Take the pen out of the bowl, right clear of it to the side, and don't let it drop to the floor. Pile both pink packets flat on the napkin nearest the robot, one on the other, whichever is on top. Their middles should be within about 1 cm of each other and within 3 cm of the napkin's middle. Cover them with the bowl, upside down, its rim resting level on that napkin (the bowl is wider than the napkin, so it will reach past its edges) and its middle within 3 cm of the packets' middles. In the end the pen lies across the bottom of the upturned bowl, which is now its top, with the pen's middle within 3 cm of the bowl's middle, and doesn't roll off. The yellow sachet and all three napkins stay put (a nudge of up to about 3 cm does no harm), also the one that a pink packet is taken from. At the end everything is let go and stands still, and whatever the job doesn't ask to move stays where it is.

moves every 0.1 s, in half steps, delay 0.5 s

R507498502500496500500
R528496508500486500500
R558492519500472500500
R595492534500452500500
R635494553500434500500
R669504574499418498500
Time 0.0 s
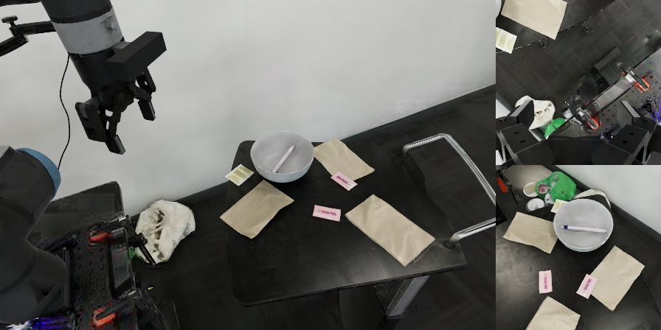C544 R442579352500600501468501405085

R695518596499404498500
R712538616499396498500
R719560636499390498500
R667554610500416500500
R661572620498416501500
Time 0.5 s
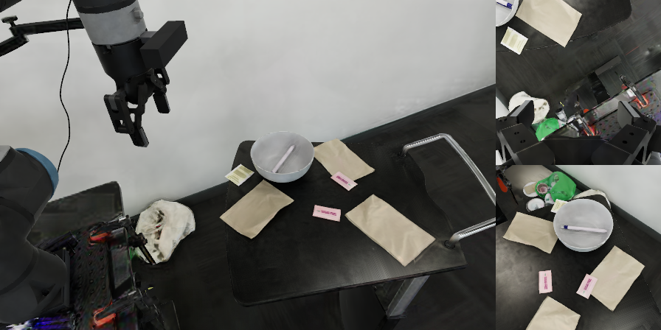C544 R453578355500600501485501401085

R652586628498418501500
R648600637498416501500
R637606638499418498500
R614600624499428498500
R583582597500446500500
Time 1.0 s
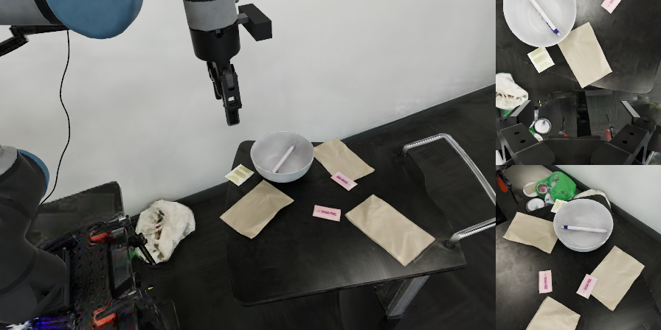C544 R483583371500600501535501406085

R552558564500464500500
R528536539498480501500
R514520520498490501500
R506512510
R502508506
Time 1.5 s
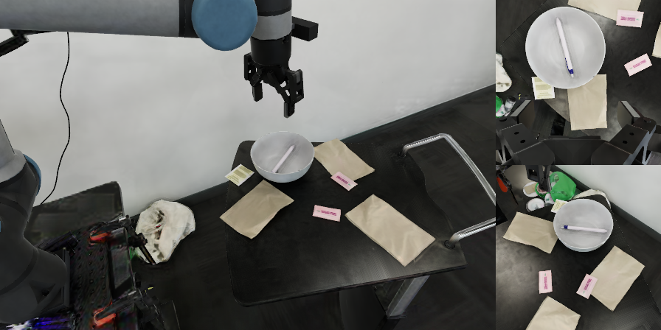C544 R504596390500600500570500428085

R500506503
R498504501
hold
hold
hold
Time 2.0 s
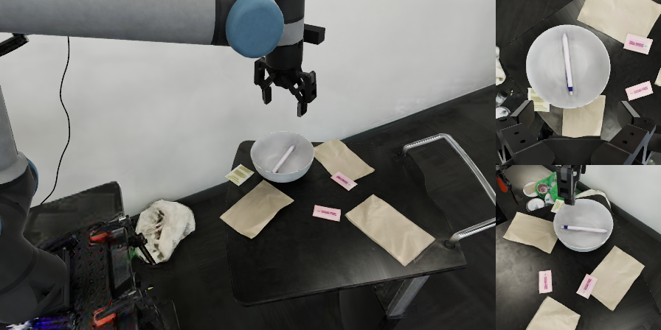C544 R509601397500600500577500437085

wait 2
R502538509500496500500
R503620529502488499500
R498700547502480499500
R492720549500480500500
R490678540500484500500
R490620525500490500500
R493568514500494500500
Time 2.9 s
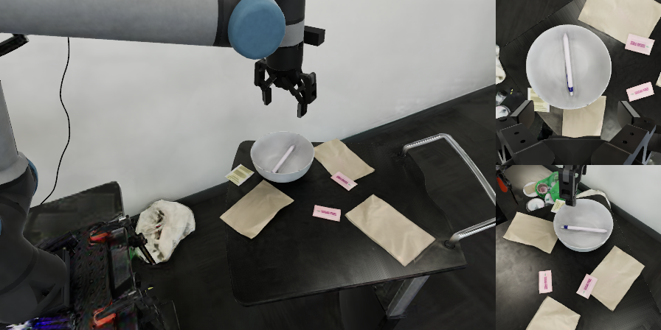C544 R509603397500600500578500438085

R495534507
R497518503
R498510501
R498504501
R500502500
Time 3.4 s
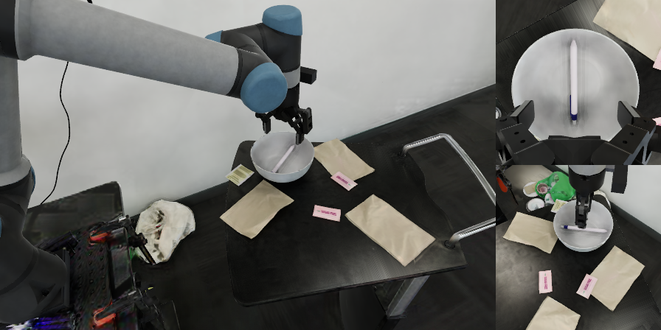C544 R508629403500600500583500444085

hold
hold
hold
R500510500500500500466
R500522500500500500466
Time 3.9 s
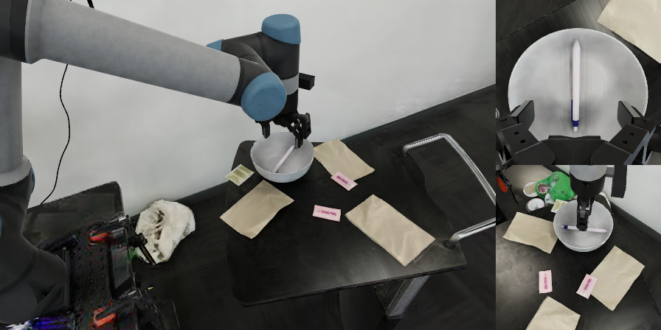C544 R508632404500600500584500445085

R501534502500500500466
R501530502
R500534503500500500460
R500538503500500500470
R500542503500500500483
R500546503500500500483
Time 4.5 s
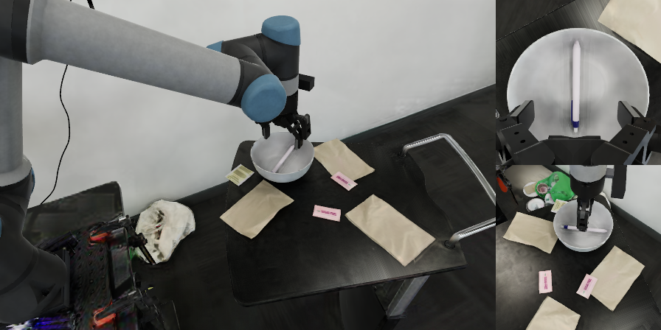C544 R508633404500600500584500445081

R501546502500502500489
R500546500
R500544500
R500536500
R500530500
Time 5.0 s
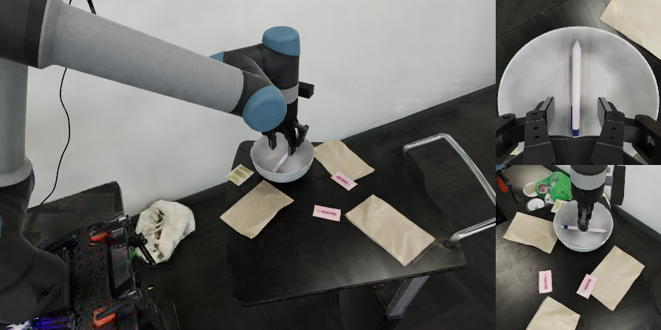C544 R508639404500600500584500445041

R500522500
R500516500
R500510500
R500506500
hold
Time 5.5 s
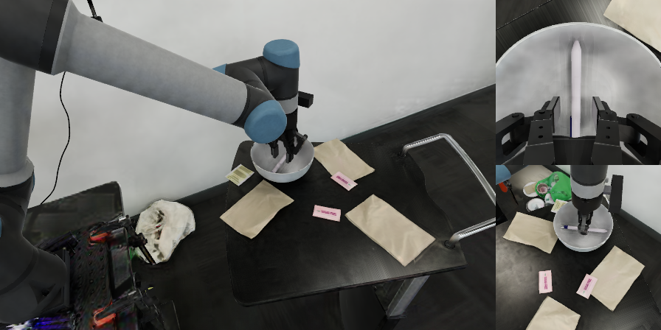C544 R508645404500600500584500445034

hold
hold
hold
R500500500500500500466
R500500500500500500466
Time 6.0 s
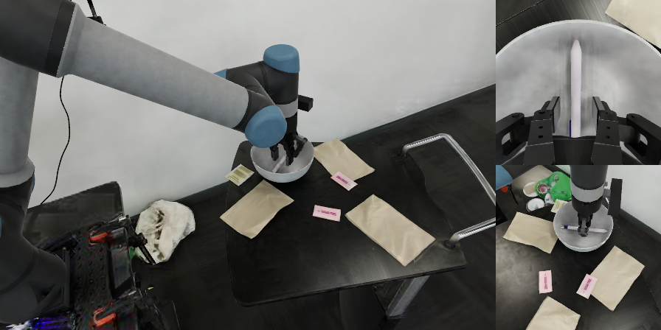C544 R508647404500600500583500445034

R500498500500500500466
hold
R500500500500500500473
R500500500500500500487
R500500500500500500491
R500500500500500500491
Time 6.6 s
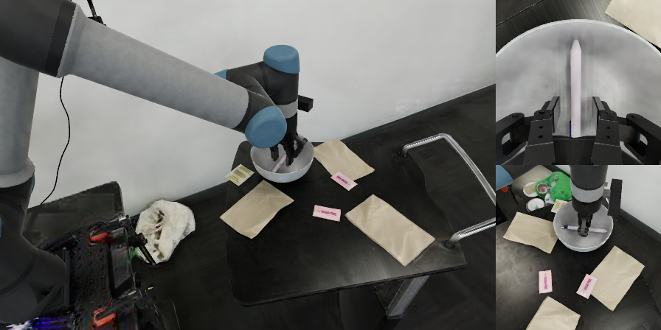C544 R508648404500600500583500445030

R500500500500500500491
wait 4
R500488500
R500476500
R500464500
R501462502
R503454500
R503450500
R504446502
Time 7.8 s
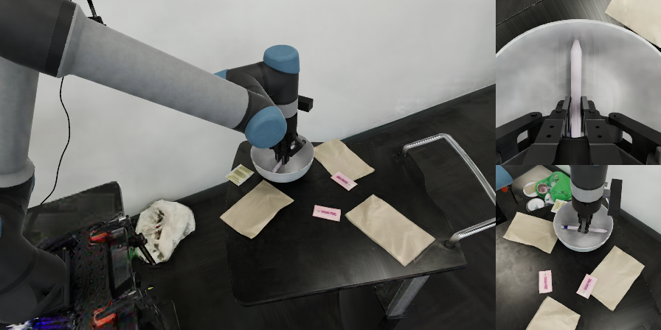C544 R508648404500600500583500445010

R504442502
R504440502
R504440502
R503448500
R503448500
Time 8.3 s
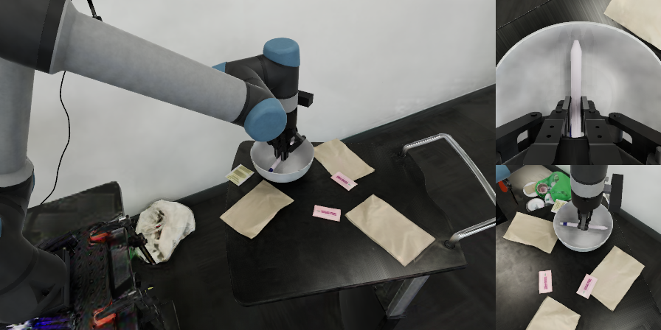C544 R508643404499600500583500445010

R503448500
R503444500
R504442502
R504440502
R504440502
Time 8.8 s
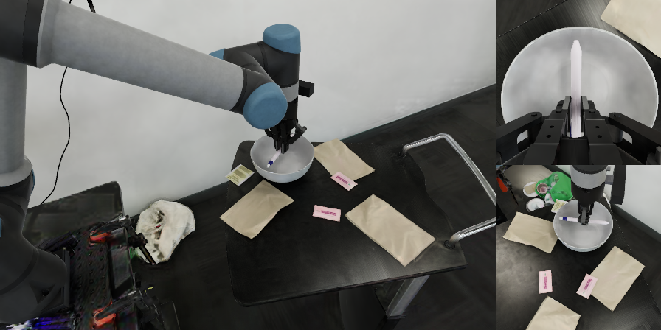C544 R508636404499600500583501445010

R503450500
R501450502
R501448502
R503446500
R503454500
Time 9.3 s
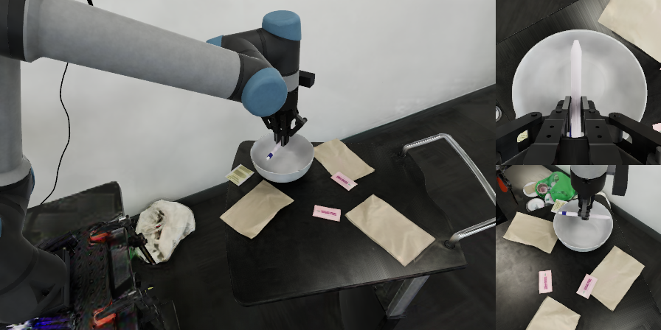C544 R508630404499600500583501445010

R503464500
R503474500
R503482500
R503486500
R501492502
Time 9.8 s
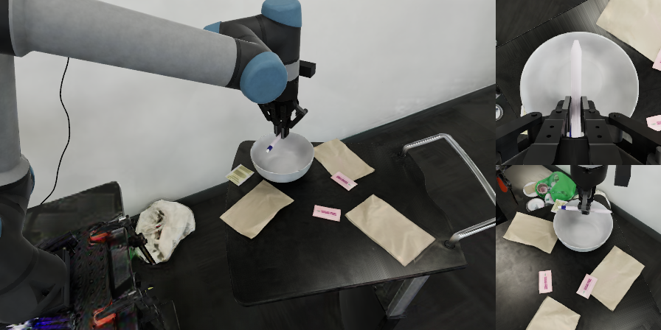C544 R508623404499600500583501445010

hold
hold
hold
R500504500
R500504500
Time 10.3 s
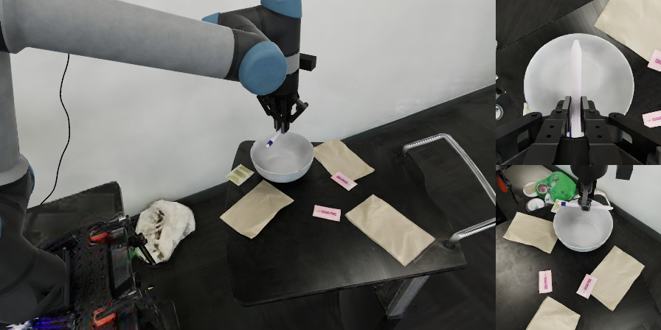C544 R508620404500600500583500445010

R500504500
R500504500
R500504500
R500504500
R499504498
R514516473500510500491
R547542404500534500491
R583580308500570500491
R578572320500566500491
R591598246501590502491
R564576301501570502491
R562592250501588502491
R544570308500566500491
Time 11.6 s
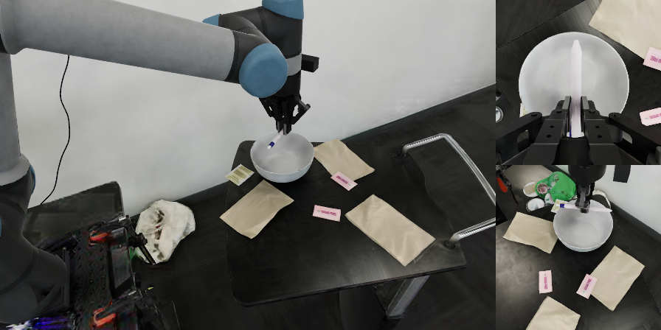C544 R510621400500600500580500441010

R536578283500576500491
R522568310500566500491
R514552356500550500491
R508534404500532500491
R503520448500518500491
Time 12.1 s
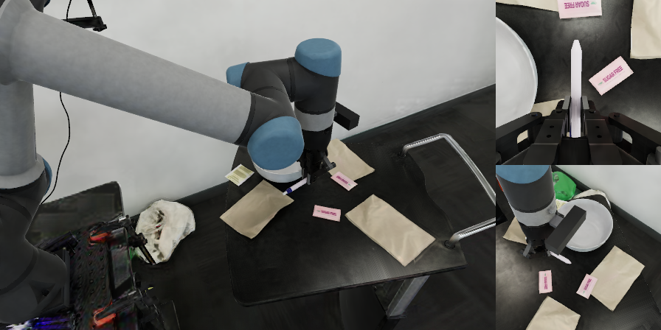C544 R522633368500600500551500414010

R501510473500508500491
R500506484
R501504492
R500502494
hold
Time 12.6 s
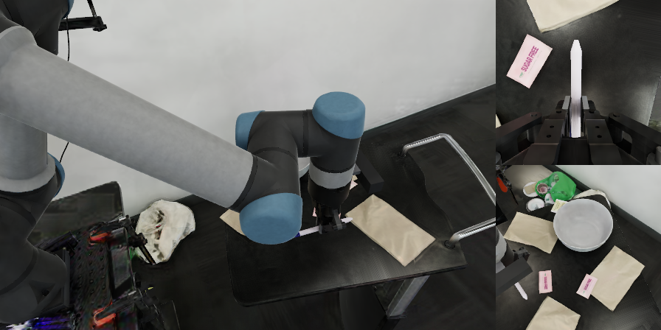C544 R526642344500600500523500403010

hold
hold
hold
hold
R500508494
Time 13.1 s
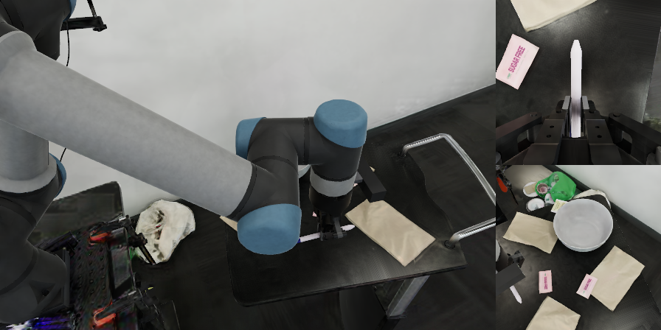C544 R526643341500600500520500402010

R502518487
R506528482
R506526482
R504530486
R502532490
R502530493
R502528496
R500524497
R500516497500500500533
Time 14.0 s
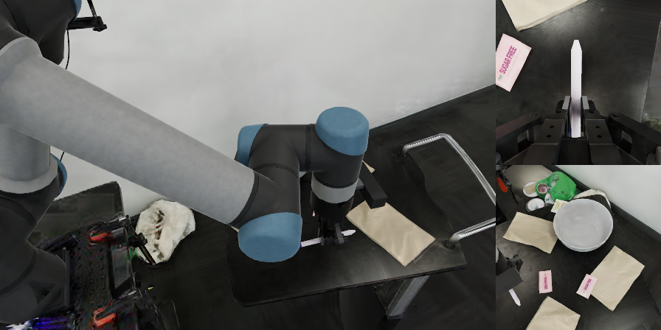C544 R527646339500600500520500402010

R499510498500500500533
R500506500500500500533
R500504500500500500533
R500502500500500500529
R500502500500500500514
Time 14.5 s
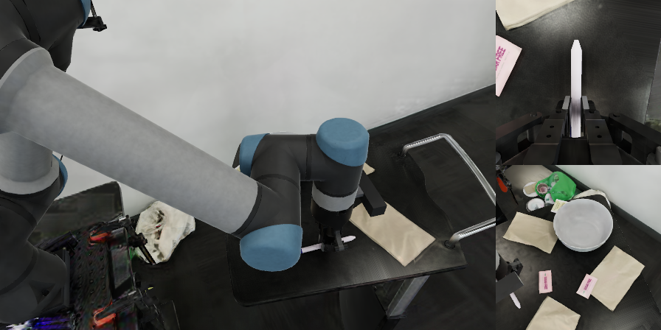C544 R527650338500600500520500402010

hold
hold
hold
hold
hold
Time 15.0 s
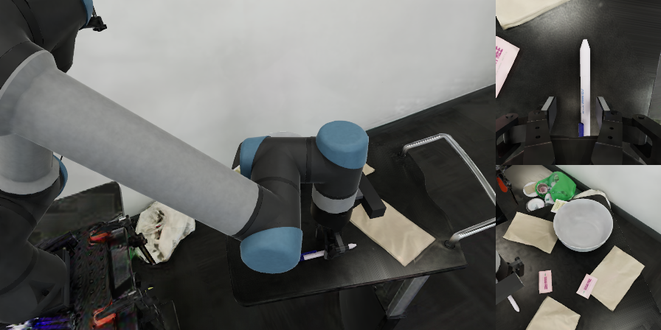C544 R527651338500600500520500402042

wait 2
R501488502
R501476504
R502464506
R504460507
R509456513500500500505
R511454519500500500505
R514452525500500500505
R511458522499500498505
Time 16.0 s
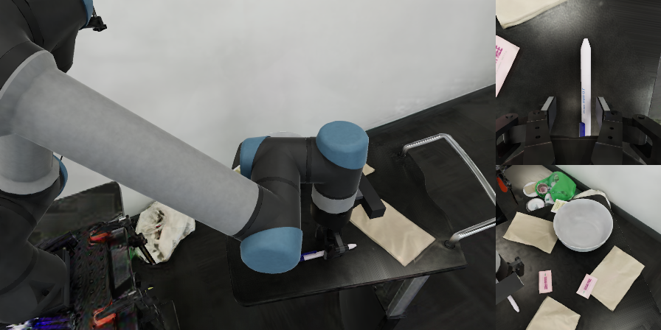C544 R527651338500600500520500402042

R510468518
R508476512
R505482509
R504486505
R504486505
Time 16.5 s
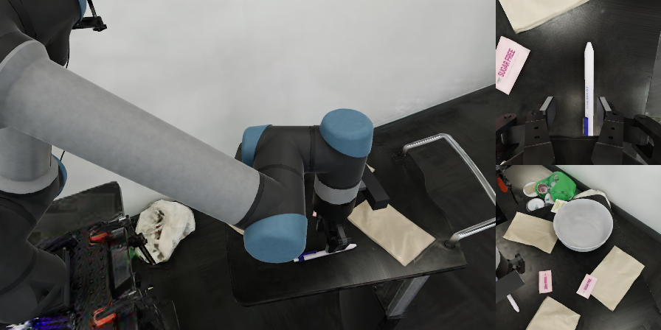C544 R527646340499600500520500402046

R503488503
R503492503
R501494502
hold
hold
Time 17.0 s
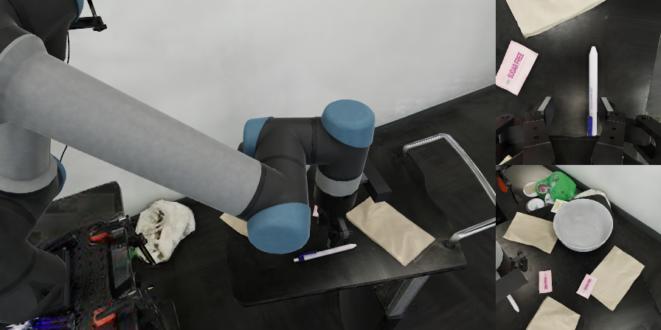C544 R528643341499600500520500402047

hold
hold
hold
hold
hold
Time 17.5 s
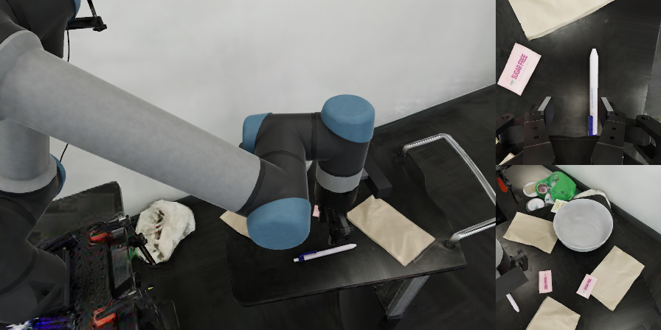C544 R528642342500600500520500402047

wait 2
R501504502501502502500
R505502506501506502500
R511502517501514502500
R519502528500524500500
R528502542500534500500
R535500557500542500500
R542500567500550500500
R546500579500558500500
R548500588500564500500
R549502597501568502500
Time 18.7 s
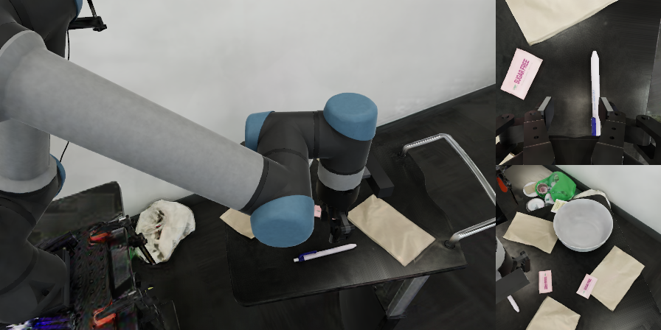C544 R530641343500600500515500401047

R549502603501570502500
R547502607501572502500
R544502610500572500500
R539502611500572500500
R535504609500570500500
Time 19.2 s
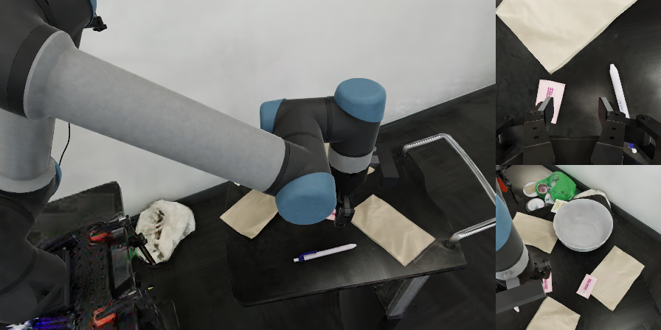C544 R536641353500600500488500401047

R530504603500566500500
R525506597500562503500
R520506588500556503500
R517506578500548503500
R512506563500538500500
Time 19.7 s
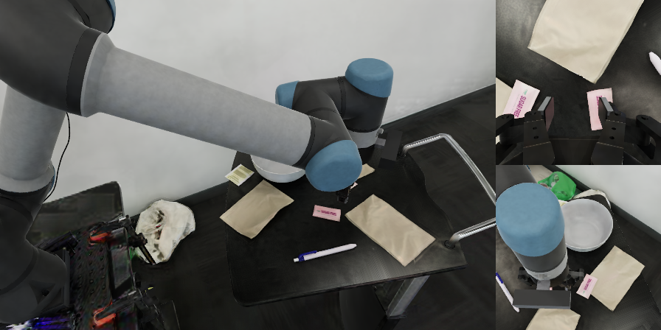C544 R543640369500600500452500412047

R508506546500528500500
R505506530500518500500
R503506519500510500500
R501506510
R500506506
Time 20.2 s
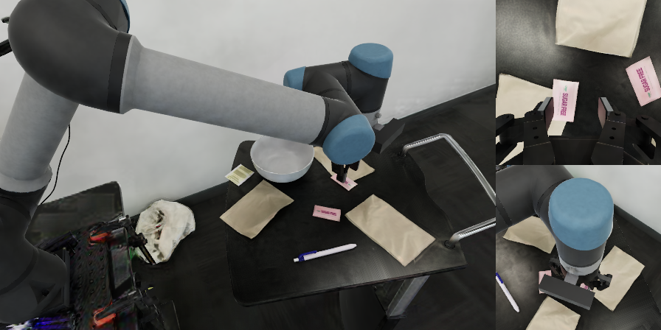C544 R547640383500600500427500431047

R498506504
R500506503
R500504503
hold
hold
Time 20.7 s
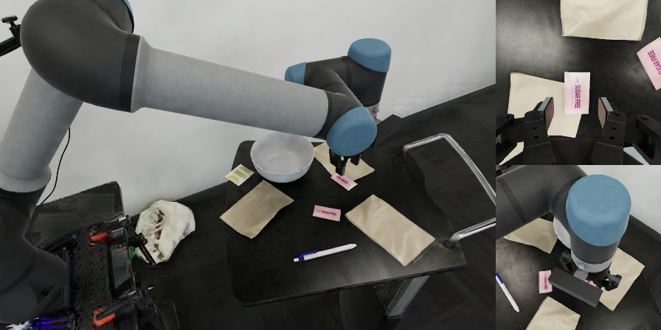C544 R548640387500600500421500438047

hold
hold
hold
R499508498
R500516497
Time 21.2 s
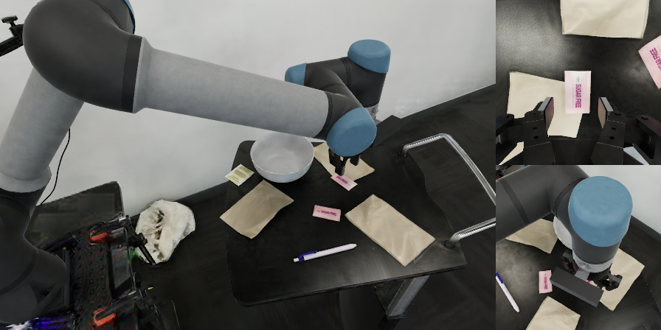C544 R548641388500600500421500439047

R500522497
R499526496
R497528497
R497528497
R497526497
R499524496
R499522496
R499522496
R499520496
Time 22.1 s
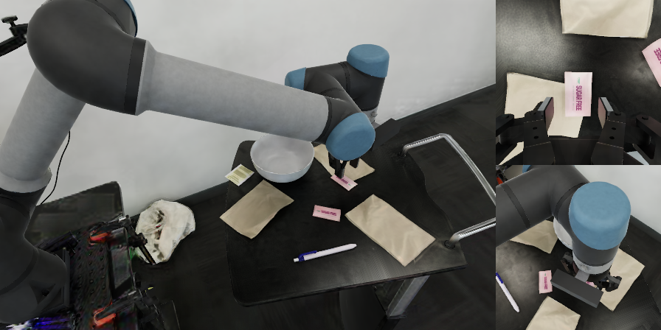C544 R548644388500600500421500439047

R499518496
R499516496
R499516496
R499514496
R499512496
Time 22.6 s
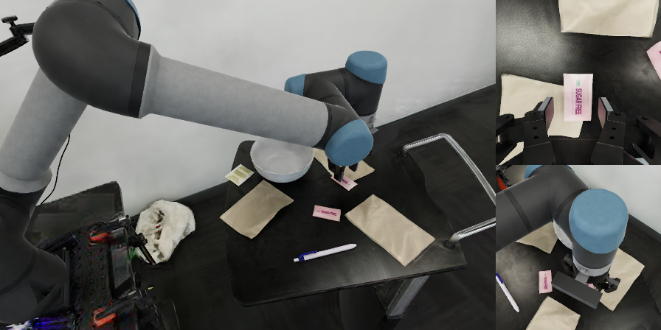C544 R548647388500600500421500439047

R499512496
R499512496
R499510496
R499510496
R500510497
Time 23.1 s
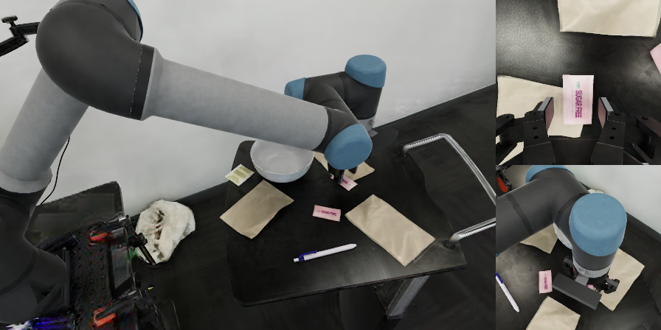C544 R548649388500600500421500439047

R500510497
R500510497
R500510497
R497508497
R497506497
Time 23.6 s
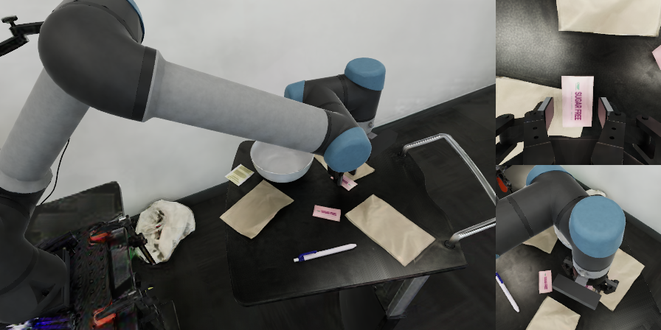C544 R548650388500600500421500438047

R497504497
hold
hold
hold
hold
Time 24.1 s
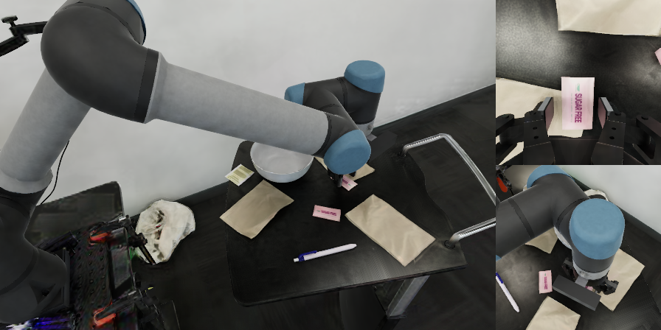C544 R548651388500600500421500438047

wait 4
R501498502500500500460
R501498502500500500460
R501498502500500500460
hold
R501498502500500500460
R500500500500500500469
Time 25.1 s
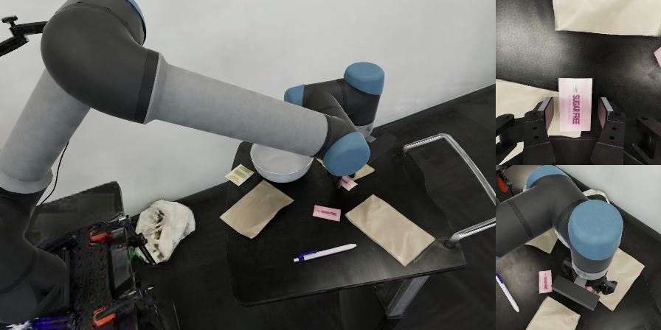C544 R547652387500600500421500439047

R500500500500500500469
R500500500500500500469
hold
hold
hold
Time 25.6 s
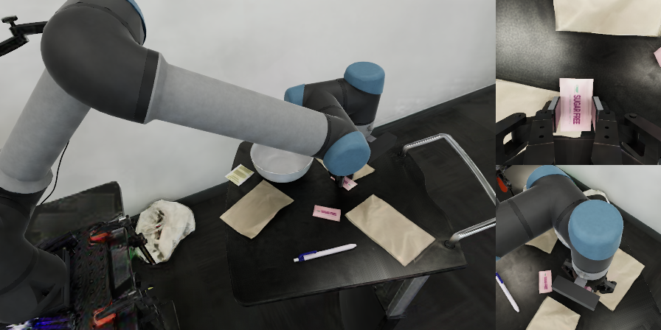C544 R548652387500600500421500439032

hold
R500488500
R500476500
R500466500
R500454500
R501454502
R500452500
R499450498
R497446500
R496444498
R496442498
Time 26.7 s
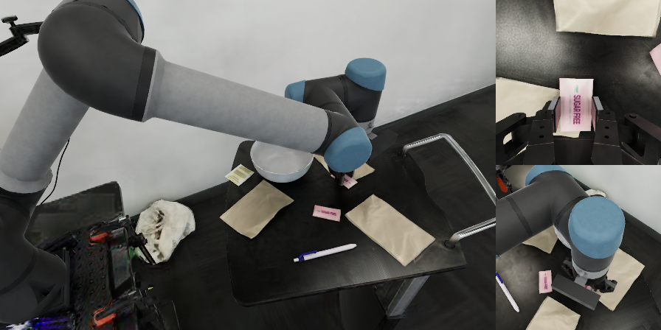C544 R547649387500600500421500439032

R496440498
R495440497
R496444498
R492446497
R490446495
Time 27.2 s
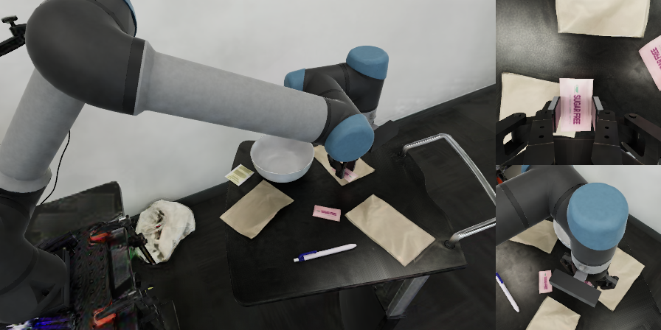C544 R547643387499600500421500439032

R488446495
R486446493
R486456493
R490468495
R493480495
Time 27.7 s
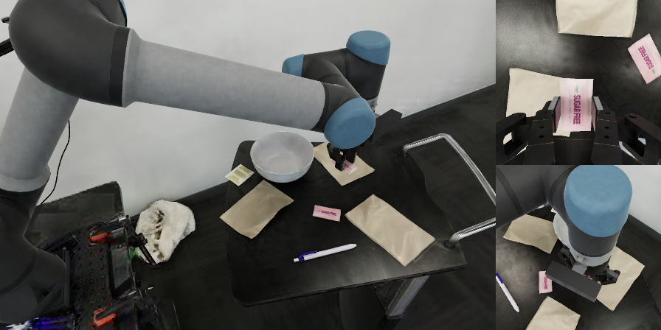C544 R546636387499600500421500439032

R496486495
R497492497
R497492497
R499494498
R499496498
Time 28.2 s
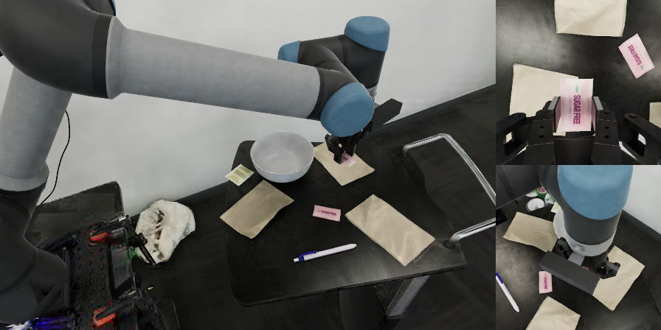C544 R544630386500600500421500439032

hold
hold
hold
hold
R495502497500496500490
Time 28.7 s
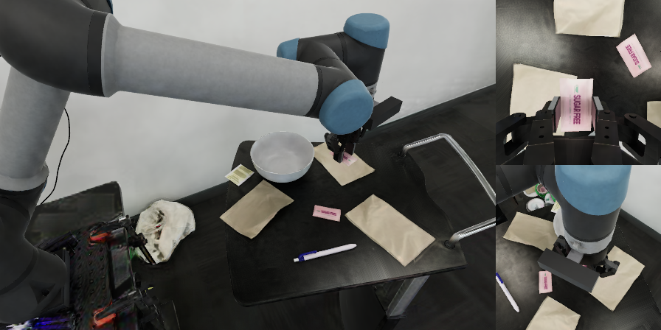C544 R544628386500600500421500439032

R478502490500490500490
R449502478500478500490
R418502465500464500490
R383506452500452500490
R351510443500442500490
R326516438500436500490
R311520435500432500490
R305526438500432500490
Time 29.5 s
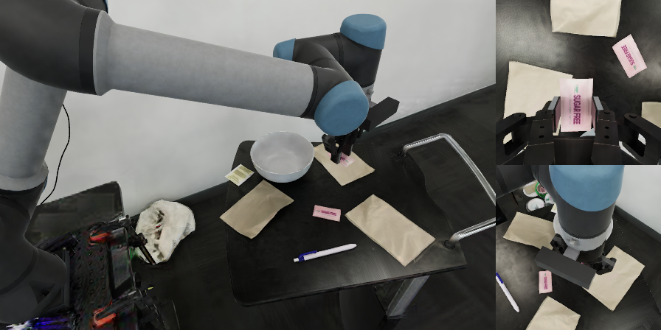C544 R541628385500600500424500435031

R314528443500438500490
R336526453500446500490
R375522465500460500490
R418516478502474499490
R453510488502484499490
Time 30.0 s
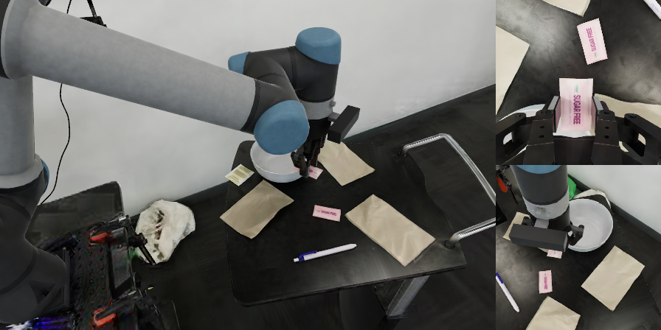C544 R519630376499600500446500416031

R476504494502492499490
R490502498
hold
hold
hold
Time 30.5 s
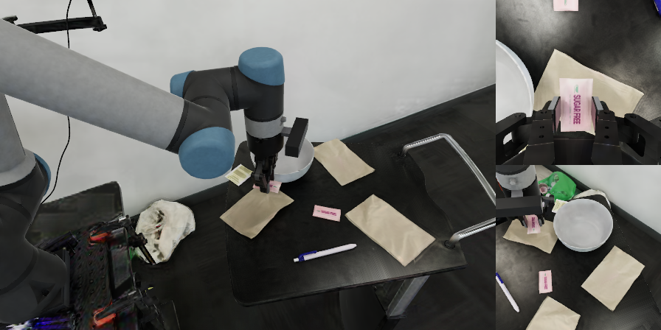C544 R496633370499600500469500405031

hold
hold
R498512501
R496524498
R493536498
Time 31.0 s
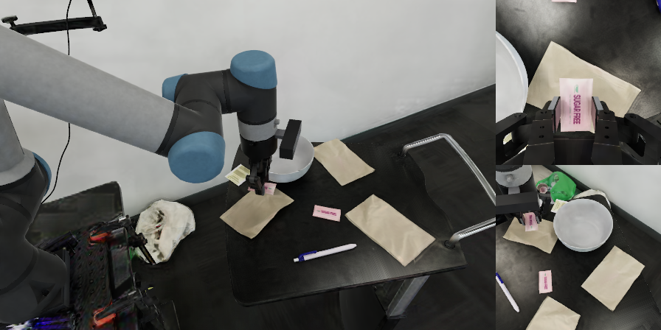C544 R494634369500600500472500404031

R493542498
R490548498
R490550498
R490554498
R490554498
R490554498
R492548497
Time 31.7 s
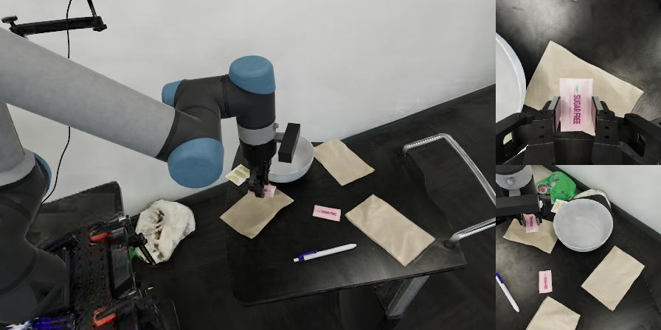C544 R494637369500600501472501404031

R492548497
R493546498
R496540498
R496534498
R497528500
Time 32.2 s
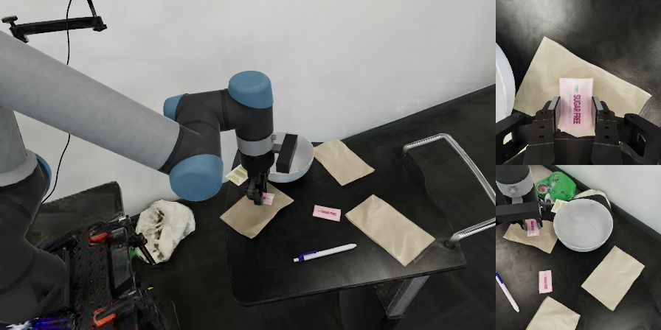C544 R493644369501600501472501404031

R497520500
R497516500
R497512500498500501516
R497510500498500501516
R497508500498500501516
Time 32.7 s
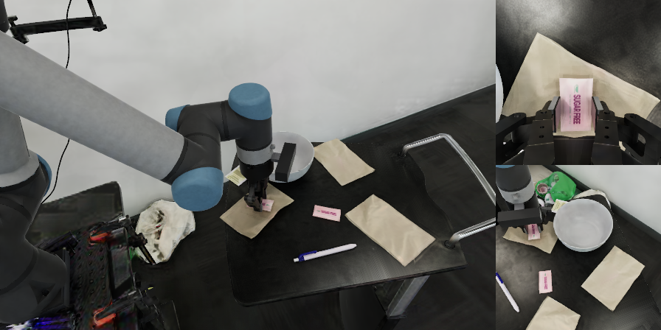C544 R492649368501600501472501404031

R497508500498500501516
R497506500498500501516
R497506500
R498502501
hold
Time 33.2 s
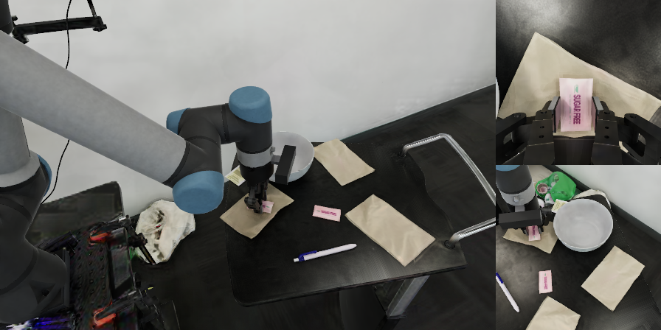C544 R492650368501600501472501404031

hold
hold
hold
hold
hold
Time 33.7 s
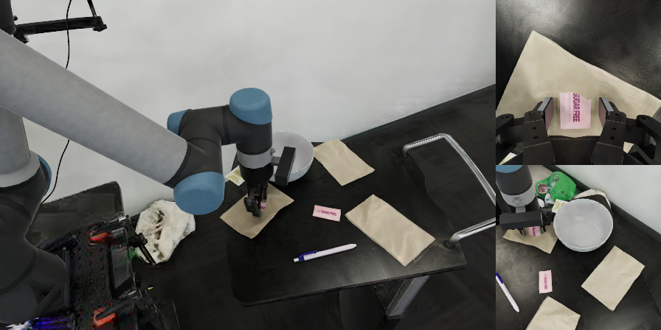C544 R492651368500600500472500404047

R502486499
R502474499
R502462499
R503466500
R503460500
R503458500
R503456500
R503464500
R503472500
R503482500
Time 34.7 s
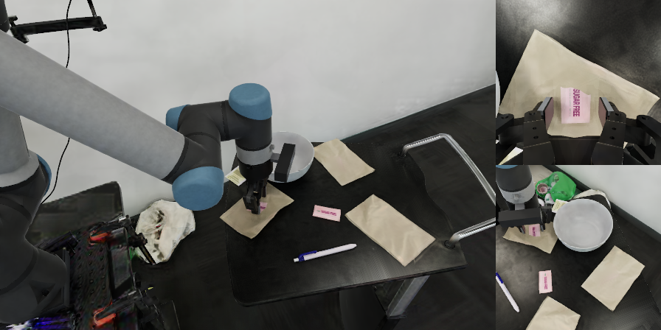C544 R491649368499600500472499404047

R503488500
R503490500
R503492500
R503494500
R503496500
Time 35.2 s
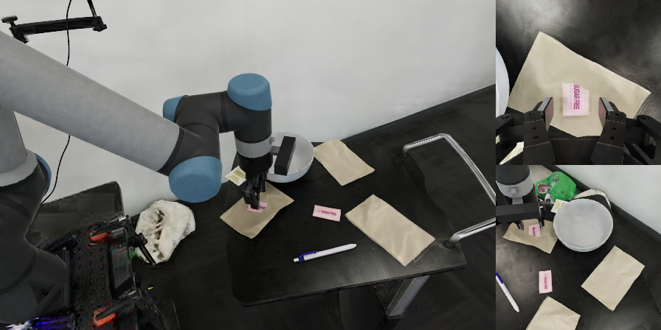C544 R491644368499600500472499404047

hold
hold
hold
hold
R519500497
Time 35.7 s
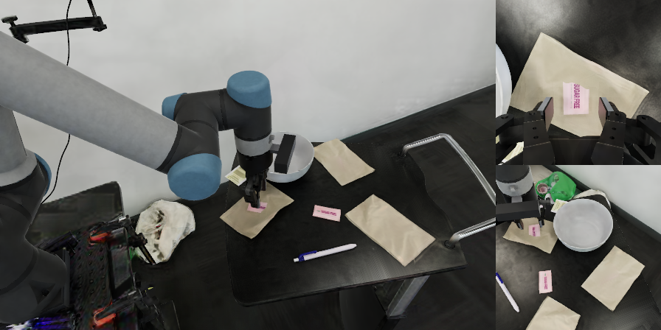C544 R492643368500600500472500404047

R569496494500502500500
R633494486501504502500
R693494477501506502500
R728498468501508502500
R727502461500508503500
R687506464498506501500
R627508473
R575510480
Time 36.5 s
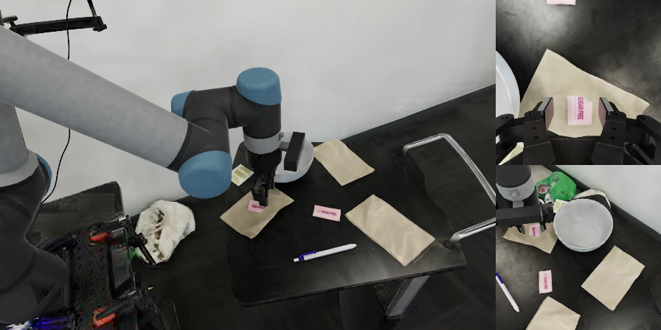C544 R499641368501600500471500404047

R538510489
R518510493
R506510495
R502510496
R499510496
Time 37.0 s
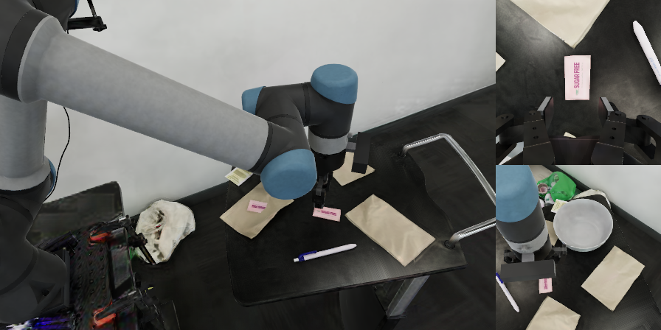C544 R529640364501600500468500405047

R499508498
R499504498
hold
hold
hold
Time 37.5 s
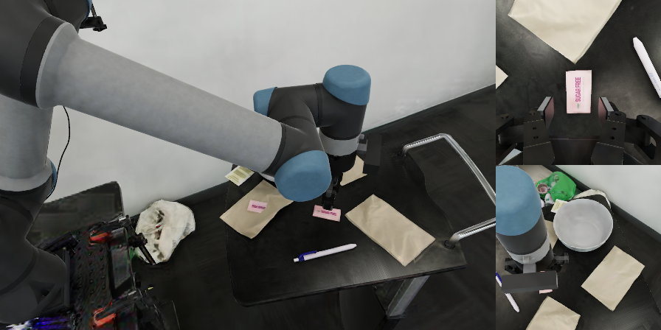C544 R533641363500600500468500405047

hold
R500506500
R500514500
R499522498500498500500
R499526498
R499528498
R499526498
R499524498
R499524498
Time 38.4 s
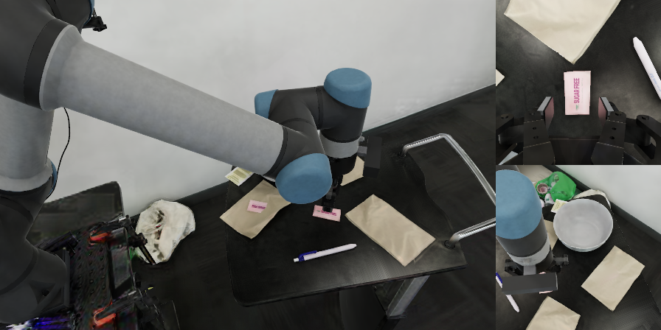C544 R533642362500600500468500405047

R499522498
R499520498
R499520498
R500518500500498500500
R500516500
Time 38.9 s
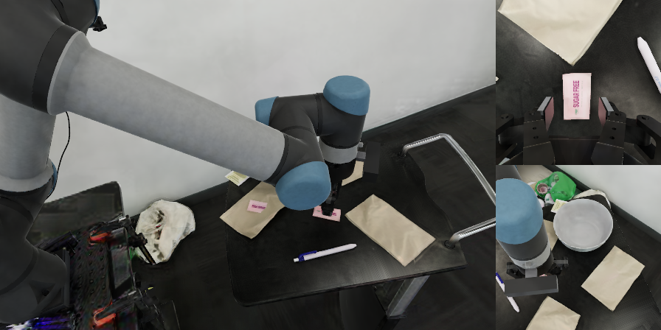C544 R533646362500600500468500405047

R500516500
R498514501
R497514500
R497512500
R497510500
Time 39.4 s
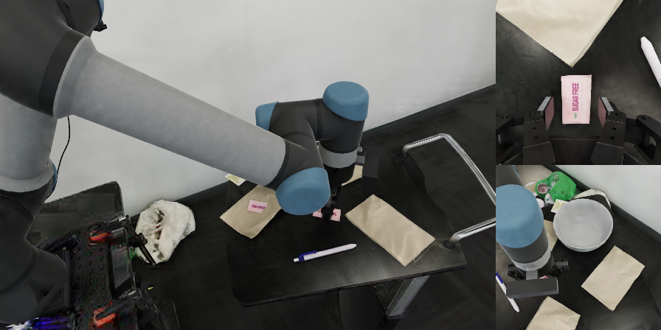C544 R533648362500600500469500405047

R498510501
R498510501
R500510500
R500510500
R500510500
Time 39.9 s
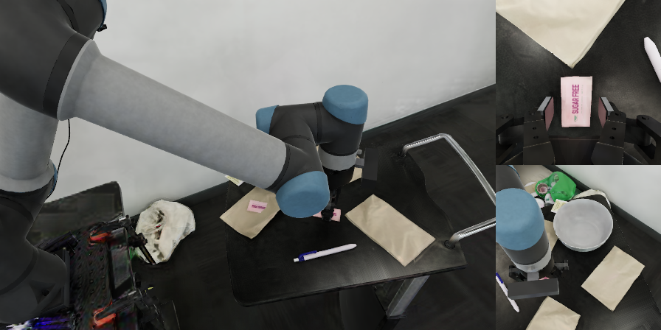C544 R533650362500600500469500405047

R500510500
R498510501
R498508501
R498506501
R498504501
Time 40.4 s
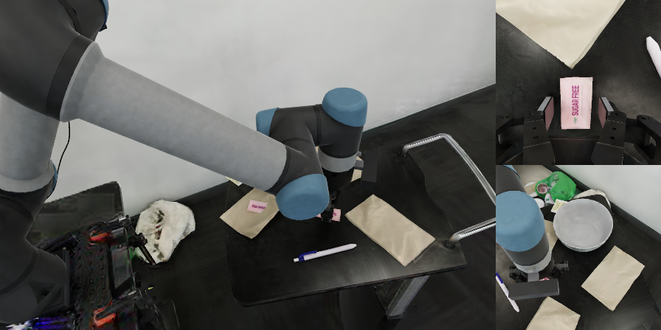C544 R533651362500600500469500405047

hold
hold
hold
hold
hold
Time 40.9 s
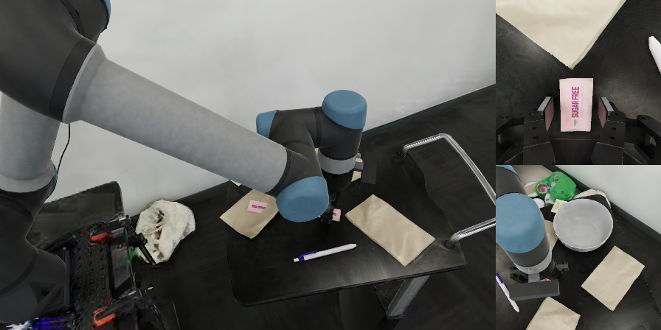C544 R533652362500600500469500405047

R500500500500500500460
R500500500500500500460
R500500500500500500460
hold
R500500500500500500460
R500500500500500500469
R500500500500500500469
R500500500500500500469
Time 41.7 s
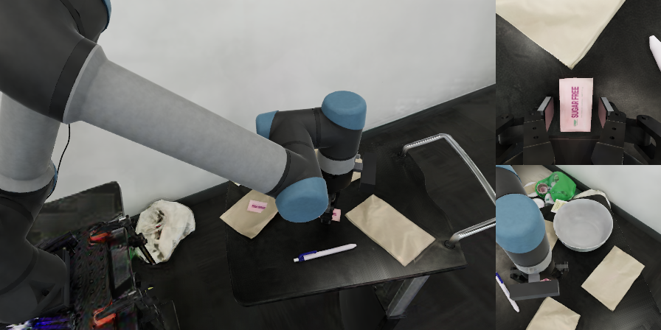C544 R533653362500600500469500405044

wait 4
R497488500
R496476501
R493464501
R493462501
R487458503
R481456503
R477454504
R480462504
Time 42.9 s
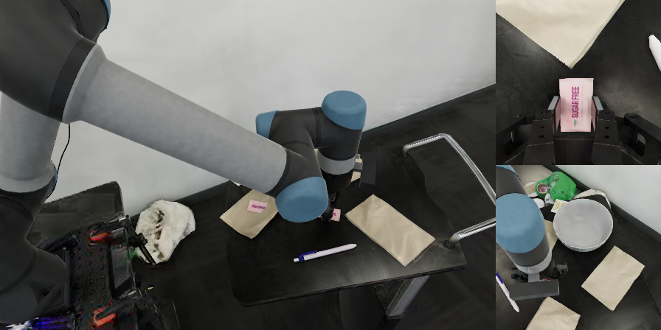C544 R532652362500600500469499405031

R484470503
R491478502
R496484501
R498488501
R498490501
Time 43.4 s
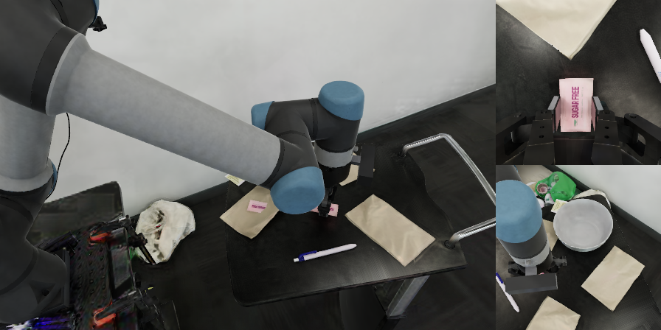C544 R530647362499600500469499405031

R498492501
R498494501
hold
hold
hold
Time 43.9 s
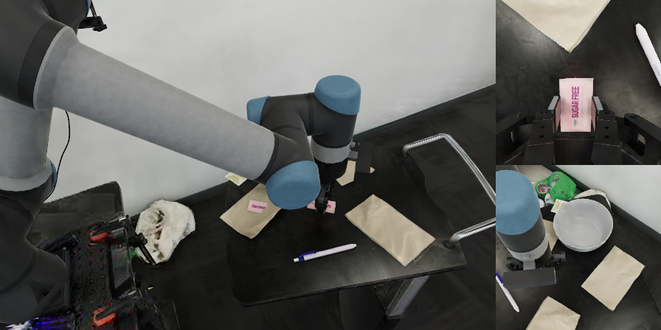C544 R529645363499600500469499405031

hold
hold
R487500503500494500490
R450498509500476500490
R398494519500452500490
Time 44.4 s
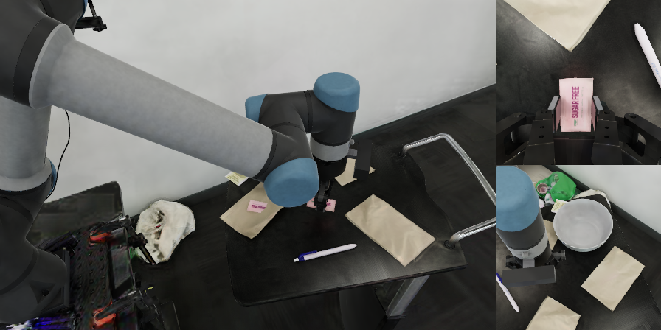C544 R528644363500600500469500405031

R347494528500428500490
R312494529502412499490
R305496527502410499490
R334500521502424499490
R384500515500446500490
R428500509500466500490
R464500504500482500490
R484500503500492500490
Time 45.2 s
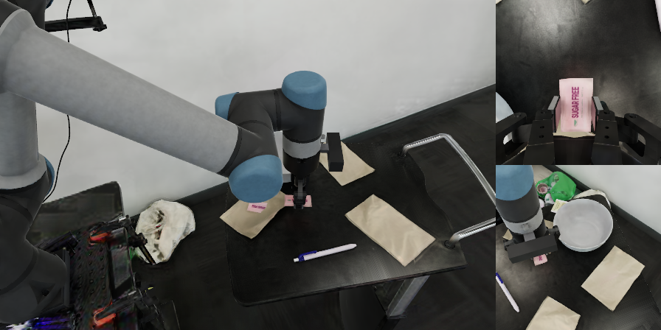C544 R512643366500600500495500400031

R494500502
hold
hold
hold
hold
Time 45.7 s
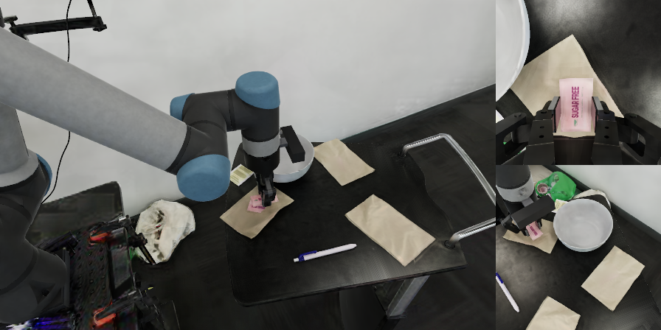C544 R495643368499600500522500402031

hold
R494510500
R490520501
R483532501
R486528502
R487534500
R490538501
R493536501
R494532500
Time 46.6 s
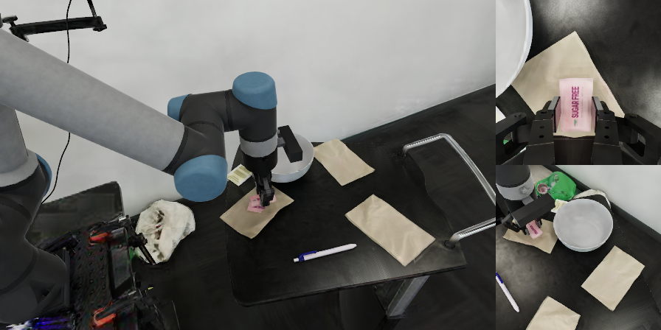C544 R494644368500600500523500403031

R494524500
R497518500
R497514500501500502516
R497510500501500502516
R497508500501500502516
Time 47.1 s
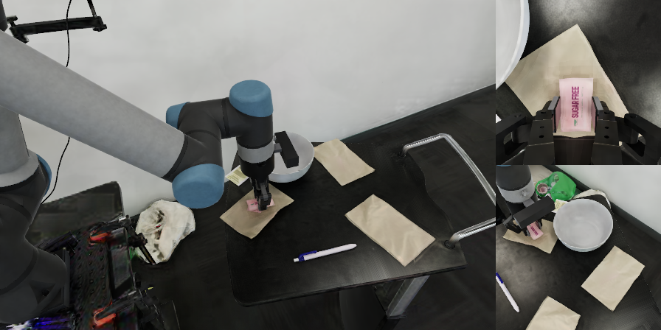C544 R492648368500600500523500403031

R497508500501500502516
R499508498498500501516
R499506498
hold
hold
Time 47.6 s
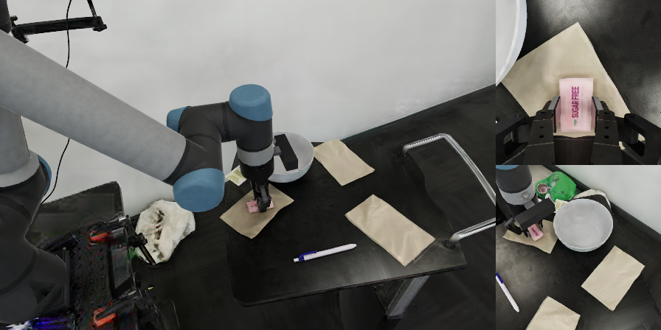C544 R492650368500600500523500403031

hold
hold
hold
hold
hold
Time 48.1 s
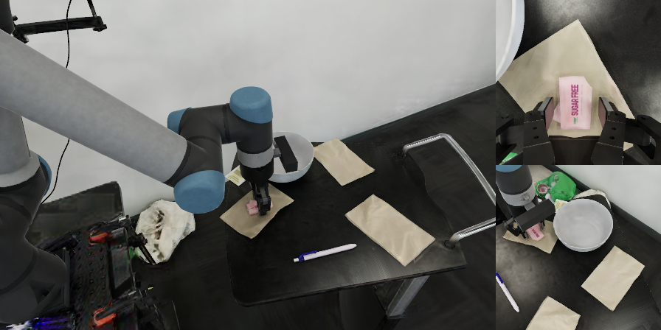C544 R492651368500600500523500403047

R501486502
R500474500
R500462500
R500460500
R500456500
R501452502
R501450502
R501448502
R501446502
R501446502
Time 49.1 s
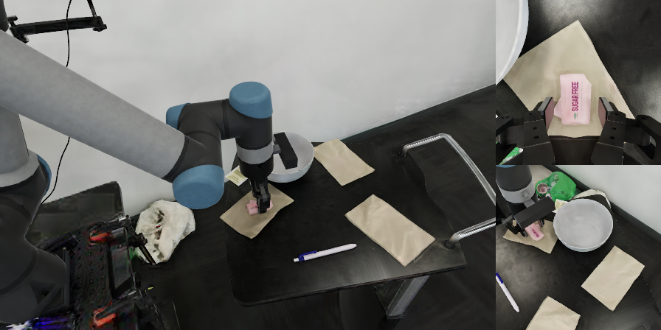C544 R492648368500600499523500403047

R500450500
R501450502502500499487
R501450504502500499487
R501450507502500499487
R501448510
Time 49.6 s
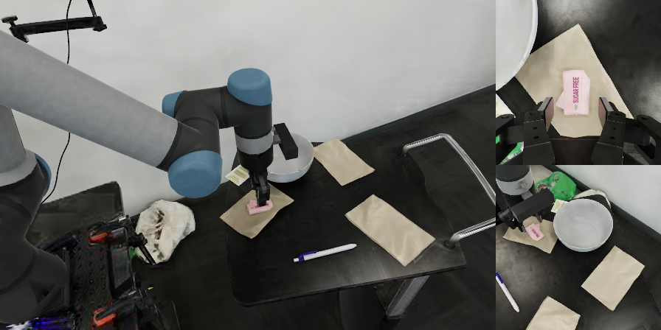C544 R492641368499600499523500403047

R499448511500500500493
R499446511
R499452511
R499452511502500499492
R500452513502500499492
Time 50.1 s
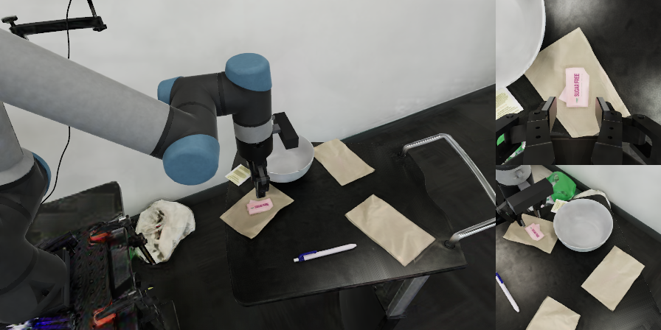C544 R492634369500600500523500403038

R499452514502500499492
R499460511
R499470508
R500480506
R500486503
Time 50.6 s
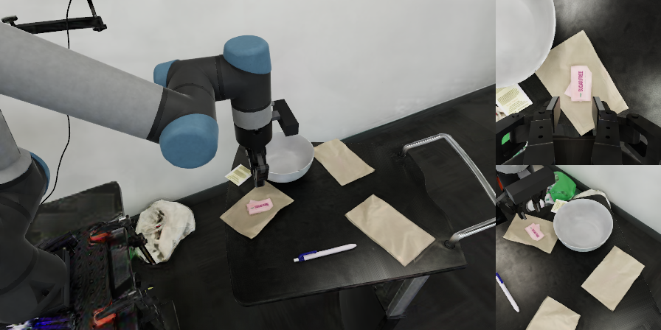C544 R492628371499600500523500403034

R500490503
R500494503
R501496502
hold
hold
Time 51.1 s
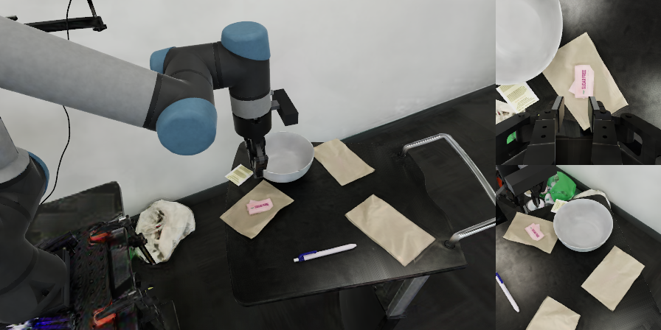C544 R492623372500600500523500403026

hold
hold
R498504501497498503500
R500508506492494506500
R499516514485488516500
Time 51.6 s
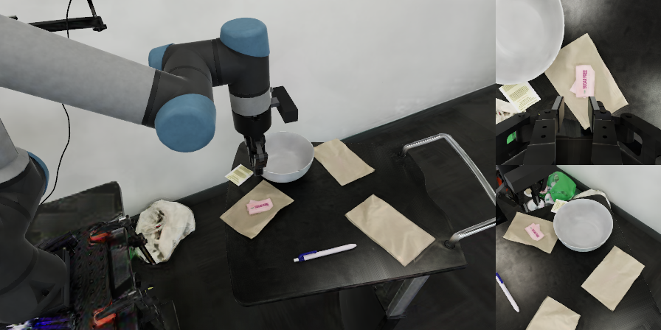C544 R492622372500600500523500403026

R497524524474480525500
R493532535463470534500
R491536545454460542500
R489536554444450548500
R486534564438440553500
R487528574432432556500
R486522583427426557500
R489516591426422555500
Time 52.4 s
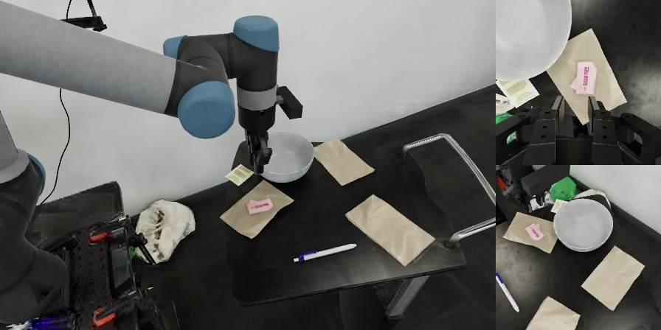C544 R491623375492599491531494405026

R489510598425418554500
R493506603428418551500
R494504607432420547500
R497504605437426543500
R497504598446434538500
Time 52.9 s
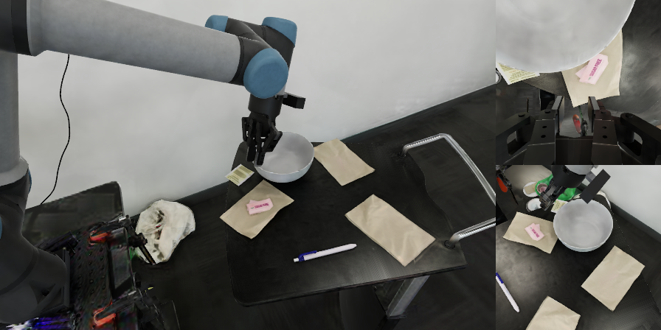C544 R490627385475585455562478424026

R498506584455446531500
R498506565467460523500
R499508543479474515500
R500508524488484510500
R499508511494492505500
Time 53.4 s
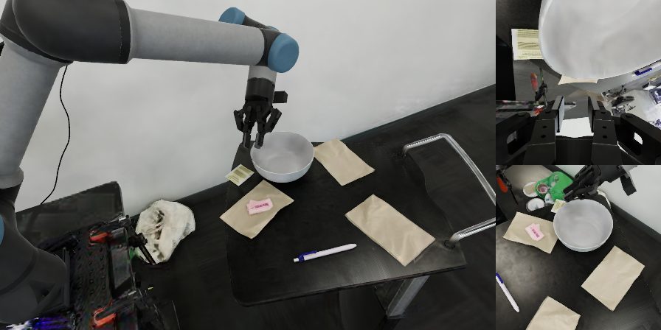C544 R488627400483556419591477465026

R500508506497496503500
R500508503
R500508500
R500506500
R500506500
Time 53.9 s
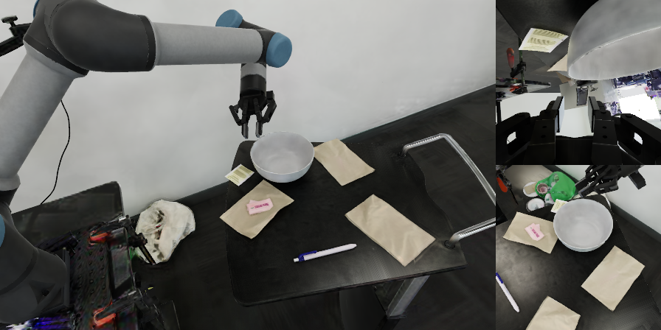C544 R488627409495541409598483487026

hold
hold
hold
hold
hold
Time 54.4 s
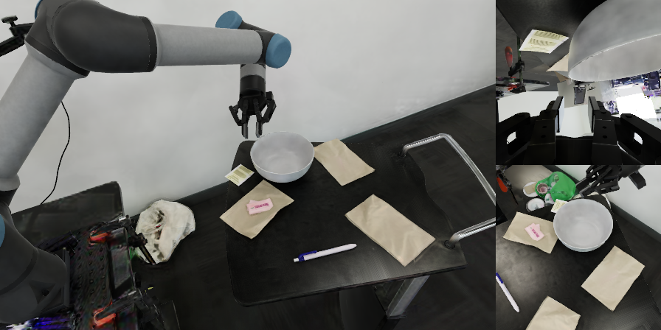C544 R488628410496540409598484488026

hold
R497504490
R494512481
R494516474
R495522470
R496526467
R497528469
R497526471
R499526477
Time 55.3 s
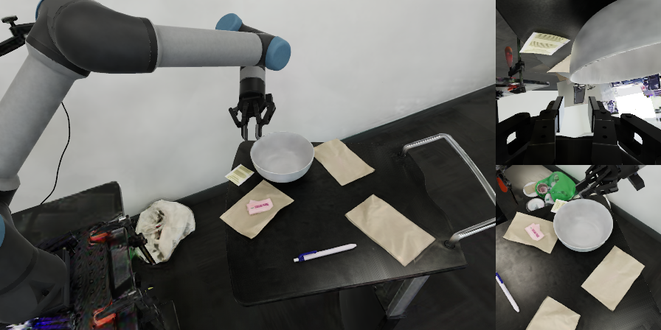C544 R488629409496540408598484489026

R501524483
R504520489
R503516492
R503512495
R503510495
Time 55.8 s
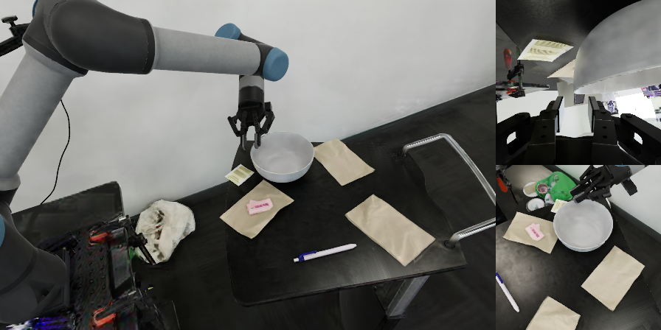C544 R487634405496540408598485489026

R502508496
R500506494
R500504494
R500504494
R502502496
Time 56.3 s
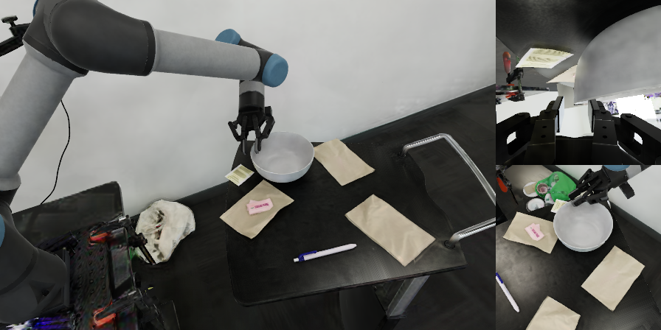C544 R487637404496540409598484489026

hold
R502500499498500501474
R500500500498500501474
R500500500500500500474
hold
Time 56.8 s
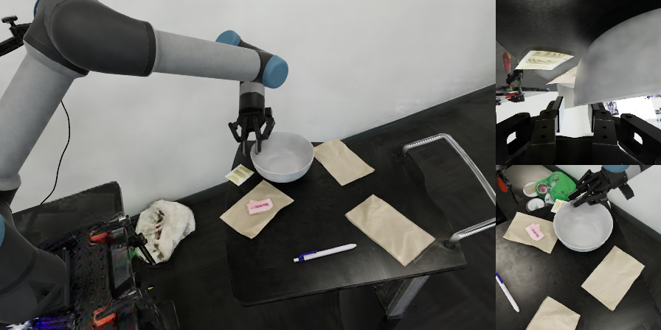C544 R487638403496540409598484489026

R500498503500500500481
R500498503500500500495
hold
hold
hold
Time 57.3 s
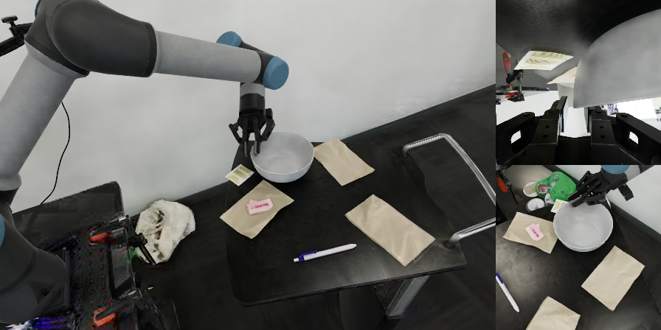C544 R487638403496540408598485489012

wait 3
R500488500
R500476500
R500466500
R500460500
R500454500
R500450500
R500446500
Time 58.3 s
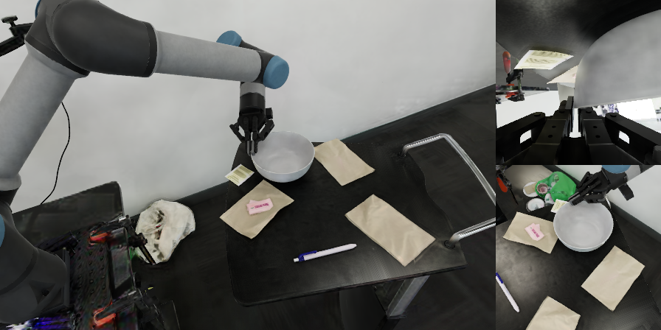C544 R487638403496540408598485489005

R501444502
R501454502
R501466502
R501476502
R500482500
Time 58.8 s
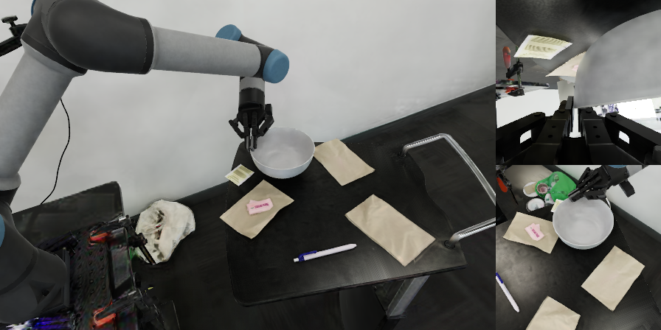C544 R487633403495539408598485489005

R500488500
R500492500
hold
hold
hold
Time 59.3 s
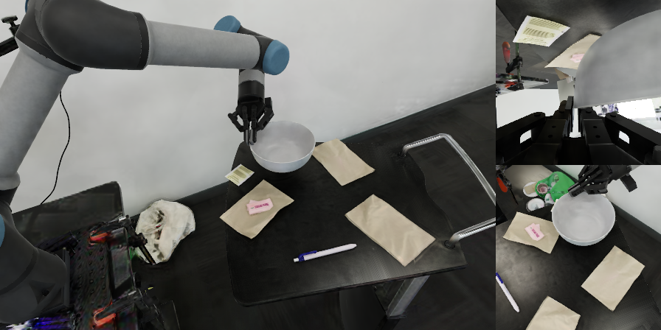C544 R487628403495539408598485489005

R500504500
R500504500
R500504500
R500504500
R500504500
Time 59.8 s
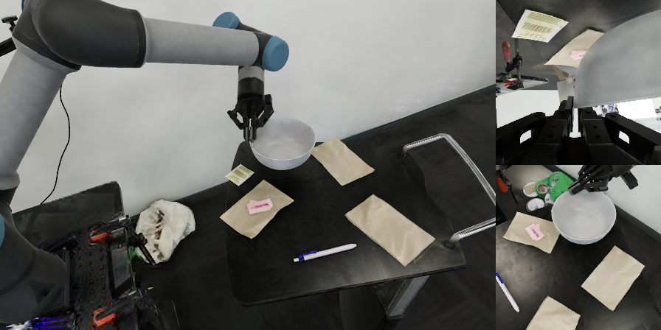C544 R487626403496540408598484489005

R500504500
R500504500
R503504495501504492496
R507504489499506483496
R511504482500512469496
R516502476499518456496
R521500472499522446496
R522496468499526440496
R524494466499526438496
R525494465498526436496
R525494465498526436496
R525494465498526436496
R525494465498528436496
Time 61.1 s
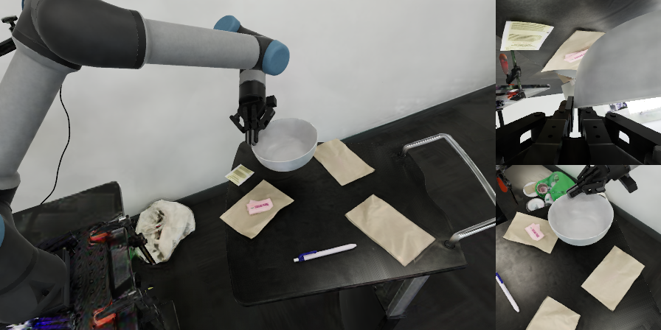C544 R489628401496540408593468482005

R525494465501528436496
R524492464501528436496
R524492464501526436496
R524492464499526435496
R525492465499526435496
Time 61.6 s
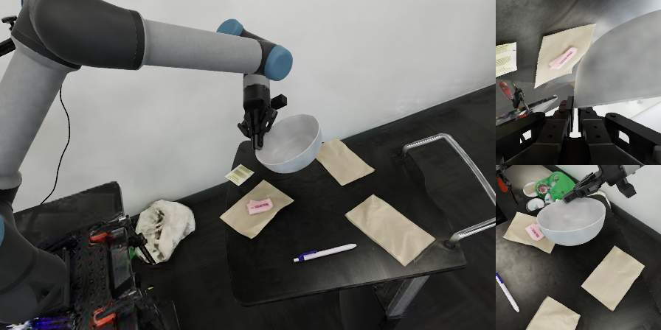C544 R492628396497540408575440472005

R525494465499528435496
R525494465499528435496
R525494465501528436496
R525492465501528436496
R524492464501526436496
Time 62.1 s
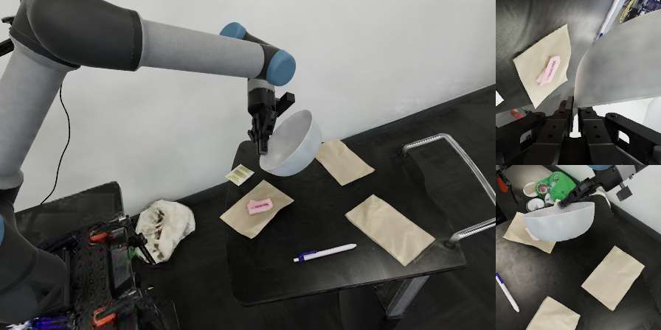C544 R495628392498541409547420463005

R524492464499526435496
R524494464498526436496
R524494464498528436496
R525496465496528437496
R525498465495528436496
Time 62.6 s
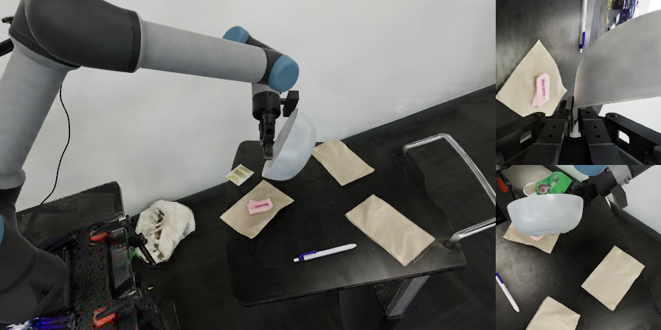C544 R499628387499541409512410459005

R525500465494528437496
R524504464492528436496
R524508464491526437496
R524510464491526437496
R524514464489526438496
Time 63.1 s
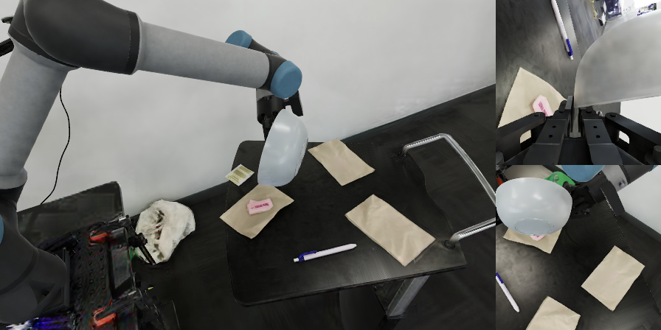C544 R502628382499540408476411461005

R524516464489526438496
R524516464488526437496
R525516465486524438496
R525516465484524438496
R524516466482524439496
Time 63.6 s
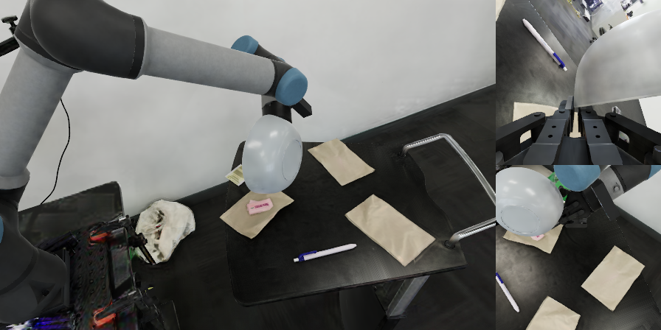C544 R505629377499537407443423470005

R524516466479522439496
R523516465479522439496
R523516465476520439496
R523516465476520439496
R522516468476518439496
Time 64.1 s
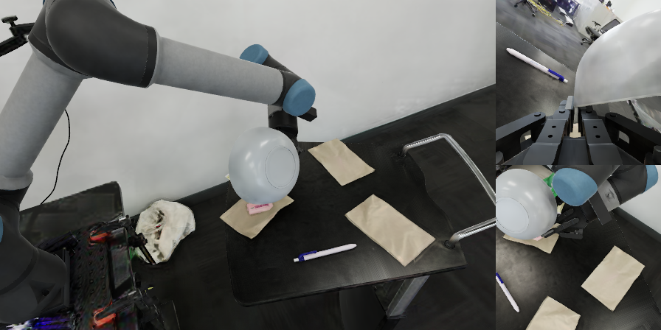C544 R509632372498531405418445483005

R522516468476518439496
R521516472476516439496
R518516474476516439496
R516516479475514437496
R513516481475514437496
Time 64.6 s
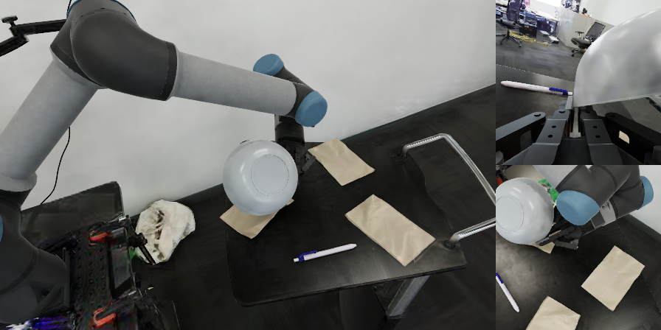C544 R512634368496521402404473498005

R508514485479510444496
R508512488480510452496
R505512490487506466496
R503514492490504479496
R503514495495502488496
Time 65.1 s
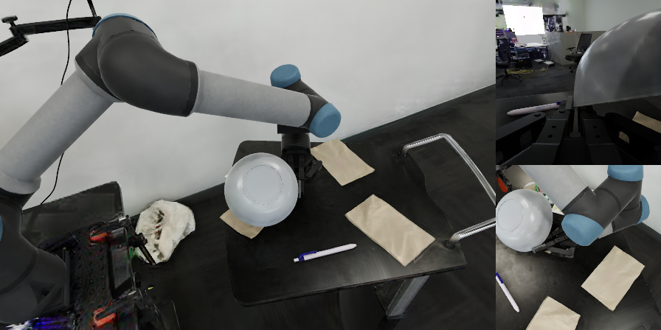C544 R514637364493511401401506508005

R502512496
R502510496499502498514
R502506496500502500514
R502504496500502500514
R502500496500502500514
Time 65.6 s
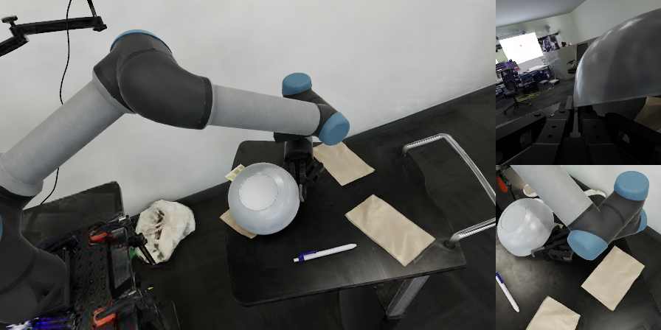C544 R515639363490504401405529510005

R502500496500500500510
hold
hold
hold
hold
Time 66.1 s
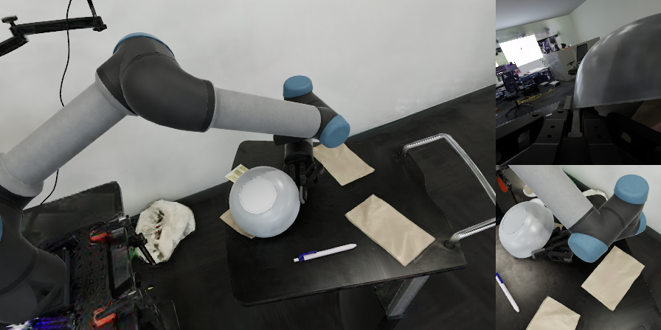C544 R515640363490503401406531511013

hold
hold
hold
R501506504507500505500
R501514507512498511500
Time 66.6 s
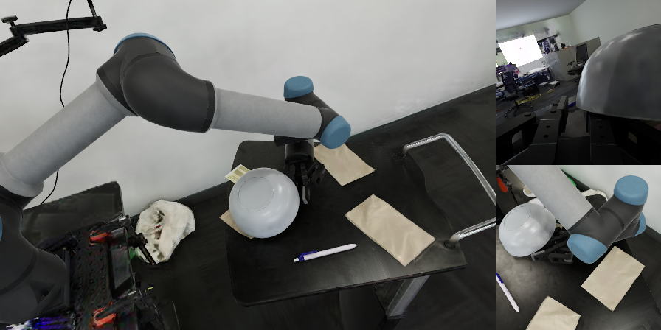C544 R515641362490503401406531511018

R502524514520496517500
R501530520527494522500
R501530523527494522500
R502528530528494521500
R503524534530494519500
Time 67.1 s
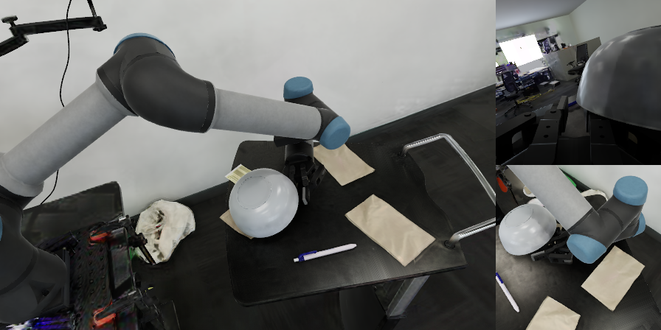C544 R515641362490504401405530511018

R504522541531496521500
R503516534524496516500
R503510540523496512500
R502504543522496507500
R503500547524498506500
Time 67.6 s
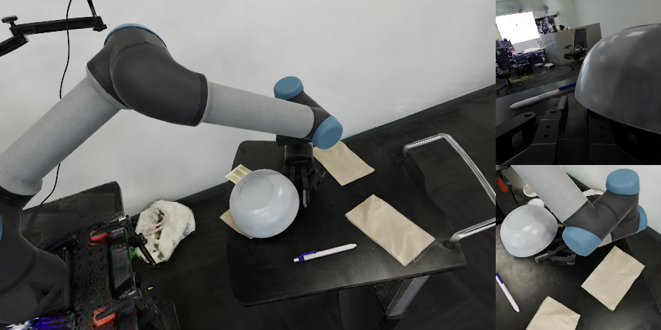C544 R516646364491515401402519511018

R504498551524498503500
R506496553524498503500
R505496543518498503500
R505486540521498503505
R504478539525498502505
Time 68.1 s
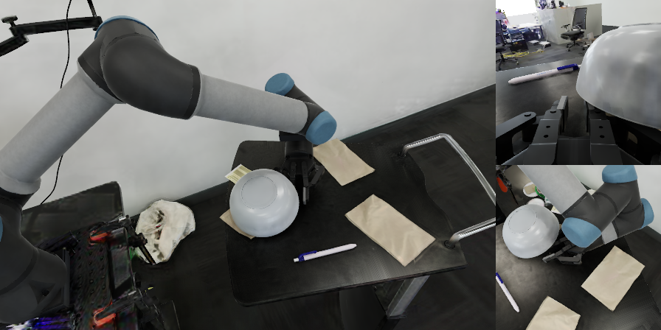C544 R516649370491527404401509511018

R504470539530498501505
R503470537528498502505
R502466533530498501510
R502462530530498501508
R502458527531498502508
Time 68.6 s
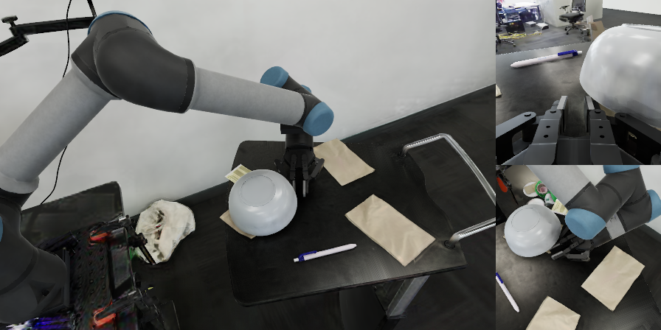C544 R517649376491537408401506512018

R503458521530500501508
R501456520530500501508
R503456519528500502500
R502466514523500502500
R502474512516500500500
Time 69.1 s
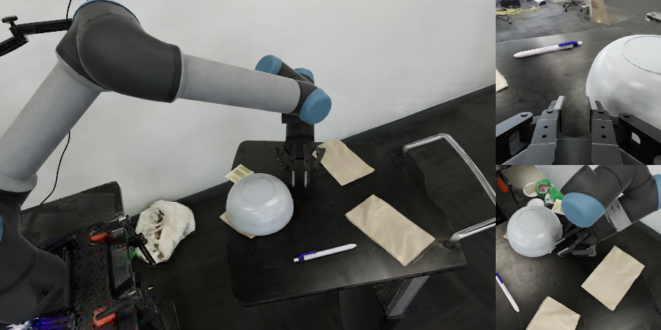C544 R517645380492550414401503511025

R501484507510500499500
R501490504
R501492502
R501494502
R500496500
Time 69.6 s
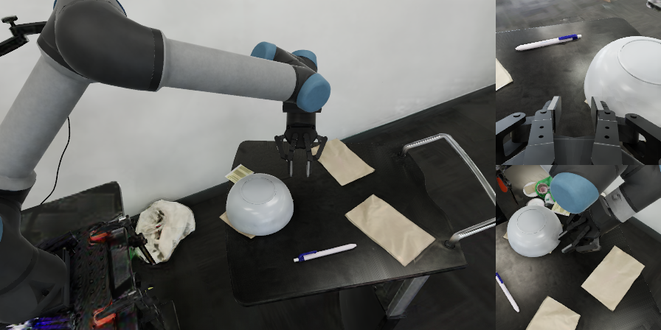C544 R518640383491562422401500511033

hold
hold
hold
hold
hold
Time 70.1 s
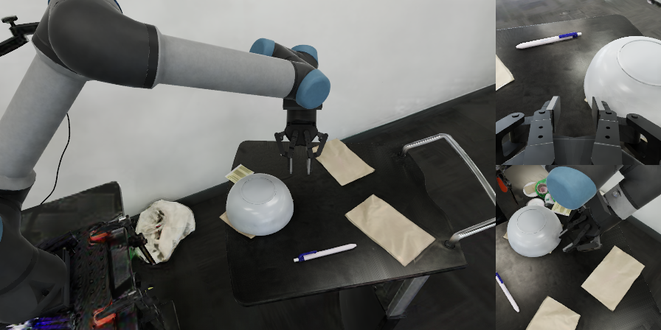C544 R518638384491564424401500511034

R501502492502506499500
R504510465511520491500
R508518430524544479500
R514526390540570466500
R523530357555594453500
R530530335566612441500
R535522323572624436500
R540508322573628432500
R540494329572624433500
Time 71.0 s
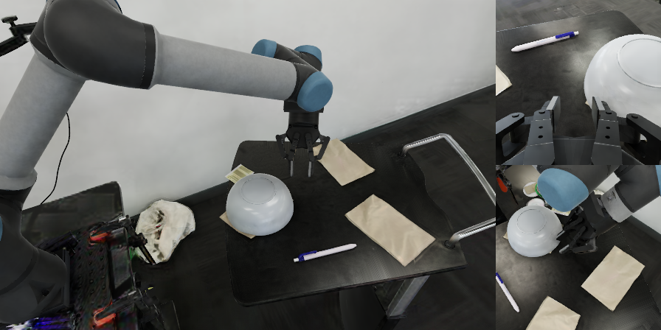C544 R518639380488568428402503519034

R539480343566612436500
R533472366555594445500
R524472398542570459500
R515478435526544472500
R509486461515526484500
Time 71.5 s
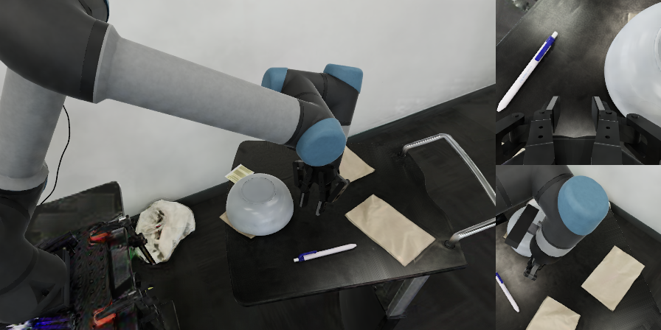C544 R522643356480592466432512572034

R504492480508512491500
R502498490505506496500
hold
hold
hold
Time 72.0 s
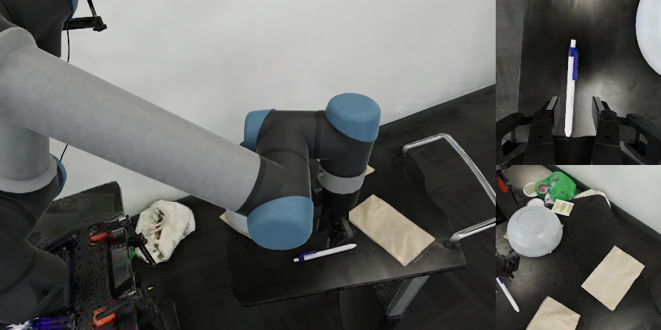C544 R527640337497600497473502596034

hold
hold
hold
R498512501
R497524500
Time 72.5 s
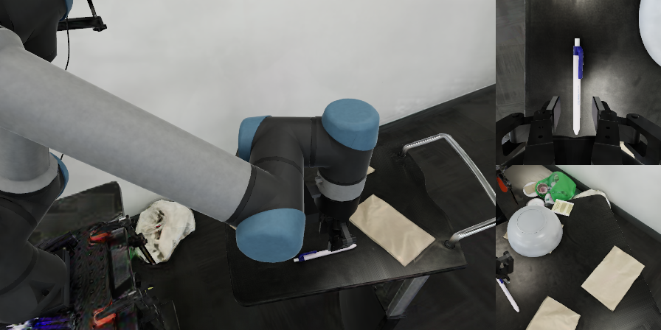C544 R527639335500600500477500597034

R496530501
R496540501
R494546500
R494552500
R494548500
R496546498
R497544500
R497538500
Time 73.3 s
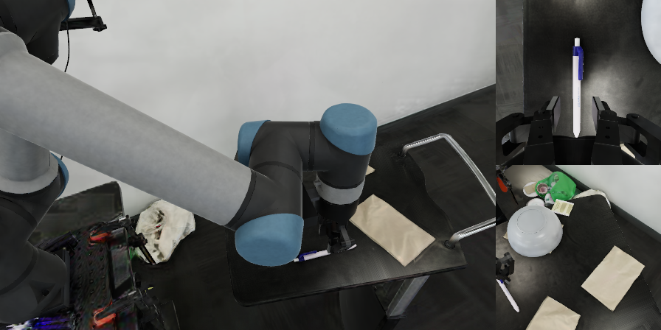C544 R527642335500600500477500597034

R497534500
R497526500
R497522500
R497516500
R497514500
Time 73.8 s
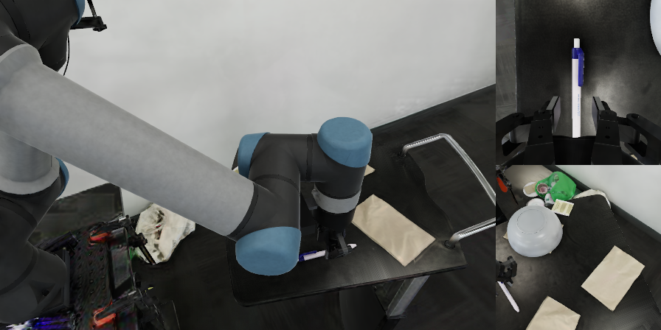C544 R527647335500600500477500597034

R497512500
R497510500
R497508500
R500506500
R500504500500500500466
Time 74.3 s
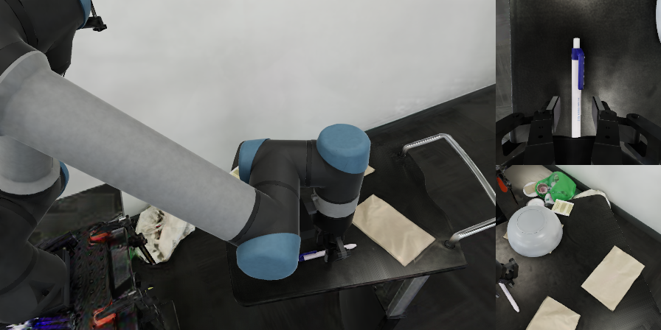C544 R527650335500600500477500597034

R500502500500500500466
R500498500500500500466
hold
R500498500500500500473
R500498500500500500487
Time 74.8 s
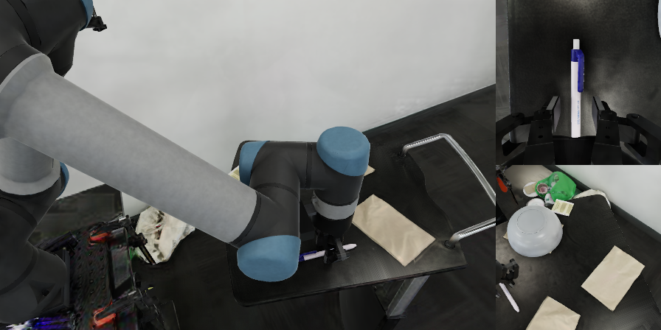C544 R526651335500600500477500597034

R500498500500500500491
R500498500500500500491
R500498500500500500491
hold
hold
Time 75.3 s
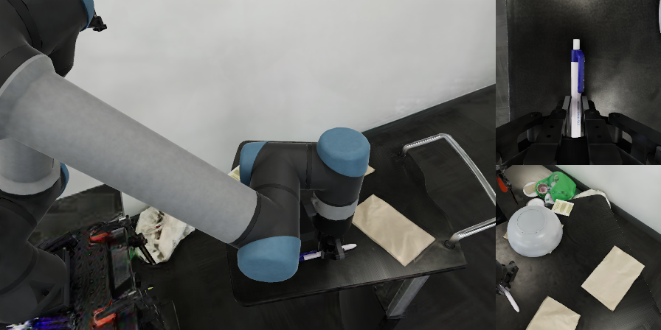C544 R526652335500600500477500597009

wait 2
R498486501
R497474503
R497462505
R497456505
R495454510
R490452513
R489452518
R489456518
R492468515
R493478511
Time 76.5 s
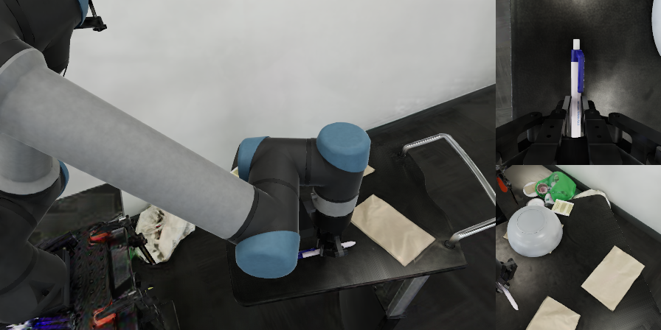C544 R526649335499600500477499597009

R497486508
R497492505
R498494504
R498496504
R500496503
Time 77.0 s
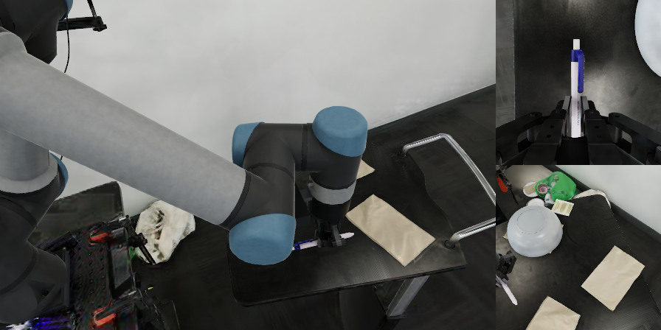C544 R524643337499600500477499597009

R500498503
hold
hold
hold
hold
hold
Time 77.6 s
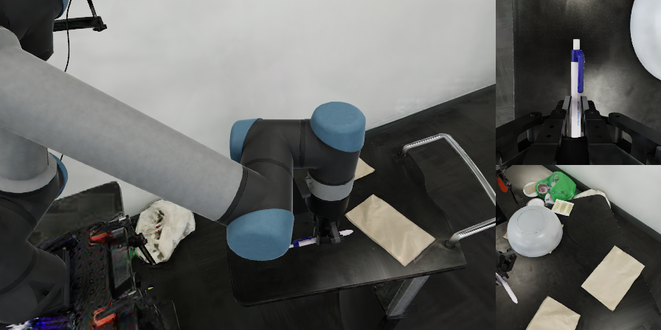C544 R524642338500600500477500597009

R468478543
R390436630
R304402704
R318412684
R356436636
R369450609
R411470568
R441482542
R473492518
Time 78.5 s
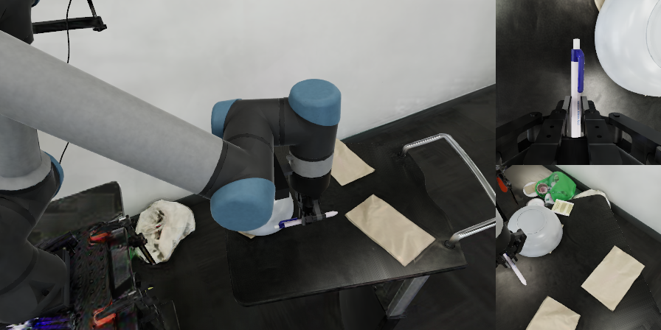C544 R513635351500600500477500597009

R496500501
R508502494
R513504491
R513504491
R513504491
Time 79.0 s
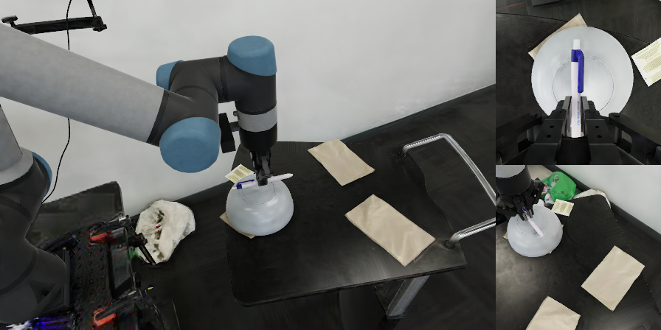C544 R493627368500600500477500597009

R510504494
R506504495
hold
hold
hold
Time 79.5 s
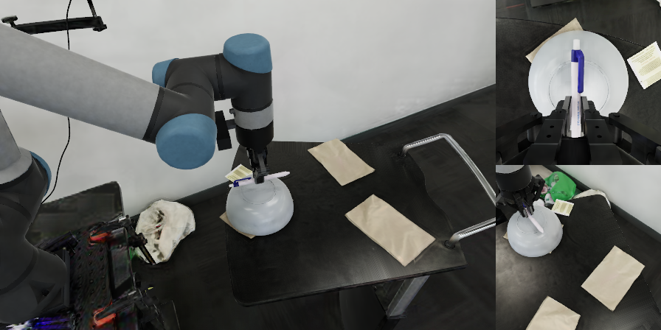C544 R493627369500600500477500597009

R497498503
R498498504
R497498503
hold
hold
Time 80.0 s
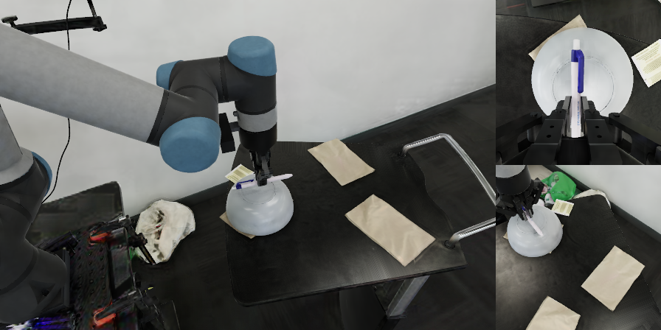C544 R494627368500600500477500597009

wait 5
R495510504
R490522506
R485530510
R487536509
R488542508
R491538505
R494534502
R496526501
R497520500
R498516501
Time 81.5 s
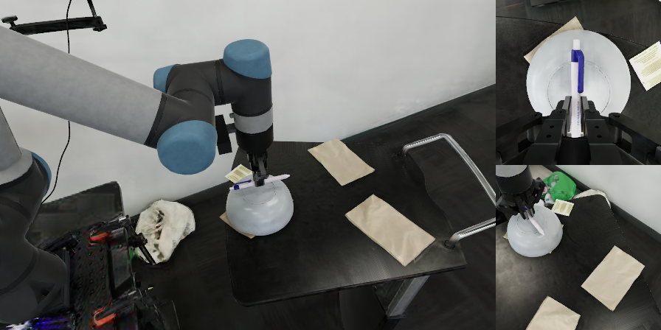C544 R492629369500600500477500597009

R500512500
R500510500498500501527
R500508500498500501527
R500508500498500501527
R500506500498500501527
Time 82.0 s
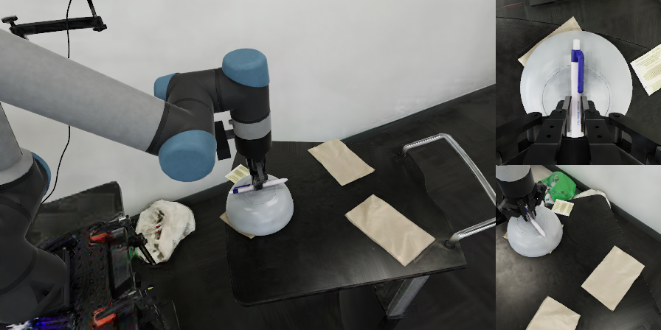C544 R491633369500600500477500597009

R500504500500500500523
R500502500500500500509
hold
hold
hold
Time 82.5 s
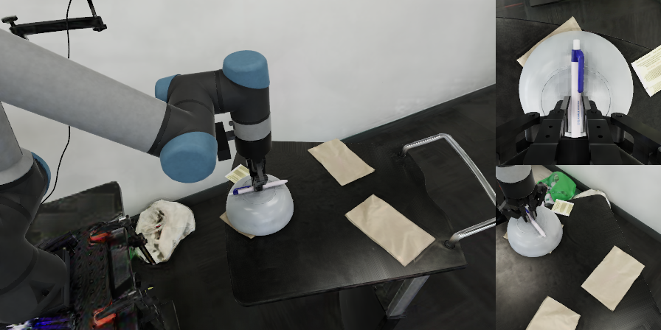C544 R491634369500600500477500597020

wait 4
R500486500
R500474500
R500462500
R502462499
R502456499500500500531
R502454499500500500531
R503450500500500500531
R503448500500500500531
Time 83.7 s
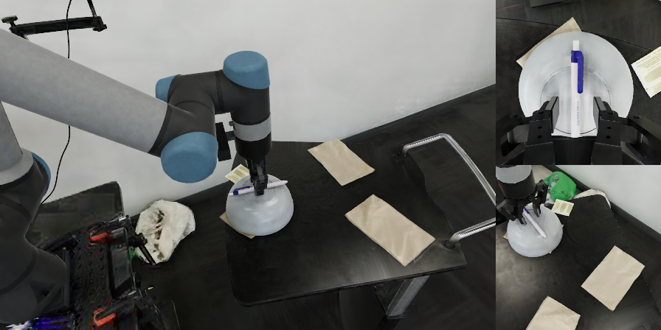C544 R491634369500600500477500597036

R503446500502500499524
R503444500502500499510
R503454500
R503454497500500500518
R503454497499500498518
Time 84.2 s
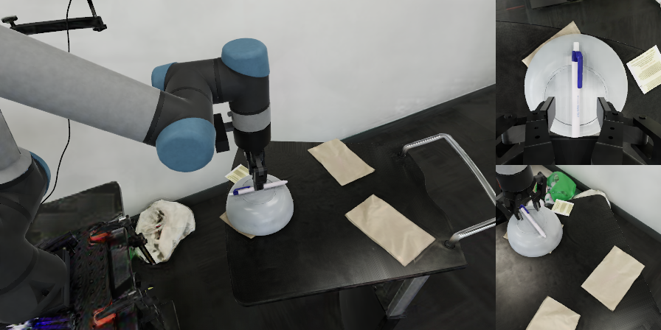C544 R491628369499600500477500597050

R503450497499500498518
R503458497499500498518
R502468499500500500511
R502478499
R502486499
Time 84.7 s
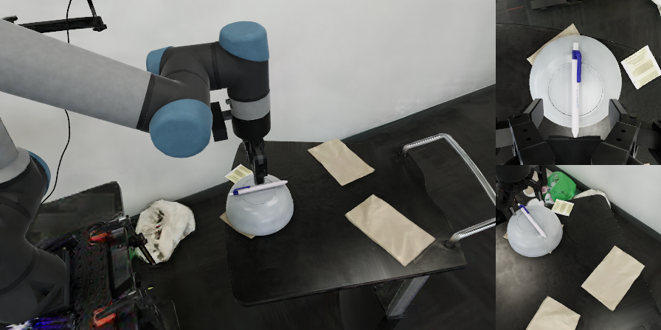C544 R491622370499600500477500597067

R503490500
R503492500
R503494500
R502494499
hold
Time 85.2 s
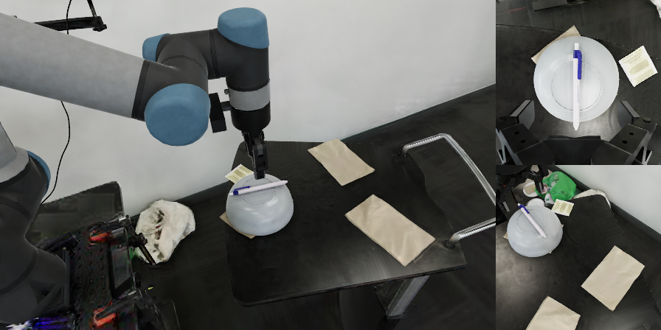C544 R491617369499600500477500597085

hold
hold
hold
hold
hold
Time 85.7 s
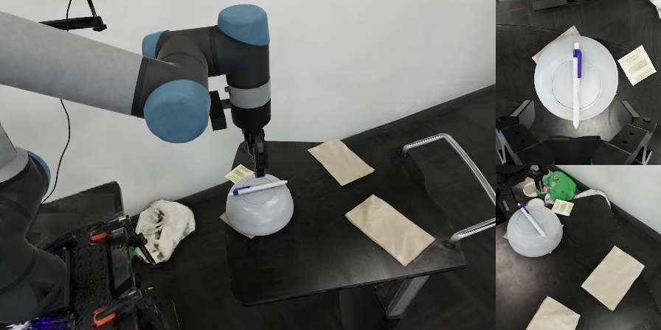C544 R491616369499600500477500597085

hold
hold
hold
hold
hold
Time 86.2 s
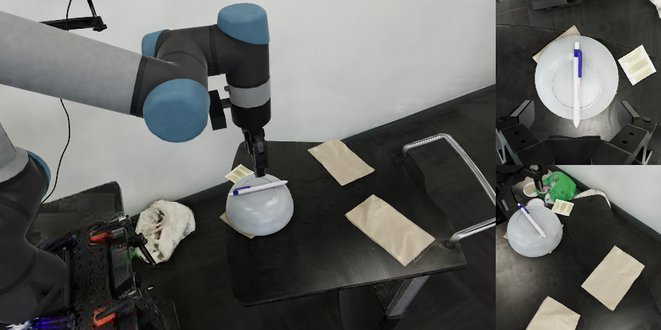C544 R491615369499600500477500597085

hold
hold
hold
hold
hold
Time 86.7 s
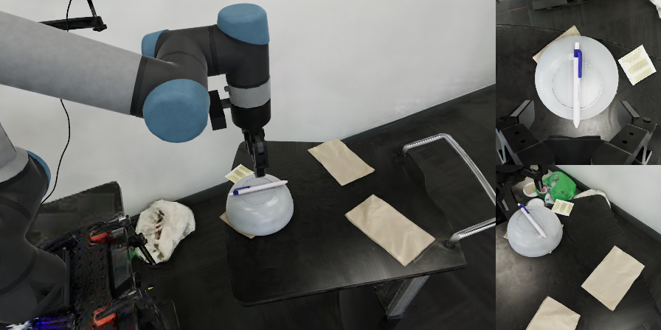C544 R491615369499600500477500597085

done
